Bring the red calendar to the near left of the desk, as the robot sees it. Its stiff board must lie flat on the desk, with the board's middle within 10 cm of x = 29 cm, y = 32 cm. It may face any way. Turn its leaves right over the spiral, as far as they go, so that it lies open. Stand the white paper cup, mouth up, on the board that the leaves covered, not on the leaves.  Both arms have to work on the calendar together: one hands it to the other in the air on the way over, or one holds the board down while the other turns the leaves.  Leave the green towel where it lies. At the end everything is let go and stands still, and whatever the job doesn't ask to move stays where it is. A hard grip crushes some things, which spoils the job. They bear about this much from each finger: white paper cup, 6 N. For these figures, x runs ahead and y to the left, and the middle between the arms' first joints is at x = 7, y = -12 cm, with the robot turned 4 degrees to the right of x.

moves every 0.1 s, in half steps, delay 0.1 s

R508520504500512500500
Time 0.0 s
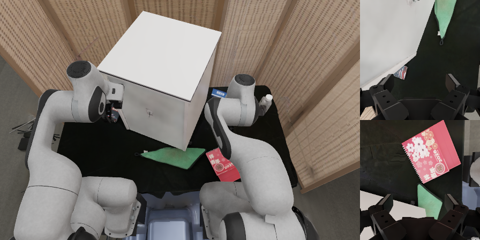C561 R553726366498600498495497400085e550640250 L427698370500598519498519402085e424649239

R518542511500522500500
R527568515500536498500
R535592520500546498500
R529584515498538500500
R529588515498540500500
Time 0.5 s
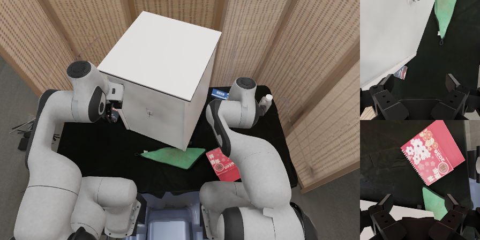C561 R556733368498600499480499402085e549639253 L427698370500598519498519402085e424649239

R529588517498544500500
R523570515500536500500
R523578515498540500500
R525584517500544500500
R519570515500536500500
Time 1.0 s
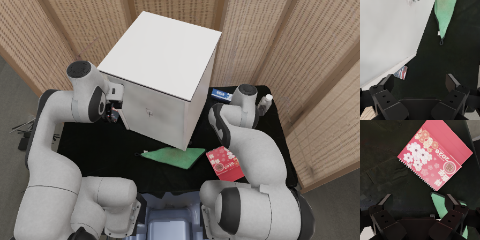C561 R561745371499600499458499409085e548635263 L427698370500598519498519402085e424649239

R521580515498538500500
R521586515498542500500
R517574515500538500500
R517584515500538500500
R517592517500540500500
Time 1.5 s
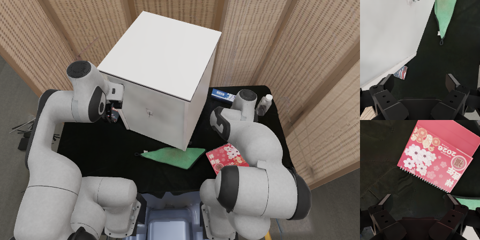C561 R566758374499600500438499422085e548633275 L427698370500598519498519402085e424649239

R515584515500538500500
R513594515498538500500
R511598517498538500500
R509602520498538500500
R503604522498534500500
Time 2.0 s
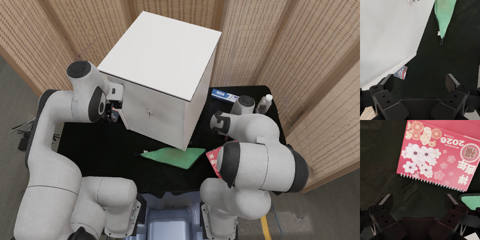C561 R569770377500600500423500436085e551632289 L427698370500598519498519402085e424649239

R501598522498528500500
R499586524498522500500
R499572522498516500500
R499560520500514500500
R499540516500510498500
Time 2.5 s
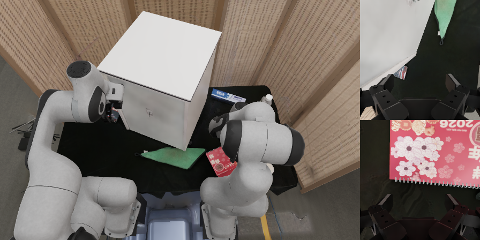C561 R569787380499600500413499451085e555636308 L427698370500598519498519402085e424649239

R499534514500508498500
R497528512500506498500
R497528512500506498500
R498530510500506498500
R498530510500506500500
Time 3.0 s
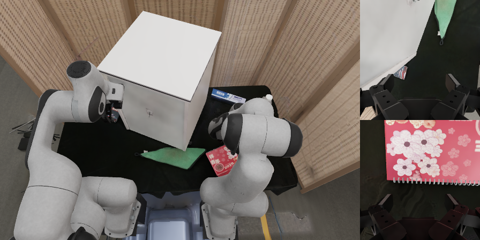C561 R569791381500600500411500454085e557638314 L427698370500598519498519402085e424649239

R498532510500506500500
R498530510
R498524508
R498518508
R498514506
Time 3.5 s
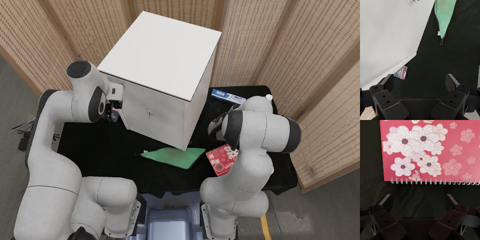C561 R568795382499600500410499456085e558640318 L427698370500598519498519402085e424649239

R498510506
R498510506
R498510504
R498510504
R498508502
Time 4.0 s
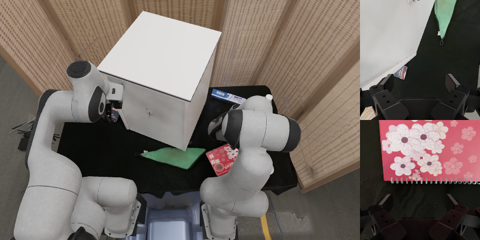C561 R568795382499600500410499457085e558640319 L427698370500598519498519402085e424649239

R498504502
hold
hold
hold
hold
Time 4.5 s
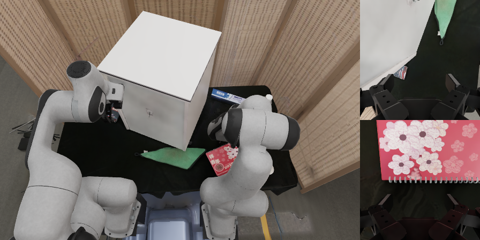C561 R568796383500600500410500457085e558641320 L427698370500598519498519402085e424649239

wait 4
R500504500
R500510502500502500500
R502514504
R502520506
R502524508
R500524508
R500526508
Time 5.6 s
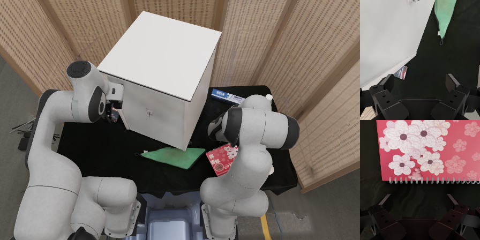C561 R568798383500600500409500458085e558642322 L427698370500598519498519402085e424649239

R500526508
R502522508
R502522506
R502524506
R500520504
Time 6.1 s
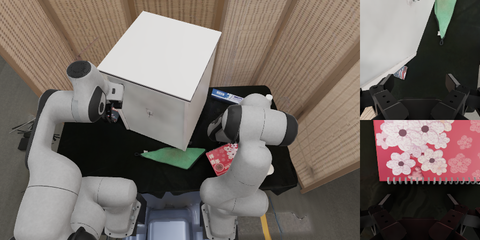C561 R568800384500600500409500458085e559643325 L427698370500598519498519402085e424649239

R500522504
R500526504
R500500500
hold
R500498498
hold
R500496496
R498494496
R498492494
R498492494
R498492494
R501488488
R503484484
R505482472
R508482460
R523484447498510500500
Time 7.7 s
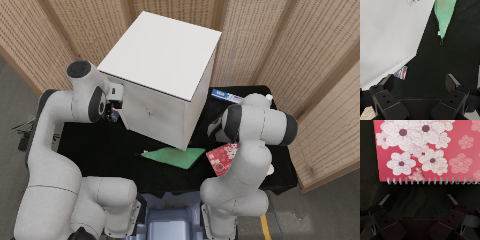C561 R568801383500600500409500458085e559643325 L427698370500598519498519402085e424649239

R537484442500520500500
R551486434500532500500
R559488433502540500500
R560490427502546502500
R556492423502548502500
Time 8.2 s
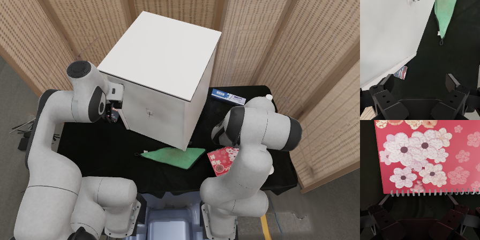C561 R576800375501600499404501471085e560641321 L427698370500598519498519402085e424649239

R537492438500536502500
R531492439500532502500
R523492445502530502500
R521492447502530502500
R518494449502526500500
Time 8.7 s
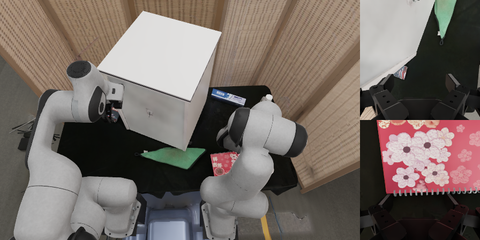C561 R583799366500600499400500492085e562640317 L427698370500598519498519402085e424649239

R516494453502524500500
R512494459502520500500
R510494462502518502500
R508492468502514502500
R508494468502514502500
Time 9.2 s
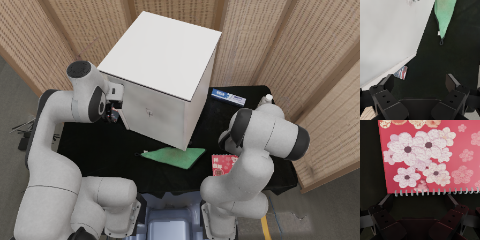C561 R586800361501600499400501504085e563639316 L427698370500598519498519402085e424649239

R506494468502514502500
R504494468500514502500
R501494472500510502500
R499494478502508500500
R499494480
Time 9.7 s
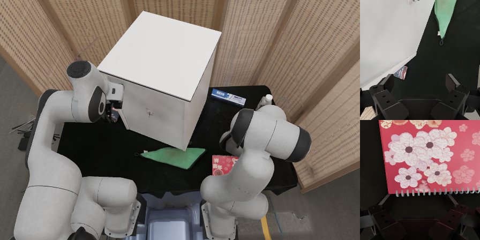C561 R588800358500600499400500509085e563639315 L427698370500598519498519402085e424649239

R499494482
R499494482
R499494482
R499494484
R498494490
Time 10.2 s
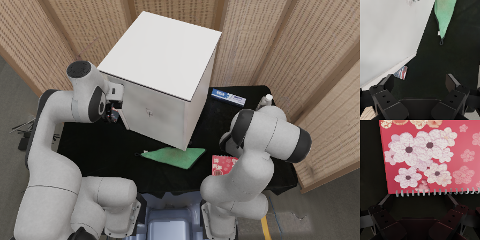C561 R588800357500600500401500512085e563639314 L427698370500598519498519402085e424649239

R498494498
R498496502
R500500506
R500502506
R502502504
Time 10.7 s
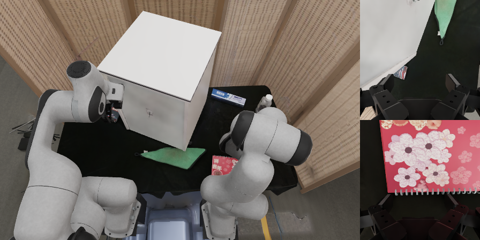C561 R587799355500600500401500513085e563638312 L427698370500598519498519402085e424649239

R504502504
R504502504
R504502504
R502502504
R502502504
R502502504
R502502502
hold
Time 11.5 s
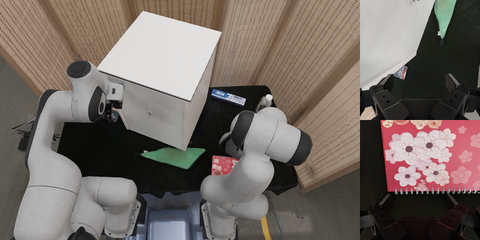C561 R588798356500600500401500512085e563638312 L427698370500598519498519402085e424649239

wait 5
R502486506
R501468512
R514430507500494504500
R522394499502488506500
R537368476506480510495
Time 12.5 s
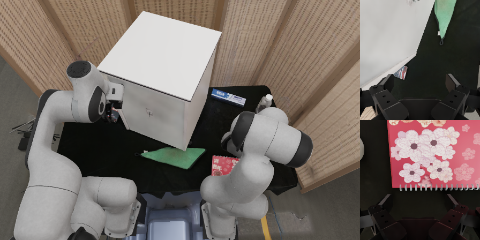C561 R590796357500600499401500510085e562637308 L427698370500598519498519402085e424649239

R550354452511474513495
R561354429513468517492
R564362413515466517500
R559374405517464515493
R557382407521462513500
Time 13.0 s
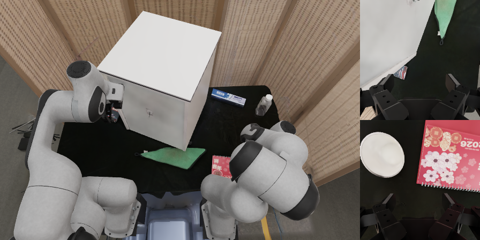C561 R601776351491600503401491496077e556633282 L427698370500598519498519402085e424649239

R544396412528460509494
R536408416532460506500
R524426423536462502495
R511440430538464498500
R501452438540466496495
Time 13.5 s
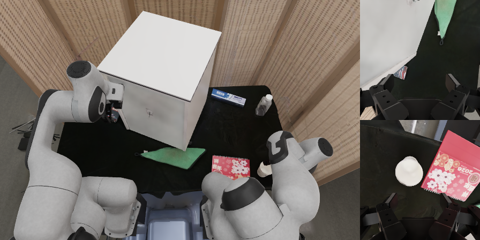C561 R612758335482597517405487470070e546637257 L427698370500598519498519402085e424649239

R493460444542466496500
R484470449544468494500
R478476455546468494500
R472482461546470492500
R468484464548472492500
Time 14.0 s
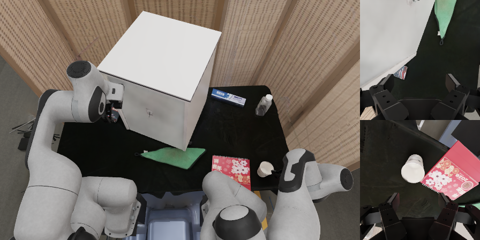C561 R617750324478590537413500450065e538646241 L427698370500598519498519402085e424649239

R466490466548472492495
R463492468549472490495
R463498470549474488494
R463502472549474486500
R461508472549474482500
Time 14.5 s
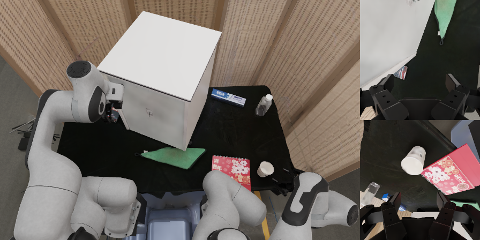C561 R615749315474575560424522439059e530658229 L427698370500598519498519402085e424649239

R459512474549476480500
R459518474547478478500
R459524474547478476500
R457530476547480474500
R457536476547480472500
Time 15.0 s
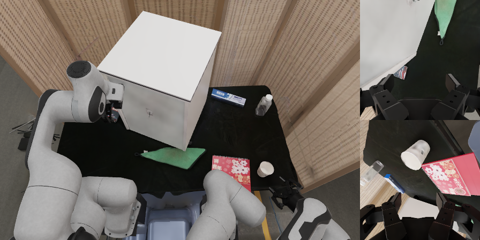C561 R611754307474559576436549441059e523668223 L427698370500598519498519402085e424649239

R459542476545482470500
R459546476546484468500e450608466
R459554478544488466500e447612469
R461558480544490464500
R461560482544490464500
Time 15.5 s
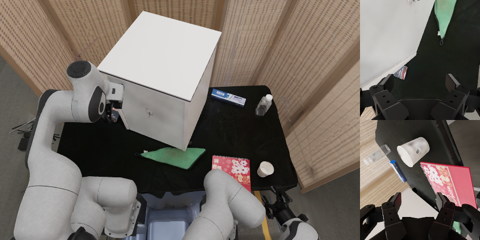C561 R604766299477542588452574452059e516680219 L427698370500598519498519402085e424649239

R463564484544492462500
R465568484544490462500
R465570484544492462500
R467574488544490462500
R470574493542490464500
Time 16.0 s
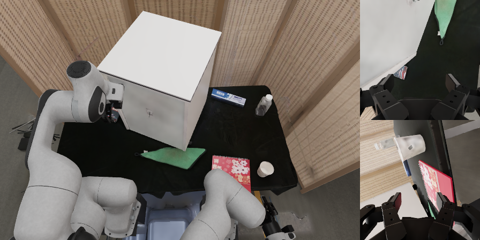C561 R596780292483524596473592472059e510694217 L427698370500598519498519402085e424649239

R482554501533490474500
R488550509529488477500
R489546516525484479500
R487548517521482481500
R487546519519484483500
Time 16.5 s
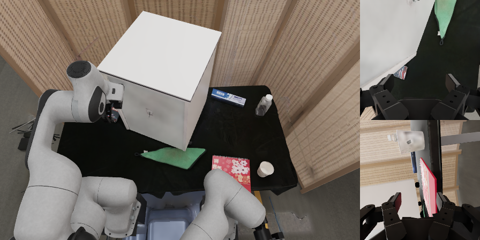C561 R592789289486510598488599488059e507708216 L427698370500598519498519402085e424649239

R489536519515486489500e535556480
R491530526512484491500e539544478
R491524528510484492500
R490520532510484494500
R492518534510484496500
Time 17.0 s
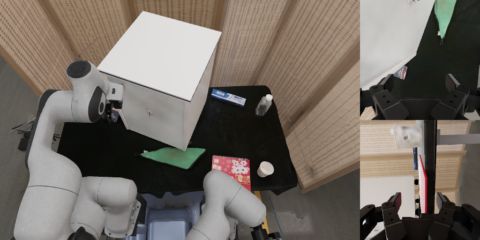C561 R590795289483505598497600495059e510714214 L427698370500598519498519402085e424649239

R492518534510484496500e543532480
R492518534510486494500e545530478
R493514530510486496500
R497508526508490498500
R501504524508492500500
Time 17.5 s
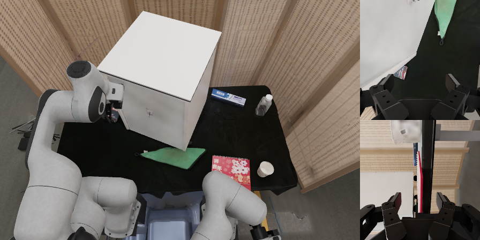C561 R589798291479503598500600497059e515716211 L427698370500598519498519402085e424649239

R501500522508494500500
R501500522508494500500
R499500522508494502500
R501500520506494502500
R501500514504496502500
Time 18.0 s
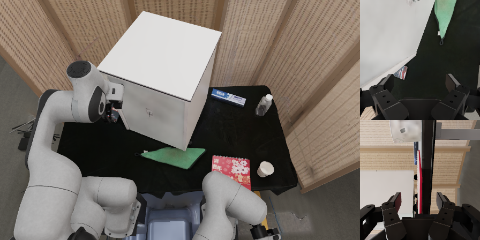C561 R589798292477502597501600498059e517716210 L427698370500598519498519402085e424649239

R502500506
R500498500
R498498496
R496498496
R498498498
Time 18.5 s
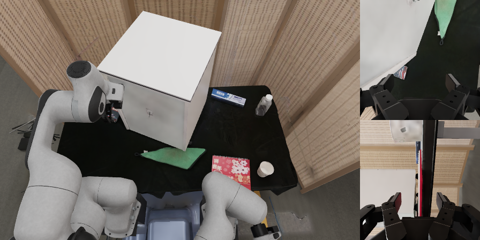C561 R589799294475499597501600501059e518719210 L427698370500598519498519402085e424649239

hold
hold
hold
hold
hold
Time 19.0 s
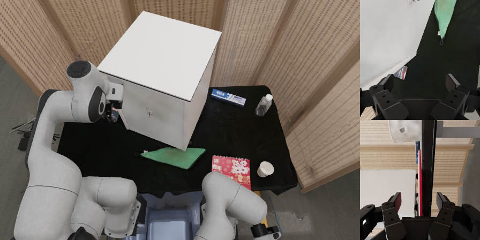C561 R589799294475499597499600500059e518719210 L427698370500598519498519402085e424649239

hold
hold
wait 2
R496498502
R496498502
R496500502
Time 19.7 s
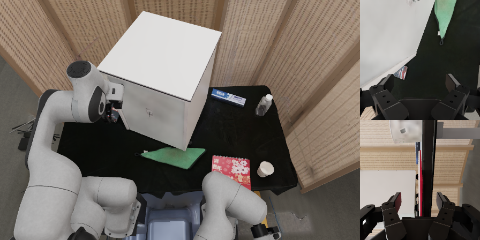C561 R589798294476500597500600500059e518719210 L427698370500598519498519402085e424649239

hold
hold
hold
hold
hold
hold
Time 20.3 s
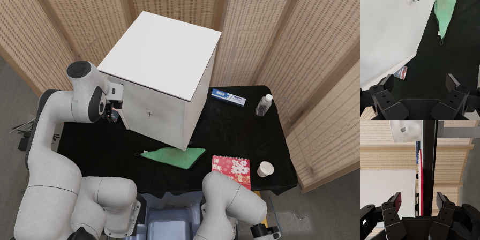C561 R589798294475500597499600500059e518719210 L427698370500598519498519402085e424649239

hold
hold
R497502514500500498489
R495500526500500498489
R492500538500500498480
R494502542500502500490e508494496
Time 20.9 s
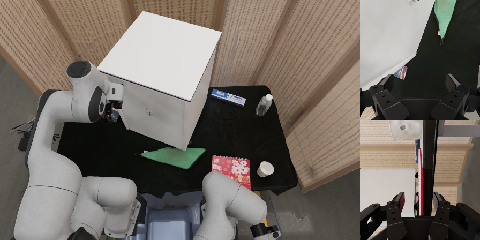C561 R588798295474500597500600500047e518718210 L427698370500598519498519402085e424649239

R494504542502504502491e512492495
R492506534
R493508522
R493508518498500500492
R495510518498500500492
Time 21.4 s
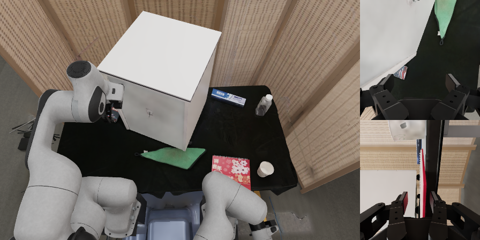C561 R587797301476499597500600501038e517719210 L427698370500598519498519402085e424649239

R493510520498498500493
R491510522e529484487
R493510520e531484485
R493512514
R496510508
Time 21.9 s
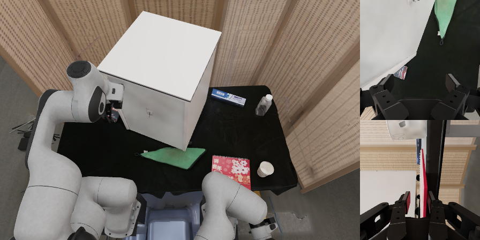C561 R587797304476499597500600501030e518718210 L427698370500598519498519402085e424649239

R496510504500500500470
R498508502500500500470
R498508502500502500471
R498506502500500498486
R498502502502500498495
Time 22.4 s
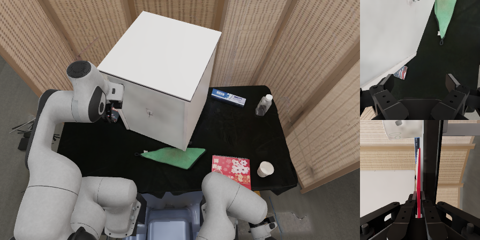C561 R586798305475500597500600499005e519717209 L427698370500598519498519402085e424649239

R500498502502500500495
R502498500502500500495
R502496500
hold
hold
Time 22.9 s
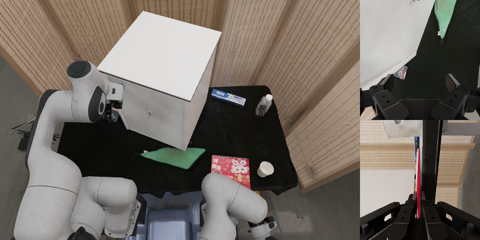C561 R586799305475500597500600500005e521716209 L427698370500598519498519402085e424649239

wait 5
R496480500
R492460500502502504495
R488432503502500508495
R486408503499498514495
R482400505497496518495
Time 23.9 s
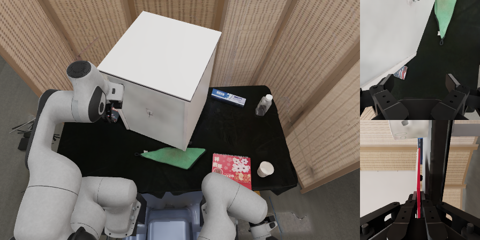C561 R586794306476498597499600502005e521714209 L427698370500598519498519402085e424649239

R487396515497494528495
R491400526496492534495
R497410530496490536495
R502414536496488540495
R510416541496486542495
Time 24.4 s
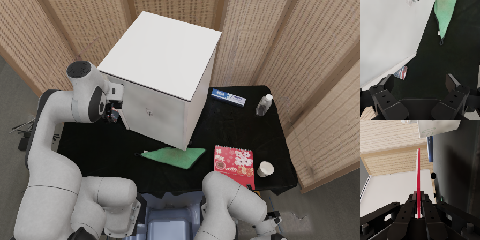C561 R586776310474494596483599502005e519703210 L427698370500598519498519402085e424649239

R508432534496488538495
R512436537496486540495
R516436541494486542495
R514450535494488536495e528492491
R516446539492488538495e533494490
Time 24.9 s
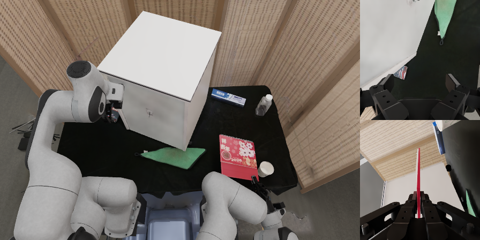C561 R589762317471486595460592501005e523700209 L427698370500598519498519402085e424649239

R520440543492488542495
R518452535494490534495
R522448539492488536495
R526444541492486542495
R532436542488482547495
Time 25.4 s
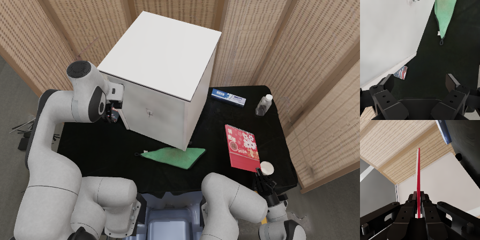C561 R592751324469481593440580497005e529698208 L427698370500598519498519402085e424649239

R532434544488480549495
R534438540484478549495
R534444534484478547495
R535450528480476547495 L511490482500500496500
R535454520480476545495 L522478467500502492500
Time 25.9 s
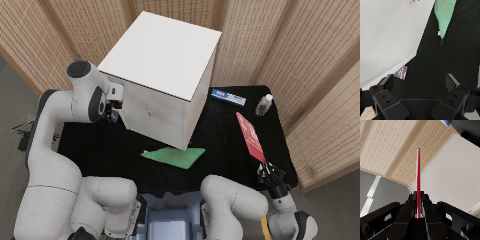C561 R597741330465477591421560485005e538696206 L427698370500598519498519402085e424649239

R540462510478474545495 L535464444503502488500
R542468504476474543495 L548450426505502484500
R532480498481480529495 L541456438505502488500
R528482493481476529495 L543456432507502486500
R527480487480474531495 L547456430505502484500
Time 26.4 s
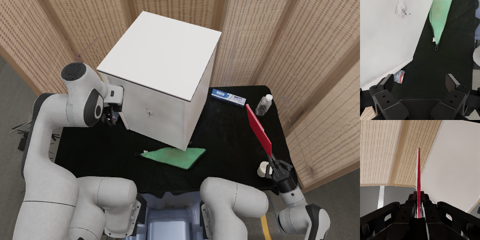C561 R603733335459477589411533467005e550693206 L431693363505598519498519402085e423654233

R523482487485478525495 L541468444503502488500
R527482485481476525495 L543464440503502486500
R529482483479472529495 L549460436503500484500
R531482479474468533495 L557456431503500482500
R535484478472464535495 L562454427505502482500
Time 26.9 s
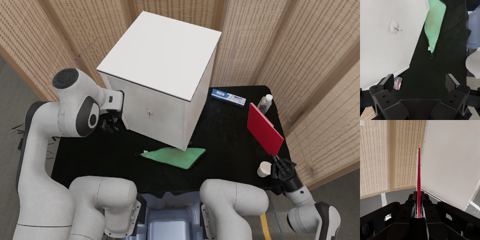C561 R606730334452478585412512454005e558688208 L437687353513597520498520402085e421661227

R535486476470462535495 L564456427505502482500
R535486476470460533495 L563460429505502480500
R531488475471460531495 L563464435505502480495
R529490475471458529495 L561466439503502480495
R525492473473456527495 L561470443503502482493
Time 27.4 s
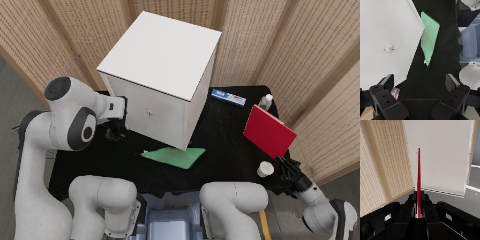C561 R610729331439481577424486436005e571683212 L447679343524595522499523403083e419668221

R523496471475454525495 L561472445503502482500
R517500471477450521495 L561474449503502482494
R511506471479446517495 L561476449503502482500
R503514470484442509495 L558478451503502482495
R498518468486440503495 L556478453503502482500
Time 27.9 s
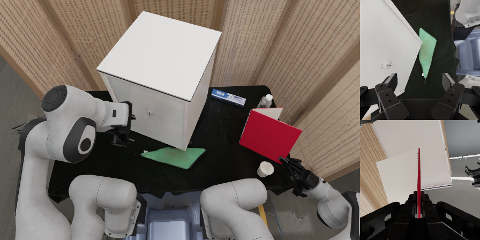C561 R612727329423480560447468421005e586681220 L458675335533591523499525403074e417674218

R491522470492440498495 L554480455503502484495
R487524469496442496495 L554484457501502484500
R483526471500442492495 L552486458501502484495
R481528471506444490495 L552488462501502484500
R479530473511446486495 L550488464503502484495
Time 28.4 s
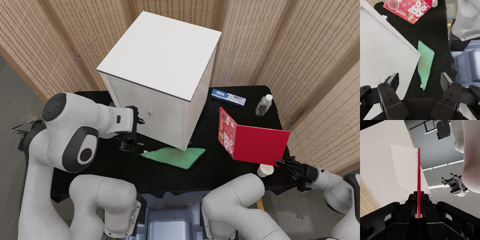C561 R607730326406484531476466409005e601682229 L467671330542588523500526403068e415677216

R477532475517448485495 L550490464503500484500
R471530479521448485495e551572520 L550490466503500484495
R467528480523448483495e547568520 L552490468505500484500
R455524482527450485495 L549492470505500484495
R445522485529452487495 L549494472505500482500
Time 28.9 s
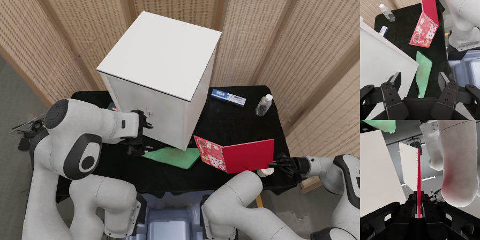C561 R599734324400493499503476403005e610687236 L475668325548584523500526404062e415680215

R428514489530458491495 L545498474503500484495
R416506490530466495495 L539500476503500484500
R412502492528472497495 L535502478503500486500
R412496496526482501495 L533502480503500486500
R412494504526492505495 L533502480503500488500e470528495
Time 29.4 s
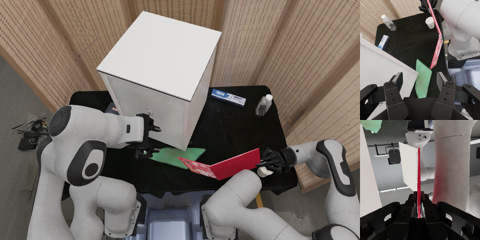C561 R585734324403497475525492404005e614691239 L482666322554581523500527404057e414682214

R410490506524498507495 L533502480503498488500e468528494
R434492503520502507495 L527502483502498490500
R434480505518506511495 L527502481503500488500
R432472509517512517495 L527502481503500488500
R421464514519516521495 L529504481503500488500
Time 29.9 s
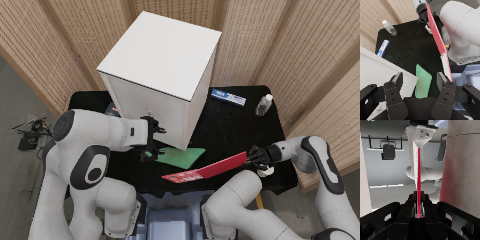C561 R571733325405496470530502404005e614693238 L486666320557579524501528404057e412683214

R435470511515514517495 L523506485500498490500
R431466511515514517495 L523506485500498490494
R429462515515516519495 L525506485503498488494e470524497
R421456518517518523495 L527504483503500488494e466526498
R437464513515514519495 L523506483502500490500
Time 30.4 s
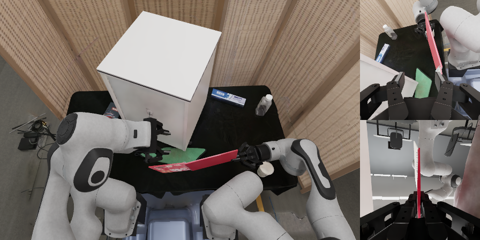C561 R556727328404487477521513403005e610697232 L490665319560577524502529404051e411684214

R437464513515514519495 L523510483500500490500
R441464513515514519495e479540469 L521510487500498490500
R443464515513516519495e481534473 L521512489500498492500
R447466513513514519495 L516512491500498492500e476520499
R459472510509512514495 L514512491502498494500e472518501
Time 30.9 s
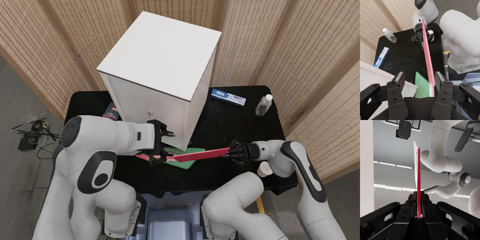C561 R544722331404478482513522403005e608700229 L493666318561575524502529404051e408685214

R468476508509510512495 L514512491500498492500
R476478509508510510495 L512514491500500494500
R482478509508508510495e491522486 L510514492
R486478507508508508495e491520488 L510512494
R486480507508508508495 L510512494
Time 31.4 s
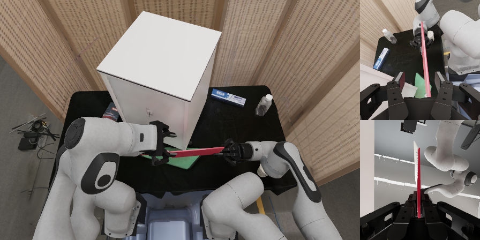C561 R538720332405474485508525404005e607701228 L495667318562575524502529404051e407685214

R486482507506508506495 L512512495500498494500e474514503
R486484507506508506495 L512512495500498494500e470512505
R490486506506506506495 L510510492500498494500
R496488504506506504495e492514490 L506508492
R502488504504506504495e492514490 L504506492
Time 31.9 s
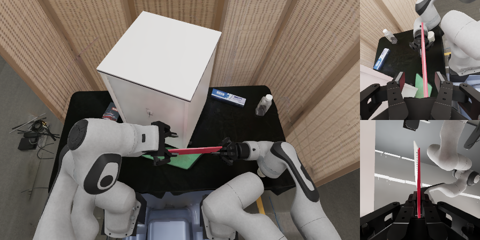C561 R534718332405471486506528404005e607701228 L496668318562574524502529404051e405685215

R504490504504504502495 L502506494
R504492504 L502506496
R504494504 L502506494
R504494504 L500504494
R504494502 L498502494
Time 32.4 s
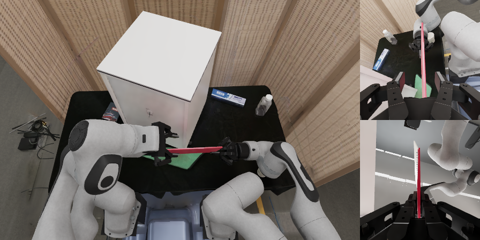C561 R534717332406470487505529404005e607701228 L497669318563574524503529404051e403685215

R502492502 L498500498
R500494502
R498496500
hold
hold
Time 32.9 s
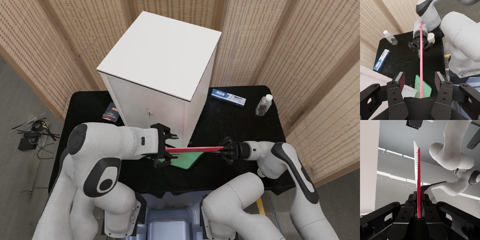C561 R535716333406469487503530405005e607702227 L496669317564573525504530405051e402687215

hold
hold
hold
L512512505500500500493
L524522507500500500493
L534532510500502500486
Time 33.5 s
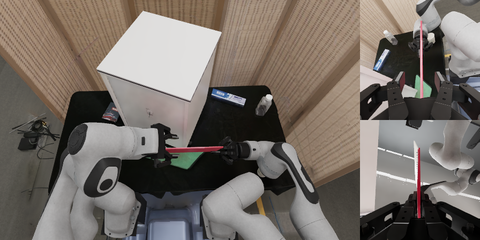C561 R534716333406469487503530405005e607703227 L497670317564573525504530405047e403687215

L536536510500502502492
L532532508500502502493
L528524505e488484509
L524516505500504500494e483480513
L524512503500506500494
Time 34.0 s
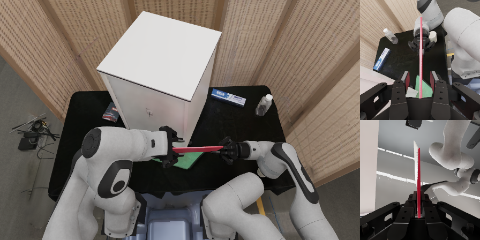C561 R534716333406469487503530405005e607703227 L501675319562573527505531405036e404688214

L524514499498506500494
L526514499496506500500
L528516499496506500500
L526514499496506500500
L522510499496506500500
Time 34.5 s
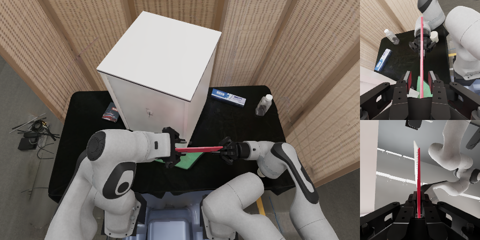C561 R534716333406470487504530405005e607703227 L503678320562573529505533406030e403688215

L518504499496506500500e483470517
L516502497494506500470e481468517
L514502497494506500470
L514502497494506500472
L512502499494506500486
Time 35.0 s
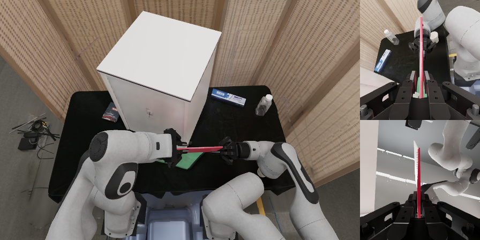C561 R534717333405470487503530405005e607703227 L504679320563573528505533406010e402687215

L508498502496504500495
L506498500500504502495
R496498496 L506496498500504502495
R494498496 L504496496
R494498496 L504496496
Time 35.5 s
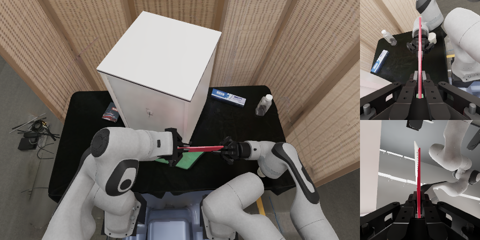C561 R535717333405470488503529404005e607703227 L505679320564573526504530405005e401685216

R494498494 L504496496
R494498494 L504496496
R494498494 L504496496
R494498494 L504496496
R494498494 L504496496
R494498496 L502496496
R494498496 L502496496
R494498496 L502496496
R494498496 L502496496
R494498496 L502496496
R494498496500498502535 L502496496
R494498496500498502535 L502496496
R494498496500498502535 L502496496
R498498498500500502523
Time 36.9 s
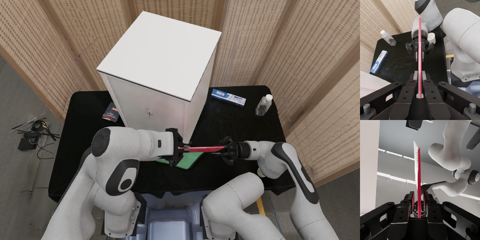C561 R534717333405470487504530405023e607703227 L506679319564573525503530405005e400684217

R506500502500502500511 L496496504
R510502504 L494498506
R510502504 L494498508
R510502504 L492500508
R510502504 L492500508
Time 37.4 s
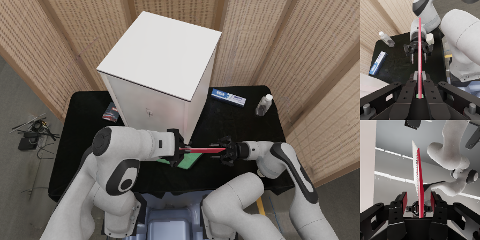C561 R533716332406470486504530405040e607703227 L507679319564573524501530405005e400683217

R508502504 L494498506
R504500502 L494498506
L496498504
R500498498500500502540 L476506503
R500498498500500502540 L456512502
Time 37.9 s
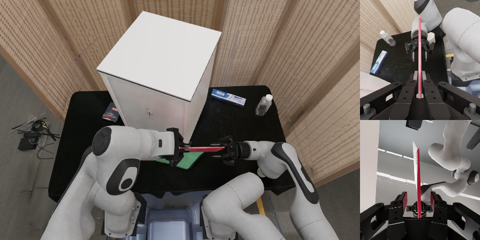C561 R535717333405470487503529405041e607703227 L506679320563574525502530405005e400683217

R500498498500500502540 L430522505
R500498498500500500531 L412530506
R500498498500500500520 L400538505502502498495
R498498498500500500508 L399540511502506500495e460568492
L403540519502510502495e466550496
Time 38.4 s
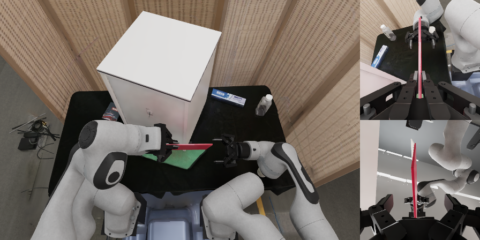C561 R535717333405470488503529404085e607703227 L494681324562575524501530404005e398685217

L409538526500514502495
L435532517500512502495
Re502486504 L439530523498514502495
Re502486504 L439530529498514506495
L430530541498516508495
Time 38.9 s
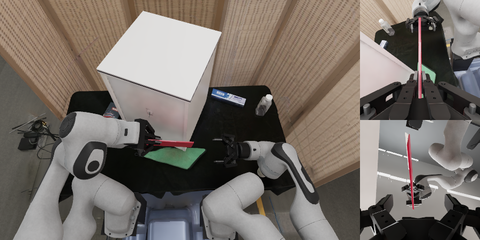C561 R535716333406470488503529404085e606703226 L478685330561576521494531405005e394688218

L448526536496514506495
L450526540494516508495
L448524544492518510495e511426531
L437522551491520512495e510414541
L450514544492516510495
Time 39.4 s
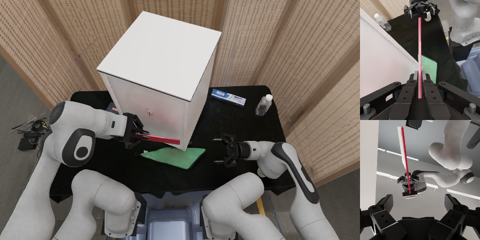C561 R534716333406470488503529404085e606702227 L466689337560578516485531406005e393683221

L448512548492518510495
L448514550492520510495
L439516553491522512495
L454512544492518508495
L452516542494518508495
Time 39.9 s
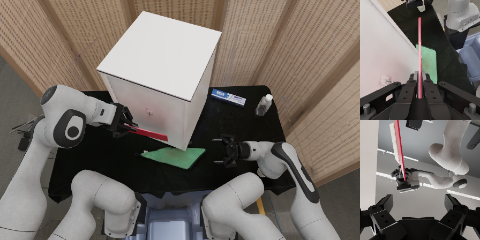C561 R534717333405470488503529404085e606700227 L455691346557582511476529407005e393672226

Re504494506 L450518540496520508495
Re504492506 L442524541496522508495
L456518532496518506495
L455522528498518504495
L453528524500518504495
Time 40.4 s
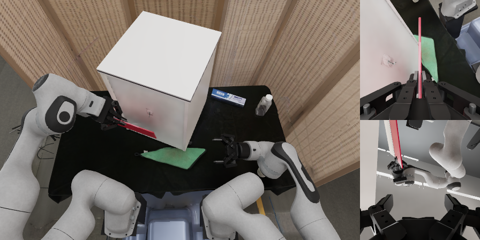C561 R534716333405470488503530405085e606700227 L440695355553584506467528410005e393663233

L443534523502518502495
L459528516500516500495
L457532510504514498495
L454538506506512496495
L446546503510510496495
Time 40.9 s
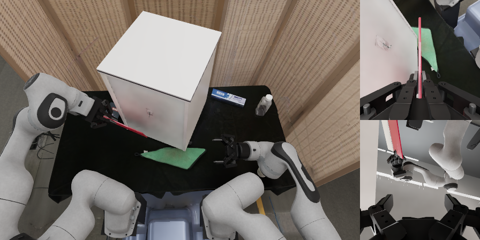C561 R534716333405470488503529404085e606699227 L428701359553585505460530413005e392661236

L460540500510508496495
L460546492514506493495
L461552484518504491495
Re504490506 L457562476521502489495
Re504490506 L475550475519500487495
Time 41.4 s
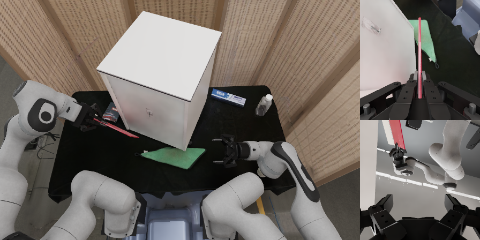C561 R534716333406470487503529404085e607699227 L414709359554584508458535416005e391663234

L482550467523500485495
L486550463527498483495
L482556459531498481495
L496542468527498483495
L498542464529496481495
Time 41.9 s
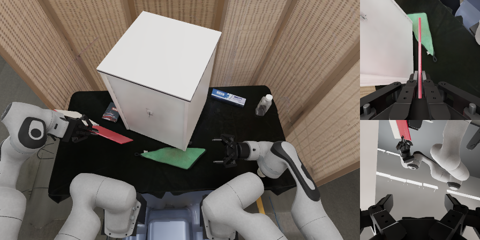C561 R534716333405470488503529404085e607698228 L403720353559579518463546419005e396671226

L498544464529496481495
L492550462531494481495
L501538470529496483495
L501538470529494483495
L501538470531494485495
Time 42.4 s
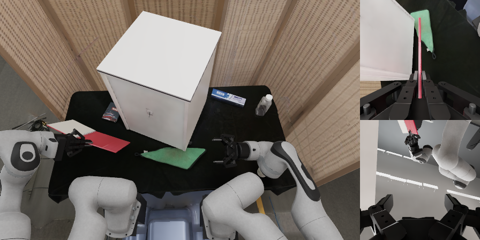C561 R534716333405470488503529404085e607698228 L395730346565571529471558424005e403680218

Re504492506 L496544468533494484495
Re504490506 L503532476529496485495
L501532476529494485495
L499532474529494485495
L494538468531494485495
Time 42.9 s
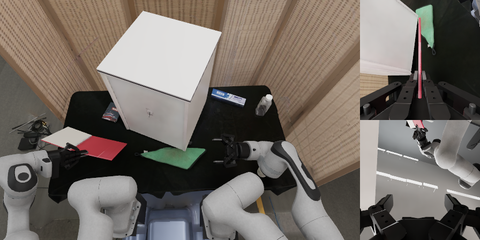C561 R534716333406470488503530405085e607697228 L388741336568559543482571431005e414689212

L499526476529496487495
L493526474529496489495
L487526471531494489495
L480532465533494490495
L487520475529496489495
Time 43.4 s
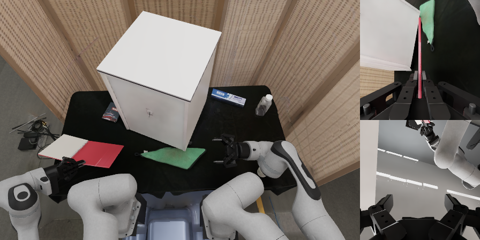C561 R534716333405470488503529404085e607696229 L383751328568549555491580441005e422694209

L485522473530494491495
L483522471532492494495e527560489
Re502490506 L478530467534490494495e529560489
Re502488506 L485520475528492493495
L485522471530490495495
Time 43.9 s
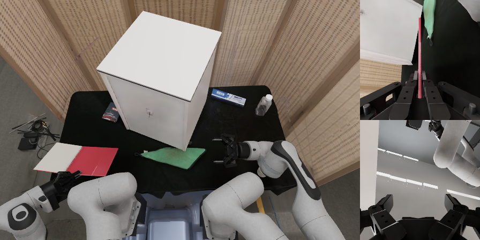C561 R534716333406470488503530405085e607696229 L377760318564537567499588452005e429699208

L486524467532488500495
L482528463534486502495
L480532457538480504495e550568498
L480532455540478504495e558576501
L484524463538478506495
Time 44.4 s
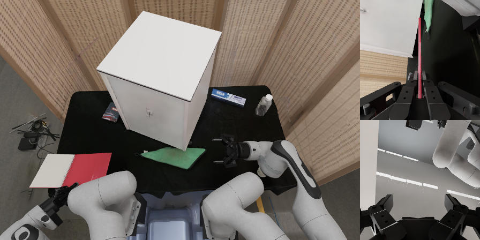C561 R534717333405470488503529404085e607694229 L373770305555527579504594465005e436703208

L484528467538480506495
L479532471538480508495
L477534475538482508495
L478548493536486508495
Re502490506 L480558509534490508495e508628506
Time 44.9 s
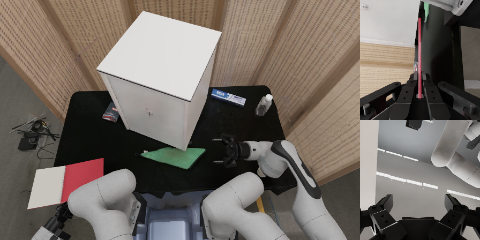C561 R534716333405470488503529404085e607694229 L371779294542516589504598480005e445709209

Re502490506 L481558523532496508495e496628508
L480542531528498505495
L478532537524502505495
L480526539520504505495
L484520537516506505495
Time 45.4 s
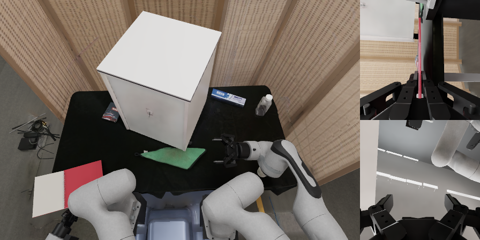C561 R534716333405470488503530405085e607693230 L370792291534506594502600492005e447723210

L486518535514508505495
L488512533512508503495
L488510533510508502495
L488508533510508502495
Re502490506 L490510534508508502495
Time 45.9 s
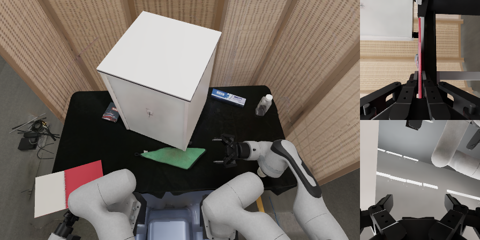C561 R534716333405470488503529404085e607693230 L369797291533504594501600496005e446728211

Re502490506 L490514536508508500495
L490512536508508500495
L488508535506508500495
L488506535506508498495
L488504535504508498495
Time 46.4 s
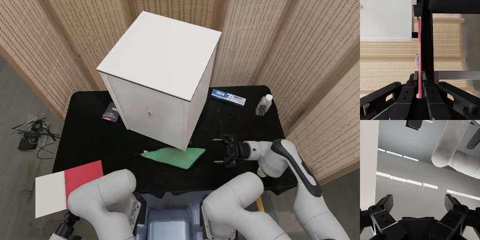C561 R534716333405470488503529404085e607692230 L370799291533503594500600497005e445730211

L488502535504508498495
L488502535504508498495
L490502534504508498495
L491502526502506498495
L493500514
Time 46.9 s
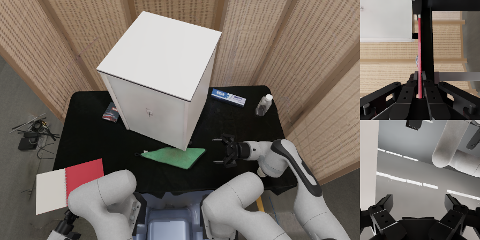C561 R534716333405470488503529404085e607691231 L369799295537501593499600499005e442732211

L496500504
hold
hold
hold
L500500500500498498532
L502500500500498498532
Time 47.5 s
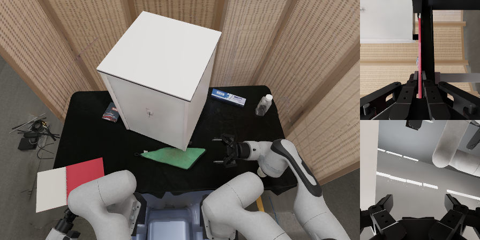C561 R534716333405470488503529404085e607691231 L369799296538501593500600500005e441733211

L502498500500498500531
L500494498502496500520
L493490480502496502508
L488490461
L477488435
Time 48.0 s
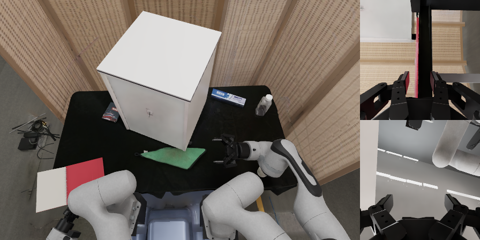C561 R534716333405470488503529404085e607691231 L368801296537502593501600498036e441734211

L470484414
L475478429506500502500
L471476437508500502492
L469474446510502502492
L466472460510502502478
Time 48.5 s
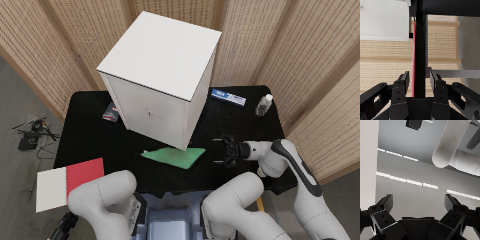C561 R534716333405470488503529404085e607691231 L364802284536504593502600495032e439733210

L463472470512502503486
L463472480512502505473
L467470486512502505486
L476470501510502504487
L483470513510500504500
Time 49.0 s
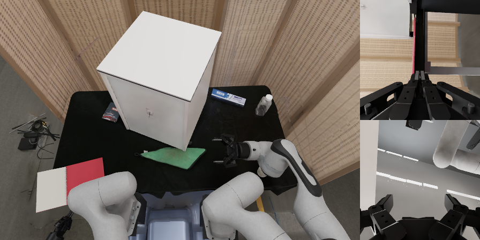C561 R534716333405470488503529404085e607691231 L359802281537504593502600495002e435734210

L491470528510500502500
L492470538510498502500
L494470548508498502499
L495470556508498502499
L499472558506498502499
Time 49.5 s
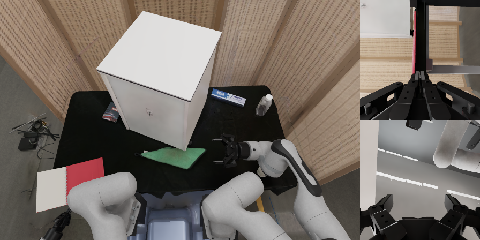C561 R534716333405470488503529404085e607691231 L357802285537503593501600497002e432737210

L499474556e492480494
L502476550e490476494
L504476546
L505474530
L505476516
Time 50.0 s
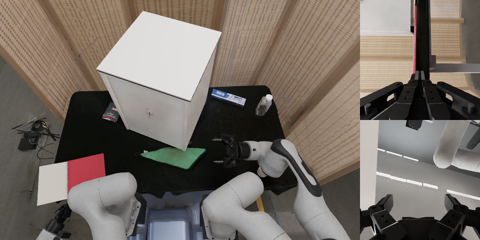C561 R534716333405470488503529404085e607691231 L356802296537502593500600498002e431738211

L499476488
L492476464
L483462437
L474446417
L474436413
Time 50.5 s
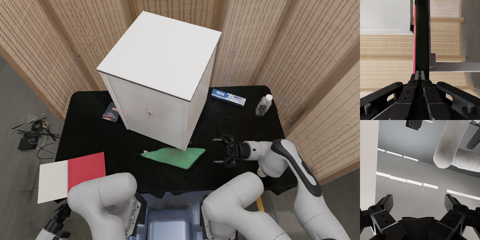C561 R534716333405470488503529404085e607691231 L354801295536502593500600498002e430738210

L481402427
L491372443
L502368460
L513378471
L523412483
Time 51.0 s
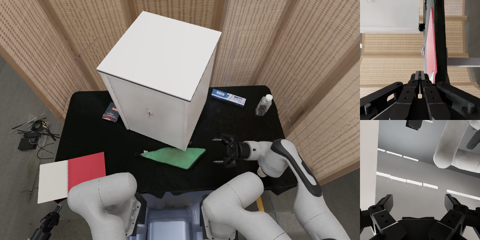C561 R534716333405470488503529404085e607691231 L347788284535501594500600499002e430734209

L528438491
L530458495
L526464497
L524464497
L524464497
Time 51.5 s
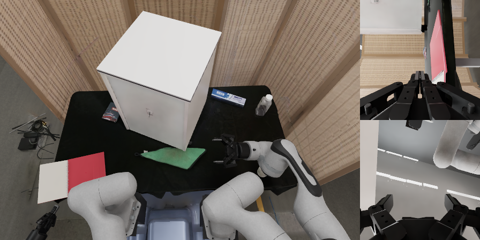C561 R534716333405470488503529404085e607691231 L347782283536502593500600498002e431730209

L524472495
L520482491
L515492489
L507500488
L500504492
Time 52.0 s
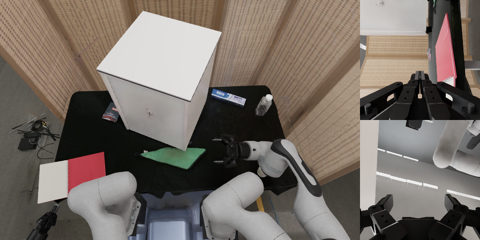C561 R534716333405470488503529404085e607691230 L350778283536499593501600500002e433727208

L496504498
L494504504
L494504506
L494504506
L492504506
L492502504
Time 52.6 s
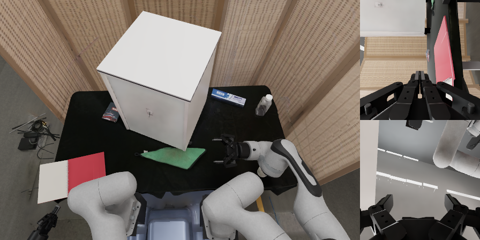C561 R534716333405470487503530405085e607691230 L352778282537501593500600499002e433724208

L492502504
L492502502
L492502500
L492502498
L494500498
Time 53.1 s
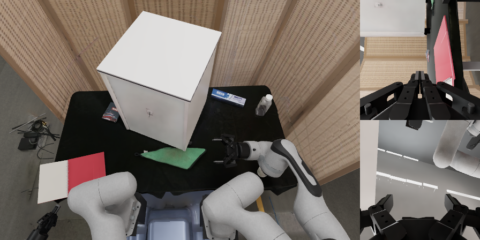C561 R534716333405470487503530405085e607691230 L351778283537501593500600499002e432724208

L494500498
L494500500
L496500500
hold
hold
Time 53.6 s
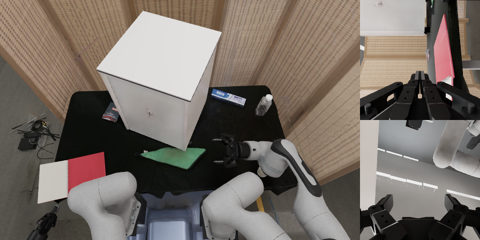C561 R534716333405470487503530405085e607691230 L350779283536501593500600499002e432725208

hold
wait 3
R504502502e500496502
R512508507498504498500e496484502
R527516513496510494500e486466501
R543526522493518488500e476440503
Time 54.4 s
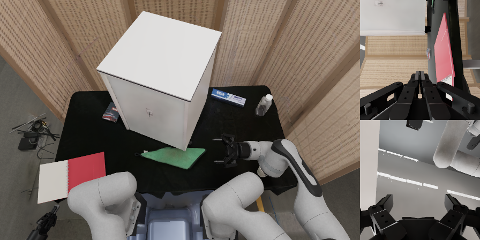C561 R535717333405470488503530405085e607691230 L350779283536500593500600500002e432726208

R561538527491524482500e460410508
R577550530487530473500e443376515
R593560530486536467500e430346531
R605568527484538461500e418324548
R615574522480540457500e408310572
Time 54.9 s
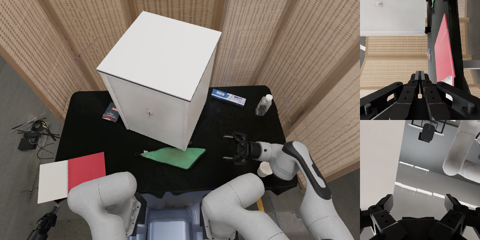C561 R548721339402479505490526404085e601682230 L350778283537500593500600500002e432725208

R625576516478538453500e401306595
R634576508476536449500e398308621
R638574501477534447500e397316647
R640572495475530445500e398330673
R641570489473526445500e402348700
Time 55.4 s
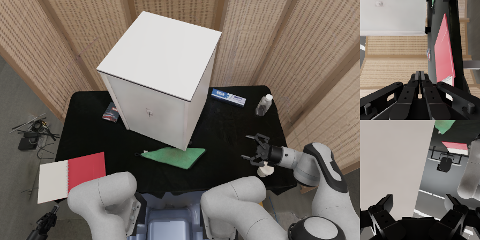C561 R571729344405503530472523407085e588659238 L350778283537500593500600500002e432725208

R639572483471520447500e411370722
R635574480468514448500e424396741
R629580476466510450500e440424755
R621584474464504454500e453452762
R613592471464500458500e469482765
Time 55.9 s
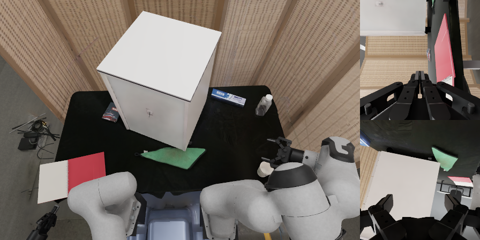C561 R600738344419539544462522410085e574638269 L350778283537500593500600500002e432725208

R604604467464496466500e493510762
R596614463465492472500e514538753
R586618460467490478500e525560737
R578620458469488482500e536578718
R568622453471488489500e545592694
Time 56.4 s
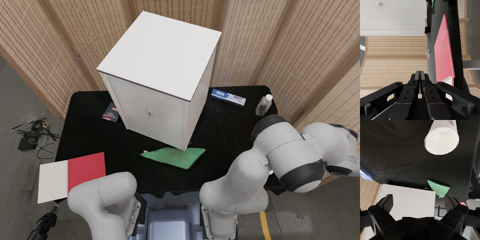C561 R619752341430562536466515407085e572638304 L350779283537501593500600499002e432725208

R556620451474488493500e550598669
R546614450478488497500e551600645
R536604452480488501500e550598619
R528592455484490501500e545590596
R520576463488492503500e539576574
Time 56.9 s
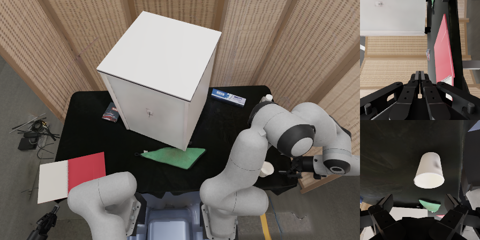C561 R628769335432569524471505404085e578650327 L350779282537501593500600499002e433725208

R513556471492494504500e529560553
R507538476494494504500e522544537
R505526482
R503520484
R501518484
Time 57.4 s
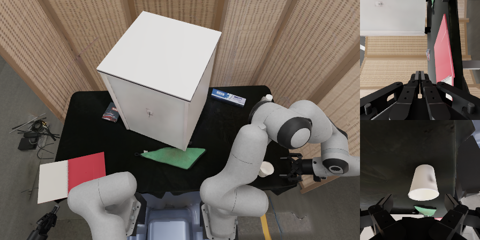C561 R630775333431570519474500404085e581657334 L350779282537501593500600499002e433725208

R499520484
R499520484
R501516488
R502510494
R502504500
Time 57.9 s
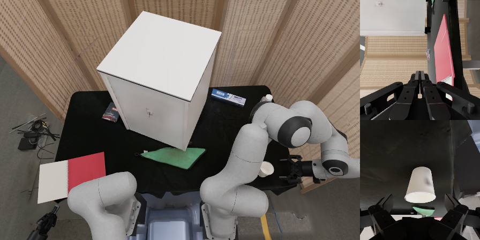C561 R630777331430569518474500403085e582658336 L350779282537501593500600499002e433725208

R502498504
R500496504
R500494504
R498496502
R498496502
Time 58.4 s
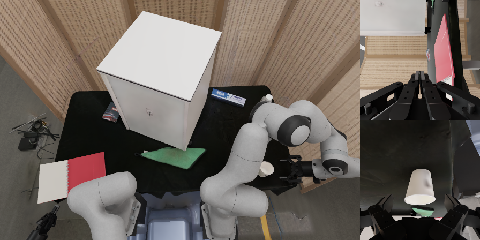C561 R630778331430569517475499403085e583660337 L350779283537501593500600499002e433725208

R498496502
R498496502
R498496502
R498496502
R498496502
R498496502
R498496502
R496496500
R496498500
R496500498
R496500498
R496502498
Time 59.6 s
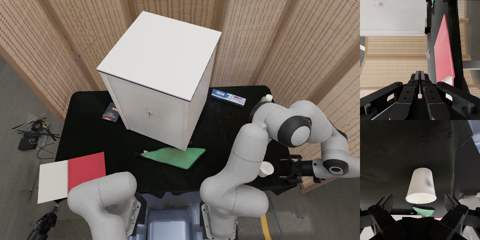C561 R630777331430569518475500403085e583659336 L351778283537501593500600499002e433725208

hold
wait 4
R498510500
R496520500
R490542500
R486560499
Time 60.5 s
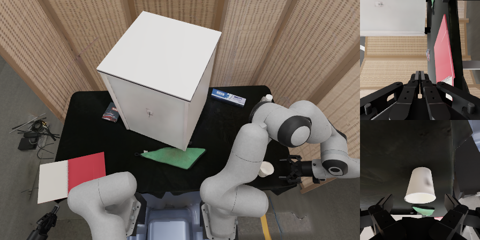C561 R629778331430569518474500403085e583659336 L351778283537501593500600499002e433725208

R478574499
R472580497
R470574495
R468564494
R468552496
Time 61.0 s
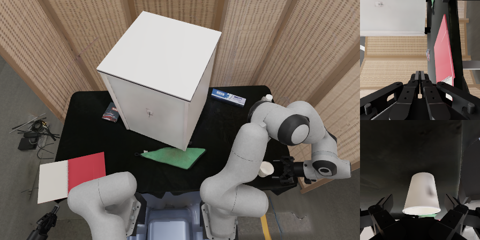C561 R624785333430569519473499404085e582661338 L351778283537501593500600499002e433725208

R466542500
R468536500502496496500
R470532503502496496500
R482526499502496496500
R492520498504494496500
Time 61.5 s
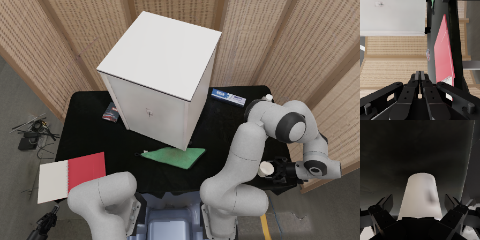C561 R617791334429568519472498404085e580662340 L351778283537501593500600499002e433725208

R502518496504494496500
R506516496504496496500
R506516496504496496482
R506516496504496496482
R504514494502496496483
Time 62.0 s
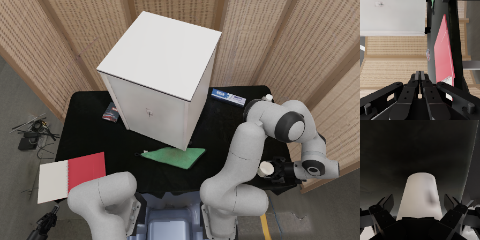C561 R616791334430569519473499404076e579662341 L351778283537501593500600499002e433725208

R502512494
R502510494
R502506496
R502504496
R504502498
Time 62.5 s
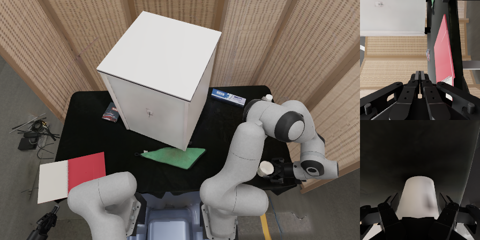C561 R616793333431570518475500403067e579662341 L351778283537501593500600499002e433725208

hold
R504498502
R504498502
R504498502
R504498502
R504488502
R502478502
R500470502
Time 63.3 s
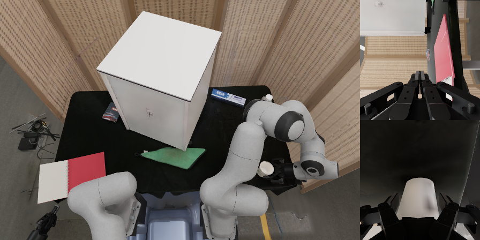C561 R616793333431570518475500403067e579663341 L351779283537501593500600499002e433725208

R498460500
R494442502
R490426502
R484406503
R480392503
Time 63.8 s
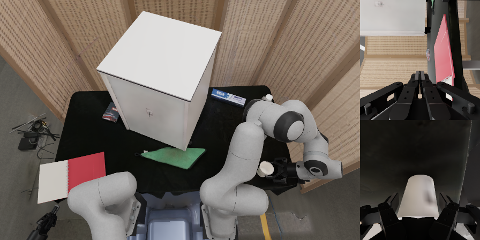C561 R619789333432571519475501403067e578660340 L350779283537501593500600499002e433725208

R476384505498502506500
R472382505500502506500
R470394503500504506500
R466406500500504506500
R466436498500504508500
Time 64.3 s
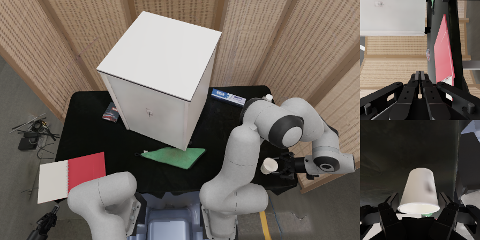C561 R621772334433572518475501403067e572651333 L351779283537501593500600499002e433725208

R464460496498502508500
R464478494498502510500
R466486492496500508500
R468488492496500508500
R470488493496500508500
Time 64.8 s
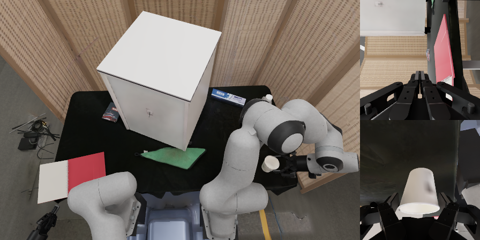C561 R620767334433571520474502403067e569647327 L351779283537501593500600499002e433725208

R476488497498500506500
R484488499
R492490500
R498494500
hold
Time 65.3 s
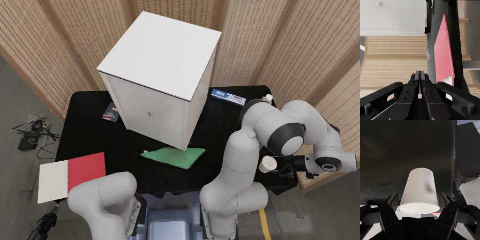C561 R616765333430569518475500403067e568645325 L351779283537501593500600499002e433725208

R504502500
R504504500
R504506498
R504506498
R504506498
R504506498
R504506498
R504506498
R504506498
R504504498
R504504498
R504504498
R504502498
hold
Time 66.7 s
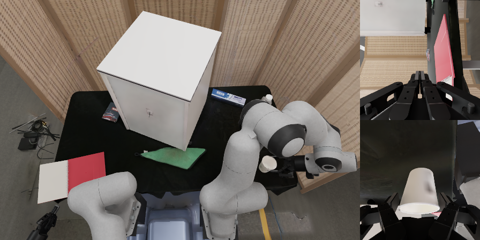C561 R616765333430569519474500403067e568645324 L351779283537501593500600499002e433725208

hold
hold
R504498502
R504498502
hold
hold
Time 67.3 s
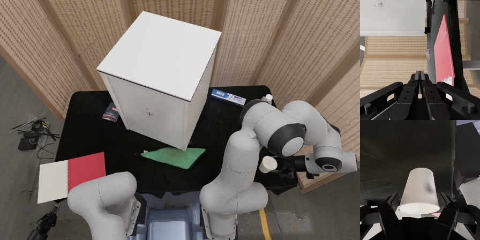C561 R616765333431570518474500403067e568645325 L351779283537501593500600499002e433725208

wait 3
R477504513500490500500
R457506526500482500500
R434510541500470500500
R414514548500462500500
R412516544500462500500
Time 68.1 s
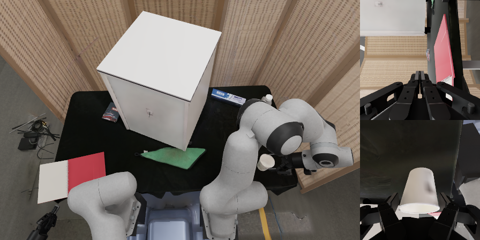C561 R614765336430569515480500402067e567645326 L351779283537501593500600499002e433725208

R408516540500460500500
R410516536500460500500
R418512530502464498500
R416510532504462498500
R412510534504462500500
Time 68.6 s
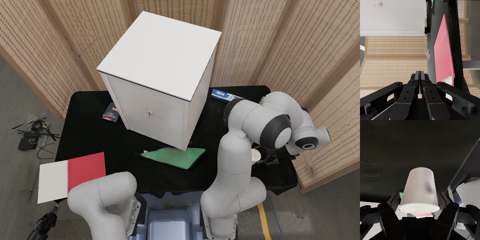C561 R599769346428569496504498400067e558645329 L351779283537501593500600499002e433725208

R418506532504464500500
R414504532504464500500
R412502530504462500500
R412498530504464500500
R407488524504466500500
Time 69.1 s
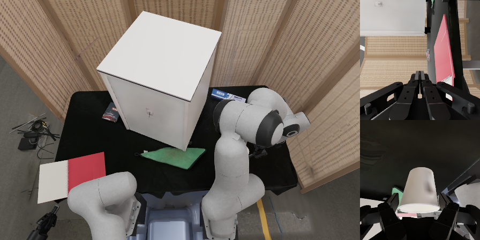C561 R584771354431569478529498404067e550645328 L351779283537501593500600499002e433725208

R403480517504470500500
R399472513504472500500
R422474506502482500500
R422466496502488502500
R420458488502490502500
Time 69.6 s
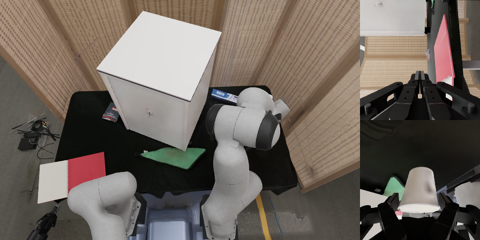C561 R569769360437570465548499412067e546642322 L351779283537501593500600499002e433725208

R413450484502492502500
R421458486504496504500
R407450482506498508500
R419456478506502510500
R401438471506502510500
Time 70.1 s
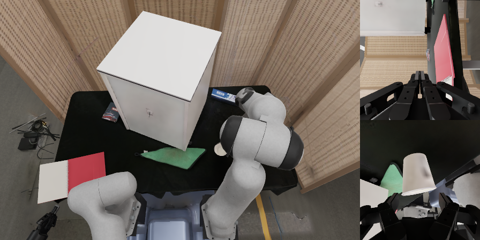C561 R559762358443571459554495416067e556636305 L351779283537501593500600499002e433725208

R384418464507504512500
R376402456508504508500
R379392444508508506500
R385388434508512504500
R396386423506514504500
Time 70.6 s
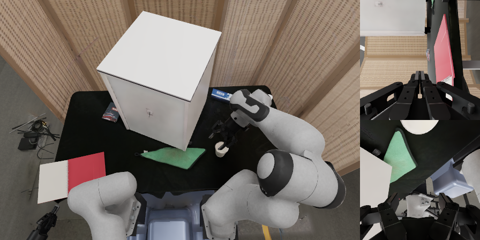C561 R540747354440570460554497416067e576637279 L351779283537501593500600499002e433725208

R402386413504514504500
R406386409504518504500
R406386407502520504500
R404388407502522506500
R402390407502522504500
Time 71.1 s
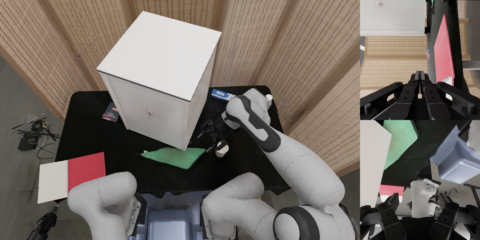C561 R523726343438571466546498411067e583647252 L351779283537501593500600499002e433725208

R398398409502522504500
R394404411502522504500
R400424421500520504500
R409442432500518504500
R417456442500516504500
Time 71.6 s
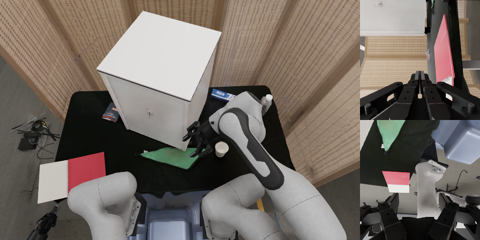C561 R504706330434571475535500406067e583660233 L351779283537501593500600499002e433725208

R440476459500512504500e504544464
R435482469500512504500e503532474
R425484472498514504500
R413482472498516504500
R431490475498512504500
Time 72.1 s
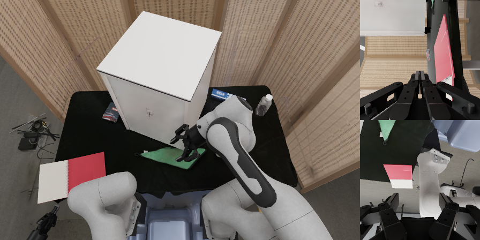C561 R491700325432571479529500404067e581664228 L351779283537501593500600499002e433725208

R427496478500512504500
R421498482498512506500e506500504
R409502484498512506500e500488510
R429506485498508502500
R426518494496508500500
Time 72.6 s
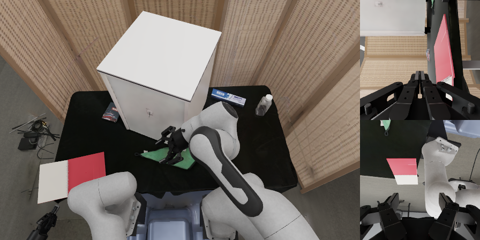C561 R477698322430570485523502403067e579663228 L351779283537501593500600499002e433725208

R420520500496508502500
R408522504494508504500
R426518500494506502500
R424524504494504502500
R419526510494506502500
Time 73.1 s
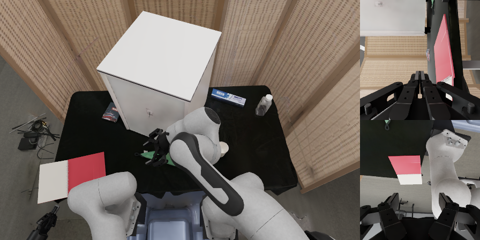C561 R464703323430571488520502402067e575657232 L351779283537501593500600499002e433725208

R411532514496506504500e457436560
R430526509e464448550
R429532513
R429536521
R421542528498502504500
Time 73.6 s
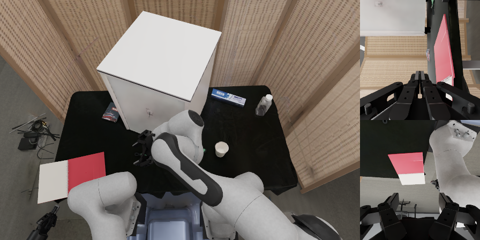C561 R452709325430570489517500401067e569649240 L351779283537501593500600499002e433725208

R435534523
R433540525
R429542527
R422548530
R439538523500502502500
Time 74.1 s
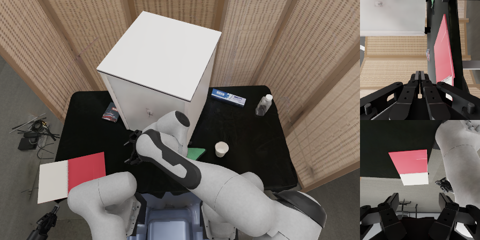C561 R440717329429570488516500401067e559640252 L351779283537501593500600499002e433725208

R435542527
R431542529
R424548532
R439538527
R435542529
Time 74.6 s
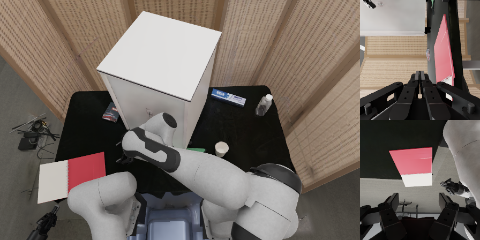C561 R429726332430570488516500401067e549635266 L351779283537501593500600499002e433725208

R430546533
R422550534
R437540527
R433544527
R431546529502500502500
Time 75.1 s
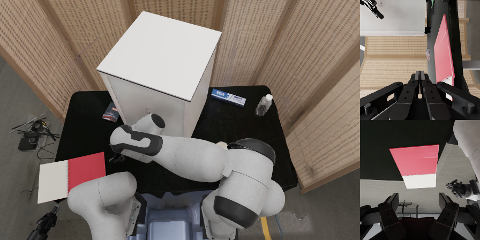C561 R418734336430570488516499401067e539633282 L351779283537501593500600499002e433725208

R423552528
R437540523
R433544523500500502500
R429548523502498502500
R419552522
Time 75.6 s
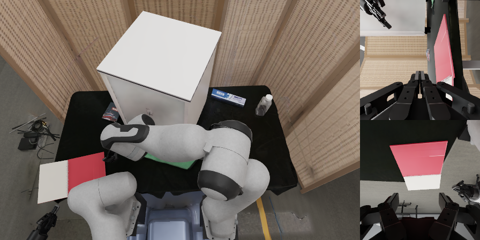C561 R407742339429570487517499401067e529636297 L351779283537501593500600499002e433725208

R433544515
R429548511504496500500
R425552510504492498500
R417554510504490498500
R431544511504494498500
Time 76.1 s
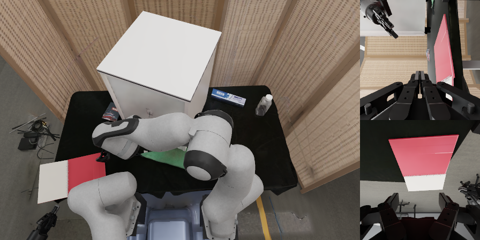C561 R396751341429569484520498402067e520643310 L351779283537501593500600499002e433725208

R428548509504494498500
R426550502504490498500
R416552498504488498500
R432542499504492498500
R428542491502488498500
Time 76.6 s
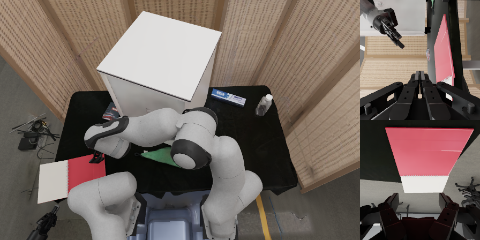C561 R384759342430568479528499404067e510652319 L351779283537501593500600499002e433725208

R425544482504482498500
R417544474502478496500
R413550468502476498500
R411558468500476498500
R423552472500480498500
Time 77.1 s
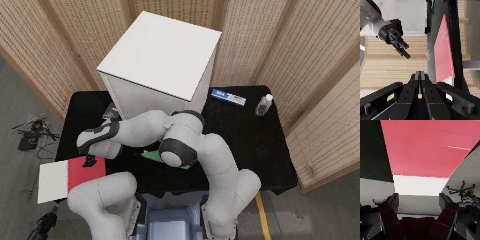C561 R371767338434569471540500408067e501662323 L351779283537501593500600499002e433725208

R439562481500484498500
R453566488502488498500
R468552492502492498500
R478550495502494498500
R486542495504494498500
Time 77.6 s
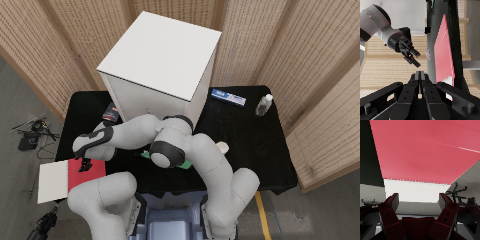C561 R363778335436568465547498412067e493673326 L351779283537501593500600499002e433725208

R490536496506494498500
R492532496506494498500
R494528496506496498500
R494524496506496498500
R492518496506496500500
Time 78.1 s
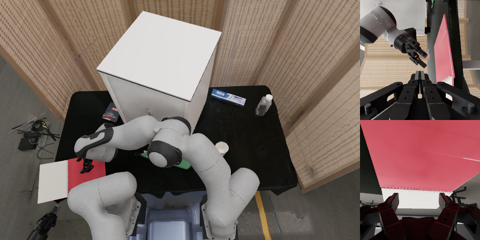C561 R362784335437568464547497412067e491678327 L351779283537501593500600499002e433725208

R492516498508496500500
R492516498508496500500
R494518498508498500500
R494520498506498500500
R494514498506498500500
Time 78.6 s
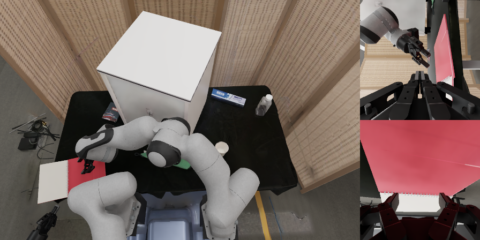C561 R363788335437568463548497412067e490680328 L351779283537501593500600499002e433725208

R492508498506498500500
R492504498506498500500
R492500498506498500500
R492500498506498500500
R492500498506498500500
R494502498506500500500
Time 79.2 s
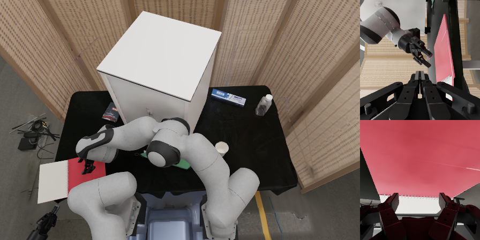C561 R363789335437568463548498412067e489681328 L351779283537501593500600499002e433725208

R494502498506500498500
R498504498
hold
hold
R502498504
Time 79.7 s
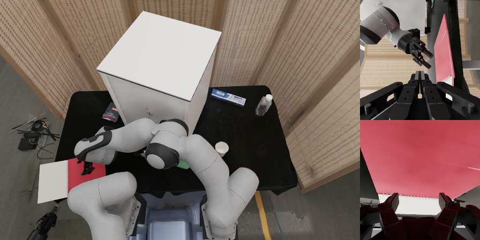C561 R362790334437569465549500413067e488681327 L351779283537501593500600499002e433725208

R502498504
hold
hold
hold
hold
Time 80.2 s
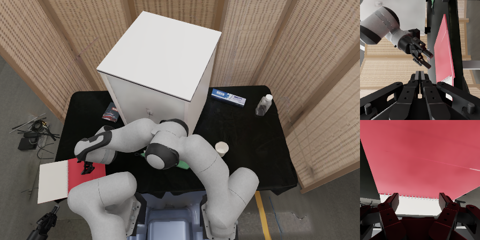C561 R362790335437570465549501413067e488681326 L351778283537501593500600499002e433725208

hold
hold
hold
hold
hold
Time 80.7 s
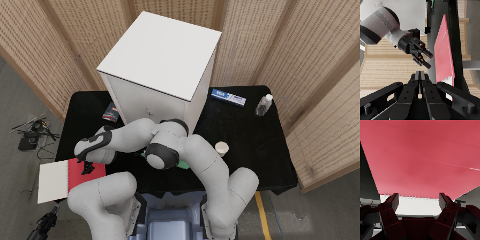C561 R362790335437570465548500412067e489681326 L351778283537501593500600499002e433725208

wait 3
R508478500500498500505
R514458503500498500505
R526416507498502500514
R542382508498504500509
R562356507498510498512
R578344504498514498500
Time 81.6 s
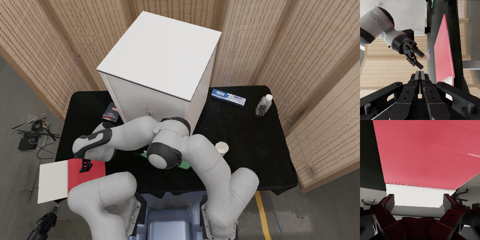C561 R362779337436569467546501411081e492674325 L351778283537501593500600499002e433725208

R588344500498520498500
R594348496498524498500
R600356495498528496500
R602360495498530496500
R612368493500530498500
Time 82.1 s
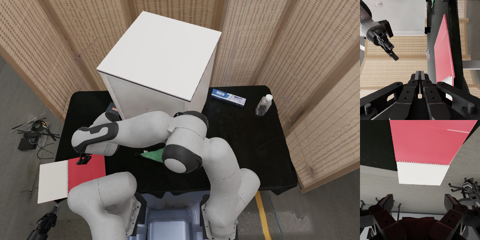C561 R372750339432569475535500406084e506653316 L351778283537501593500600499002e433725208

R620376494500528498500
R637388491500526498500
R647398487500522498500
R655408479500518498500
R661412474498514498500
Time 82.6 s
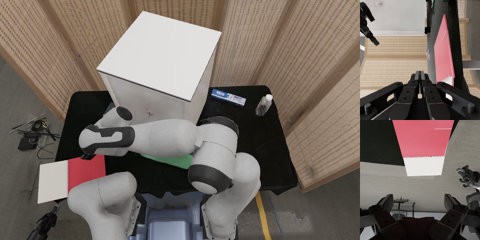C561 R390726338429569486520501402084e525638298 L351778283537501593500600499002e433725208

R649426475498510498500
R637438477498508500500
R621448478498506502500
R591464482498506502500
R587468482
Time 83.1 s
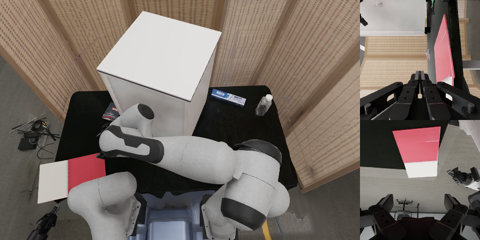C561 R412714335430570490515501401084e545633278 L351778283537501593500600499002e433725208

R587466480
R595462479e586518424
R581466482e575518436
R587464480
R589466474
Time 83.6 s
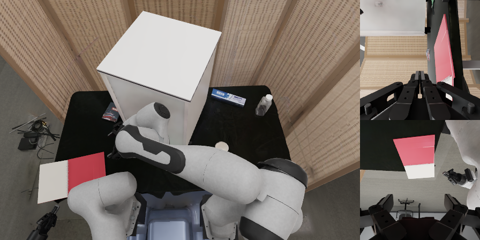C561 R426708333429570491513500401084e556635266 L351778283537501593500600499002e433725208

R598464471
R581470472
R585470472
R590470470
R598470471
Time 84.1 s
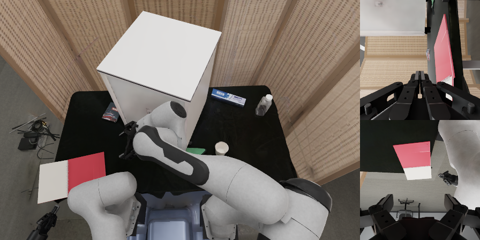C561 R439703331430570490513500401084e567640256 L350778283537501593500600499002e433725208

R581474476
R587474478
R591476480
R601476481
R583478484
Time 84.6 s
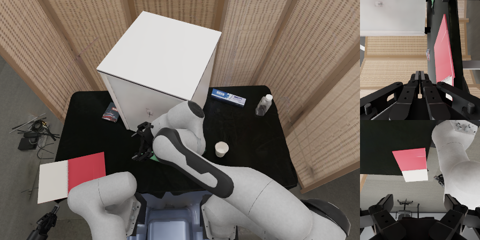C561 R452699328430571490514499401084e576646247 L350778283537501593500600499002e433725208

R587480482
R591484482e530574427
R601484483e524578423
R583486486
R585490488502498506500
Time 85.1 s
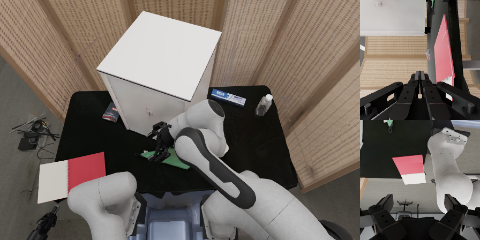C561 R469695327430571490513498401084e583657236 L350778283537501593500600499002e433725208

R587494488504496506500
R595496491502496506500
R576496492504496506500e498556450
R578500492504496506500e488554449
R582506496506494506500
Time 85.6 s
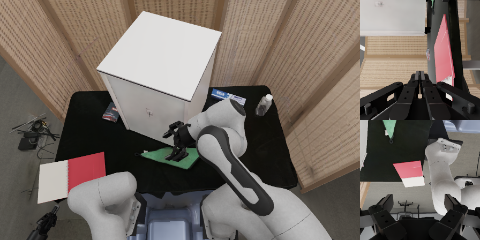C561 R485695326430571489512497401084e585666228 L350778283537501593500600499002e433725208

R592510500506494506500
R574508498508494508500
R572512499508494508500
R572518501508492508500e473528469
R582524504506492506500e467518472
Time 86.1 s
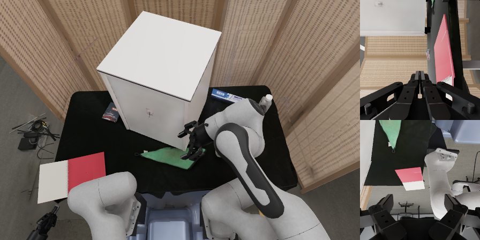C561 R500697328431571489512497401084e582671223 L350778283537501593500600499002e433725208

R566520503506492508500
R566526509506494508500
R563532513506492506500
R571538517506492506500
R555530515504492508500e474482503
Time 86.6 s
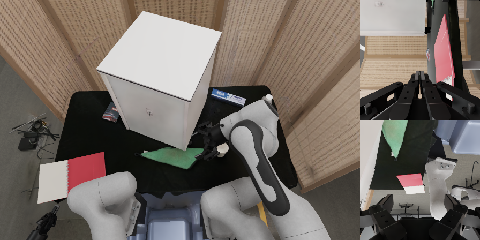C561 R512702330431571490512498401084e579672220 L350778283537501593500600499002e433725208

R553536519504492508500e469466511
R557544525504492506500
R565554531502492504500
R551544526502492506500
R551546530502492506500
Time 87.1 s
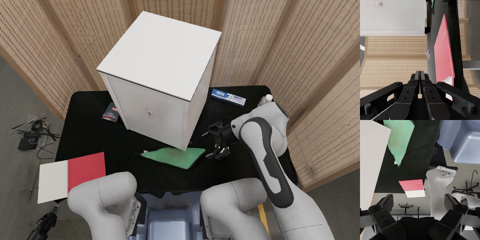C561 R525710334430571490513499401084e576669222 L350778283537501593500600499002e433725208

R552548537504494506500
R562554545504494504500
R552542541504496504500e486438549
R554544541504496504500e483434557
R560548543506498504500
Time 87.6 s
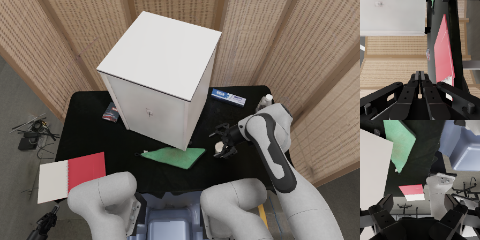C561 R534720339430570488515498401084e576662227 L350778283537501593500600499002e433725208

R570558545506498502500
R558546539506498504500
R558548539504500504500
R560552539
R568560543506500502500
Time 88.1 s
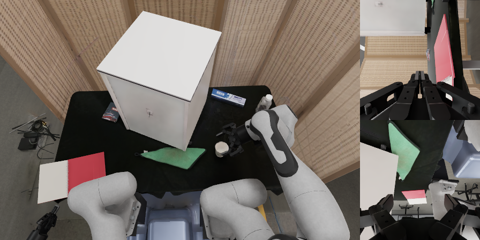C561 R544729344429570489513498401084e575653236 L350778283537501593500600499002e433725208

R556550537e498448576
R556552537504500502500e498448582
R560556537504502500500
R566564541504506500500
R554552535
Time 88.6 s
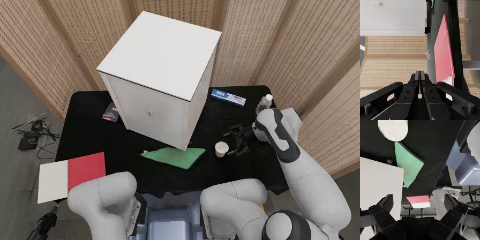C561 R555739348429570492509498400084e575646246 L350778283537501593500600499002e433725208

R557556531504508502500
R559560529504512502500
R565568529506516502500
R551554526506512502500
R549560526506518502500
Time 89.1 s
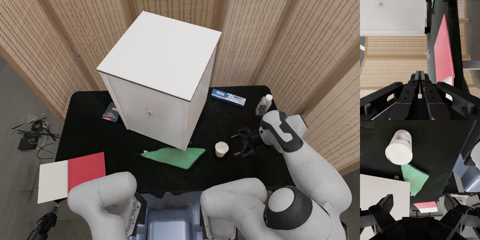C561 R566750351429570498501498400084e576642256 L350778283537501593500600499002e433725208

R547564528506522502500
R551576528506526502500e495472602
R543564522504520500500e492474594
R527570525504516498500
R514568533502510498500
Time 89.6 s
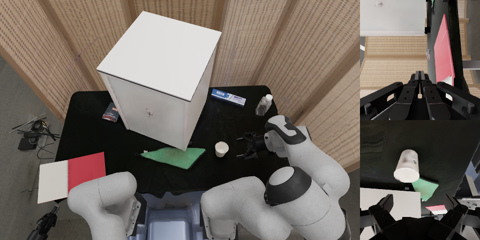C561 R573761353428569509486498401084e577639267 L350778283537501593500600499002e433725208

R506566536504508498500
R506564532502504494500
R513554529502504492500
R515536523504502492500e453488606
R515528523504500492500e454492590
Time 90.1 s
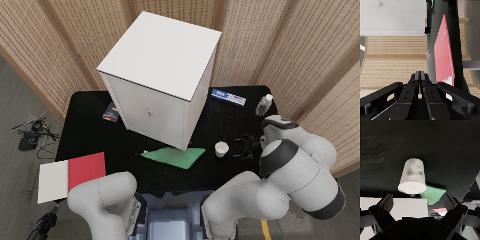C561 R572771357427567512481497402084e576636284 L350778283537501593500600499002e433725208

R513522523506500492500
R507518522506500494500
R503514524508500496500
R503512526508502498500
R501512528510502498500
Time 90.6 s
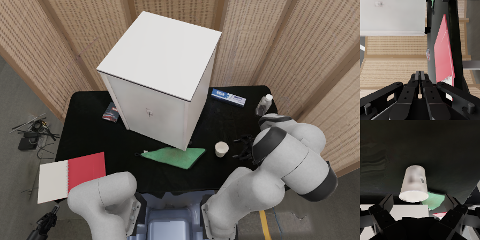C561 R572776358429570511481496402084e574636293 L350778283537501593500600499002e433725208

R497510528510502500500
R497506526508502502500
R497502522508502502500
R499500518508502502500
R501500518506502502500
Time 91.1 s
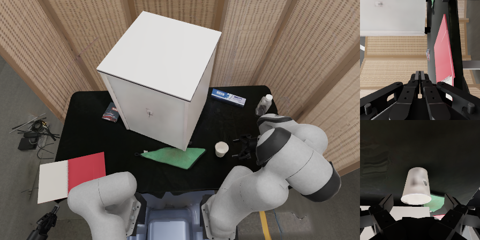C561 R572777359430570511482497402084e576637293 L350778283537501593500600499002e433725208

R501500516506502502500
R501500516506502500500
R501498516506502502500
R501498512
R502498508
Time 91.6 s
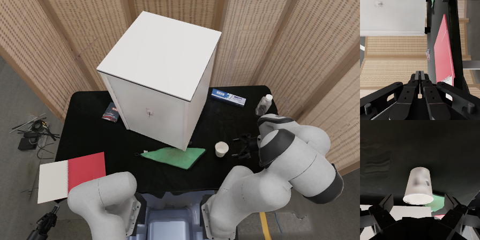C561 R572777360430570513481499402084e578637292 L350778283537501593500600499002e433725208

R502498504
hold
hold
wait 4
R496514496
R494528496
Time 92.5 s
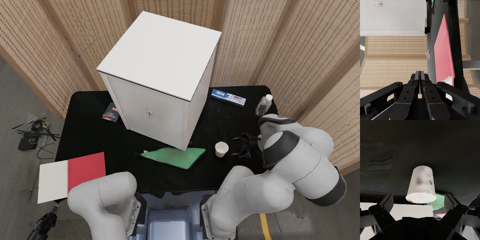C561 R572777361429569514481500402084e581639291 L350778283537501593500600499002e433725208

R484552497
R470570499
R452572502502504506500
R438566505502504508500
R434550509502504508500
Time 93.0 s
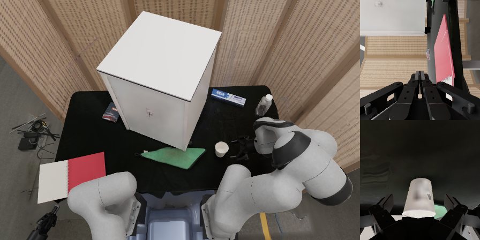C561 R570786361431572512482500402084e589643292 L350778283537501593500600499002e433725208

R435536511502502506500
R443524509
R452518506
R468512502
R482508499
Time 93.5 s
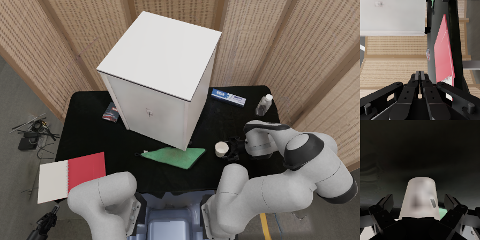C561 R560792363430570513482500402084e599649293 L350778283537501593500600499002e433725208

R492506498
R496504498
R496504498500504502481
R494504498500504502481
R494504498500504502482
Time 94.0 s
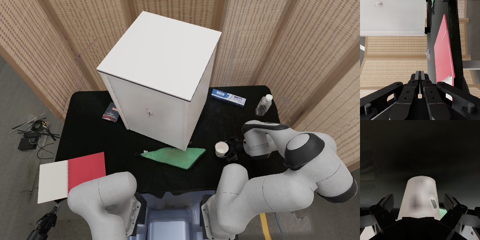C561 R559793363430570513482500402075e600649294 L350778283537501593500600499002e433725208

R494502498
hold
hold
hold
hold
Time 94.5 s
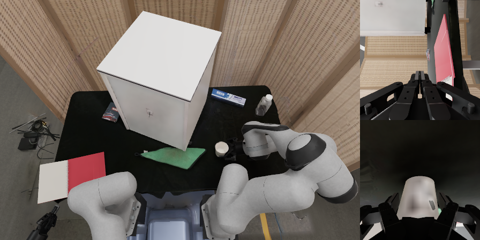C561 R558793362429569514481499402065e601650294 L350778283537501593500600499002e433725208

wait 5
R502488500
R502478500
R502470500
R502464494
R503456486e428450493
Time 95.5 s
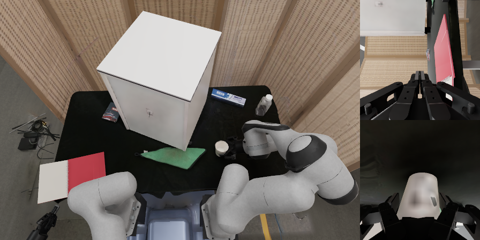C561 R558791365429569516479501402065e599649292 L350778283537501593500600499002e433725208

R505452480496496498500e408442496
R505444476494494496500
R507442472494494494500
R507442470492492494500
R506444466492492494500
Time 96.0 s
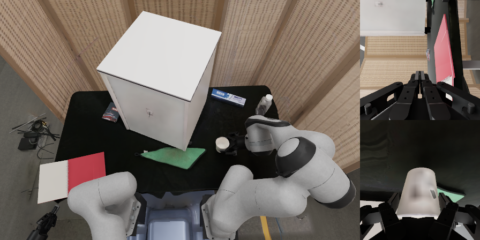C561 R557780367428567519478503403065e589642288 L350778283537501593500600499002e433725208

R506448466492494496500
R501446470490498500500
R499446474490498502500
R495442480494498504500
R489454485496498506500
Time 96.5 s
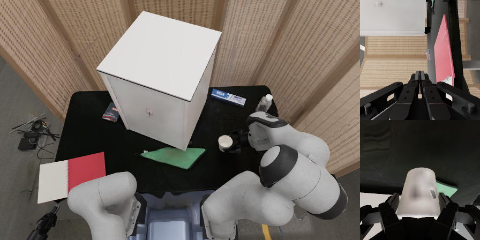C561 R560770364431571516480502402065e577637280 L350778283537501593500600499002e433725208

R485470485498498506500e502506454
R483484483496498506500
R483496479494496504500
R485500477492496504500
R487500479492496504500
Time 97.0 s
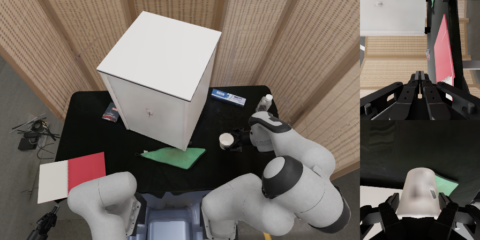C561 R560765365430570518479503402065e577637274 L350778283537501593500600499002e433725208

R491500482492496502500
R495498488
R498498494
hold
hold
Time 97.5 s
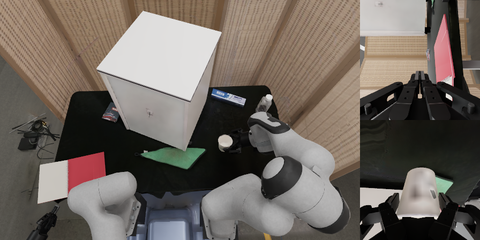C561 R558765362430570513481499402065e576637274 L350778283537501593500600499002e433725208

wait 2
R494484502502486500500
R490472500502470500500
R488458501502458500500
R490450508502450500500
R490446510502446498500
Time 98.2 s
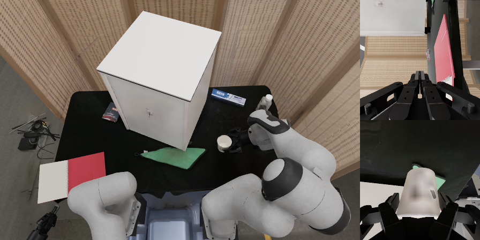C561 R556762360428569506491499400065e576637273 L350778283537501593500600499002e433725208

R485448511502444498500
R468438498502444498500
R451426486502446498500
R429414469504454498500
R412402458504466500500
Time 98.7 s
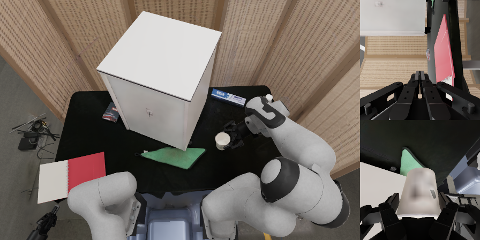C561 R551750358431569480526498404065e576638273 L350778283537501593500600499002e433725208

R403394445504480500500e516536379
R399392435506490502500e515548363
R397398425506496502500
R394404421506502504500
R386406420504506506500
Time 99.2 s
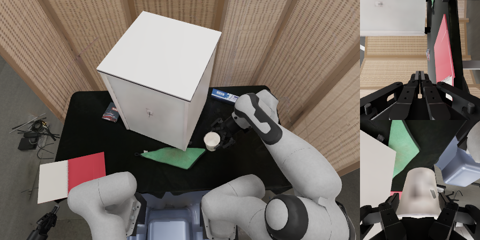C561 R536733350436571471539497408065e577642257 L350778283537501593500600499002e433725208

R380406420504508510500
R376408420504510510500
R376410422504510510500e499586396
R385426430502510510500e494572418
R397440441502508508500
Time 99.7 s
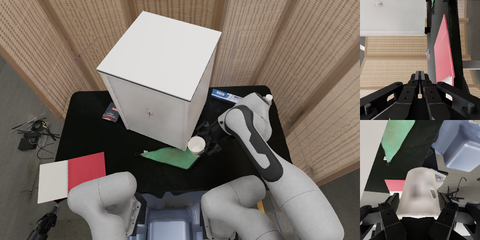C561 R514714335435572476534499406065e579657234 L350779283537501593500600499002e433725208

R406450449500508508500
R428464465498504510500
R423470468498504510500
R413470470498504510500e500512490
R397468467498504510500e502510494
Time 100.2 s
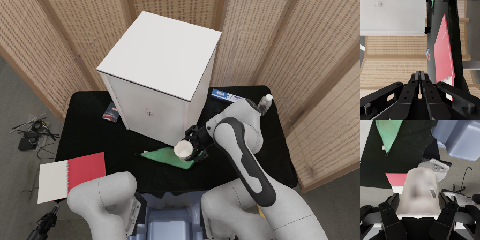C561 R501706327434572480528499404065e577666225 L350779283537501593500600499002e433725208

R411474476500502510500
R409482480502502510500
R401484481500502510500
R389486479499504512500
R405490479498500510500e507482516
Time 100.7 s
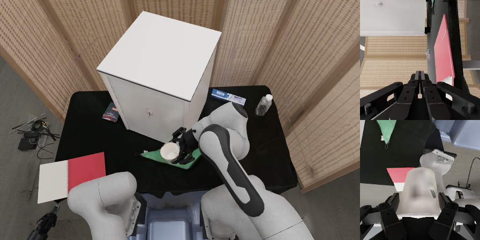C561 R488703324433572484523500403065e575667223 L350779283537501593500600499002e433725208

R405500485498500510500e499468524
R400506493498500510500
R388512499496502508500
R406512498494498508500
R402520501492498506500
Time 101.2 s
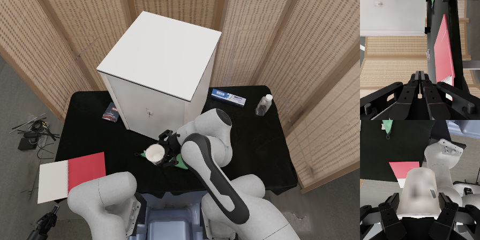C561 R474704322432572489519503402065e573665223 L350779283537501593500600499002e433725208

R398522505492496508500
R385526509494498508500
R400520505494494508500e465418572
R399528509494494506500e454414580
R397532515494492508500
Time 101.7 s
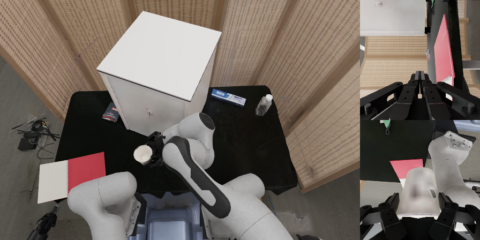C561 R462709324431572491515502401065e570658229 L350779283537501593500600499002e433725208

R391540521496494508500
R407534518496494508500
R407542522496494508500
R405546523496494508500
R398552529496494508500
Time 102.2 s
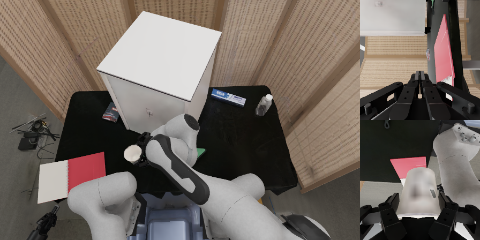C561 R449717327431572491514501401065e562647240 L350779283537501593500600499002e433725208

R411544522496494506500
R409548526494494508500
R405552527496494508500
R398560531496496508500
R413552524496496508500
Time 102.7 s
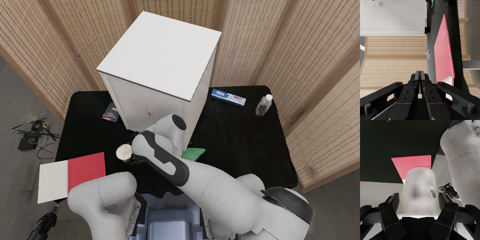C561 R439725331431572491515502401065e552639253 L350779283537501593500600499002e433725208

R409554524494496508500
R405558523494496508500
R399562527496496508500
R411554520496496508500
R407560518494496508500
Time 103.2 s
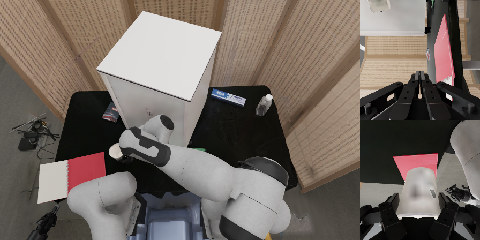C561 R429733336431572491515502401065e543634268 L350779283537501593500600499002e433725208

R405564519494496508500
R399568521496496506500
R411560516494498506500
R407564514494496506500
R405568511494496506500
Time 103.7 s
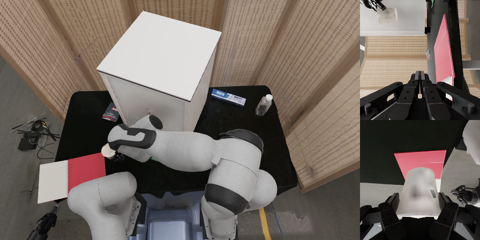C561 R416741340431571490516502401065e533634289 L350779283537501593500600499002e433725208

R399576511496494504500
R414568506496494504500
R408574502496492502500
R404576499498492502500
R398580499498490502500
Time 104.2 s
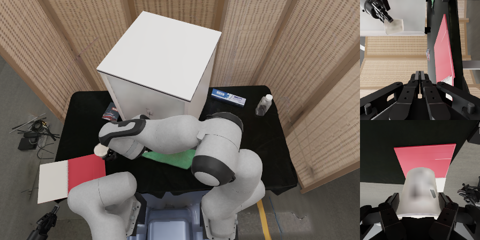C561 R404749343430570488518501402065e525639306 L350779283537501593500600499002e433725208

R414574496498492502500
R410578492498490500500
R408580490498488500500
R399582485498488498500
R415572484496492498500
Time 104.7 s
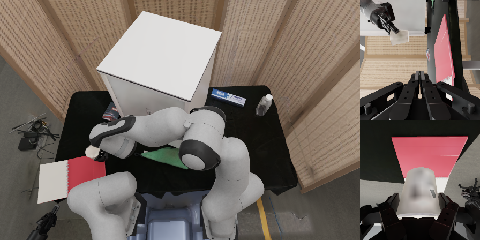C561 R391755343430569483525501403065e516647317 L350779283537501593500600499002e433725208

R411574476496490498500
R407574470498488498500
R400576465498484498500
R419568468496488500500
R420576466494486500500
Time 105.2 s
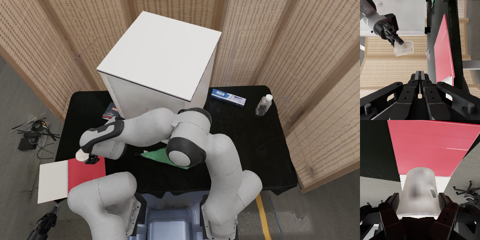C561 R377761341432570478533502405065e507656322 L350779283537501593500600499002e433725208

R420584464494484498500
R423584468494484498500
R427600469494488498500
R437610469494490498500
R455602474494492498500
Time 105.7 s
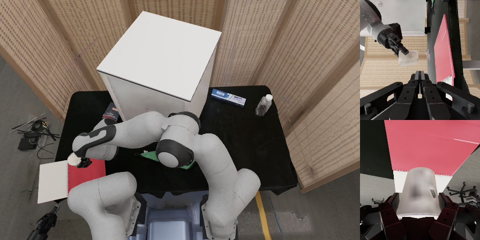C561 R367766337433569473540502408065e499664323 L350779283537501593500600499002e433725208

R469602478496494498500
R481596483
R487590483
R489586483
R491580484
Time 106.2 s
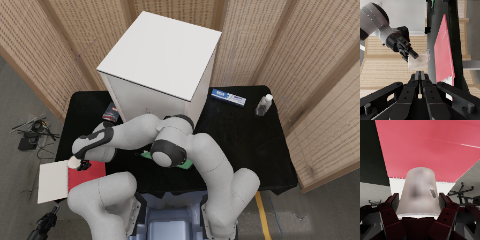C561 R363776336434569470541500409065e494672326 L350779283537501593500600499002e433725208

R491576484
R491568484
R491568484
R493568484
R493572484
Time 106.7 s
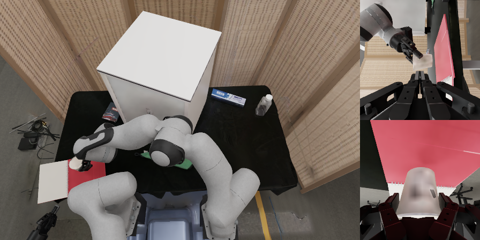C561 R363780336435569469542500409065e492675327 L350779283537501593500600499002e433725208

R493572484
R493568484
R491560484
R491556482e474534493
R491552482
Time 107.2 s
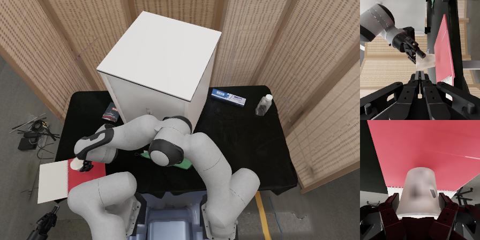C561 R363783337435569469543500410065e492677327 L350779283537501593500600499002e433725208

R493552482
R493550482
R495540488
R496524496
R498506502
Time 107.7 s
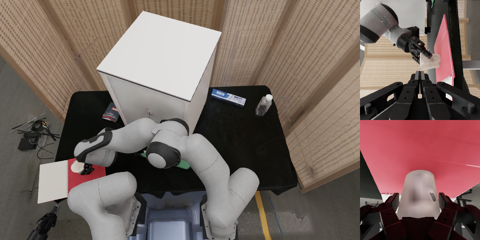C561 R362789334435570469543500410065e489680327 L350779283537501593500600499002e433725208

R500492506
R502488504
R504490500
R506492498
R508494496
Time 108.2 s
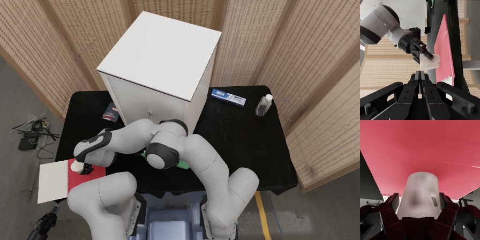C561 R361790335435569470543501410065e488682327 L350779283537501593500600499002e433725208

R508494496
R508496496
R508498494
R510500494
R508500494
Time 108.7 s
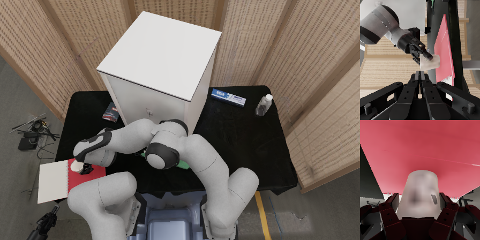C561 R361789335434569470543501410065e488681326 L350779283537501593500600499002e433725208

R506500496
R504500500
hold
hold
hold
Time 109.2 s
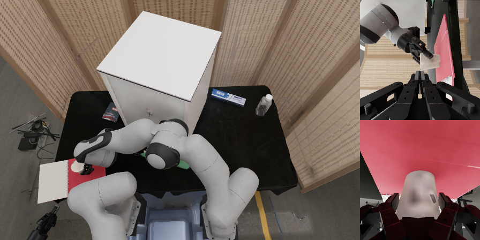C561 R362789334435570470543501410065e489680326 L350779283537501593500600499002e433725208

hold
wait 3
R498500498498500500520
R498500500498500500520
R498500500498502500518
R498500502500502500506
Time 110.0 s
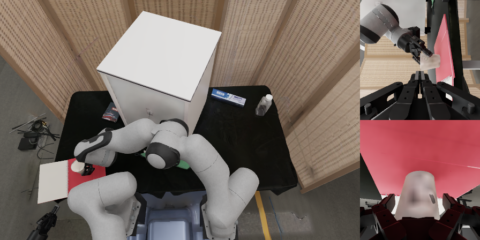C561 R362789334435569469543500410082e489680326 L350779283537501593500600499002e433725208

hold
hold
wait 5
R508496504502500496500 L500500500500500500514
R519494511504498494500 L500500500500500500514
R541486520509496486500 L500500500500500500529
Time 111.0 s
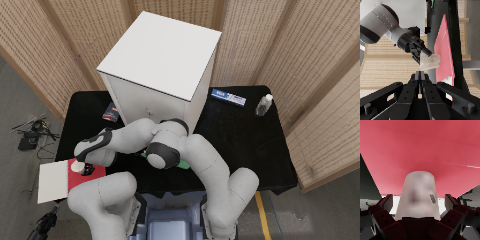C561 R362789334435569469543499410085e489680326 L350779283537501593500600499002e433725208

R563480525513492479500 L500500500500500500517
R579466522515488471500 L500500500500500500529
R580456512518486467500 L500500500500500500517
R570458503516488469500 L500500500500500500514
R560460497515488471500 L500500500500500500518
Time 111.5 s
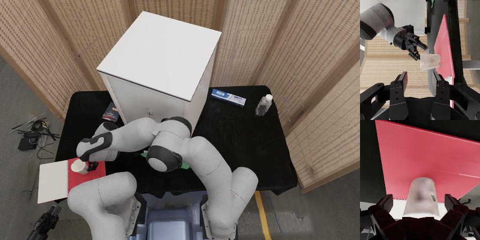C561 R370785340445578472545500411085e491672322 L350779283537501593500600499044e433725208

R552468492515490475500 L500500500500500500515
R546476494513490477500 L500500500500500500515
R542482494511492479500
R536488496509492480500
R532490498509492482500
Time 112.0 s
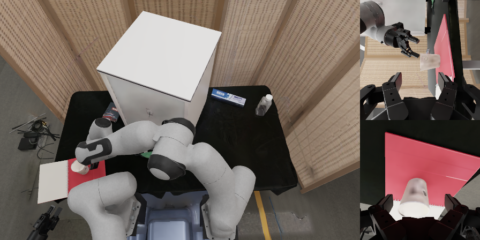C561 R376778340455586475549500413085e493664315 L350779283537501593500600499060e433725208

R530490499509492484500
R530490499509494486500
R530488499509494486500
R528492497507494486500
R524494497505494488500
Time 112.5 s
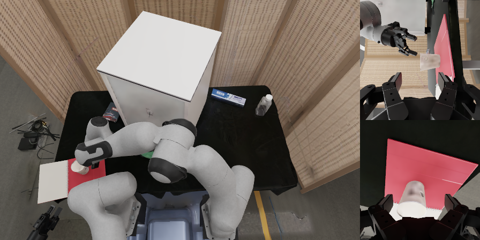C561 R379776340461589477551500414085e494661312 L350779283537501593500600499060e433725208

R518498497504496492500
R516502499504496492500
R516504499504496494500
R516504499504496494500
R512502497502498494500
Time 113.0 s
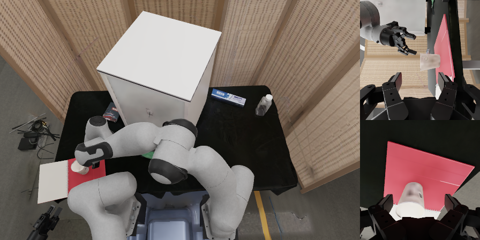C561 R380775340464591478552500415085e495660311 L350779283537501593500600499060e433725208

R508498496
R504496498
hold
hold
hold
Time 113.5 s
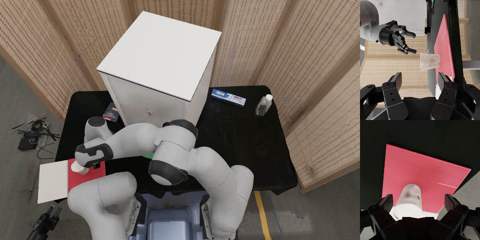C561 R382775339466592478552500415085e495660310 L350779283537501593500600499060e433725208

hold
hold
hold
hold
hold
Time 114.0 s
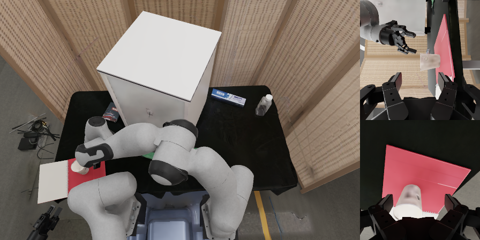C561 R382775339466592478552499415085e495660310 L350779283537501593500600499060e433725208

hold
hold
hold
hold
hold
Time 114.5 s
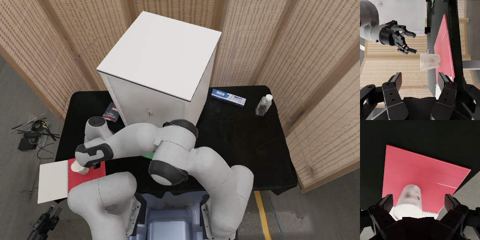C561 R382775339466592478552499415085e495660310 L350779283537501593500600499060e433725208

hold
hold
hold
hold
hold
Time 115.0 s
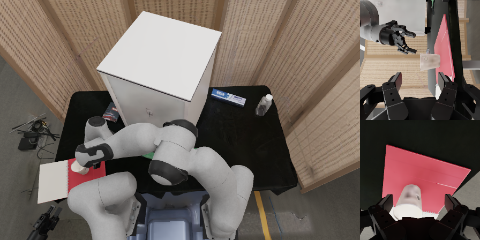C561 R382775339466592478552499415085e495660310 L350779283537501593500600499060e433725208

done
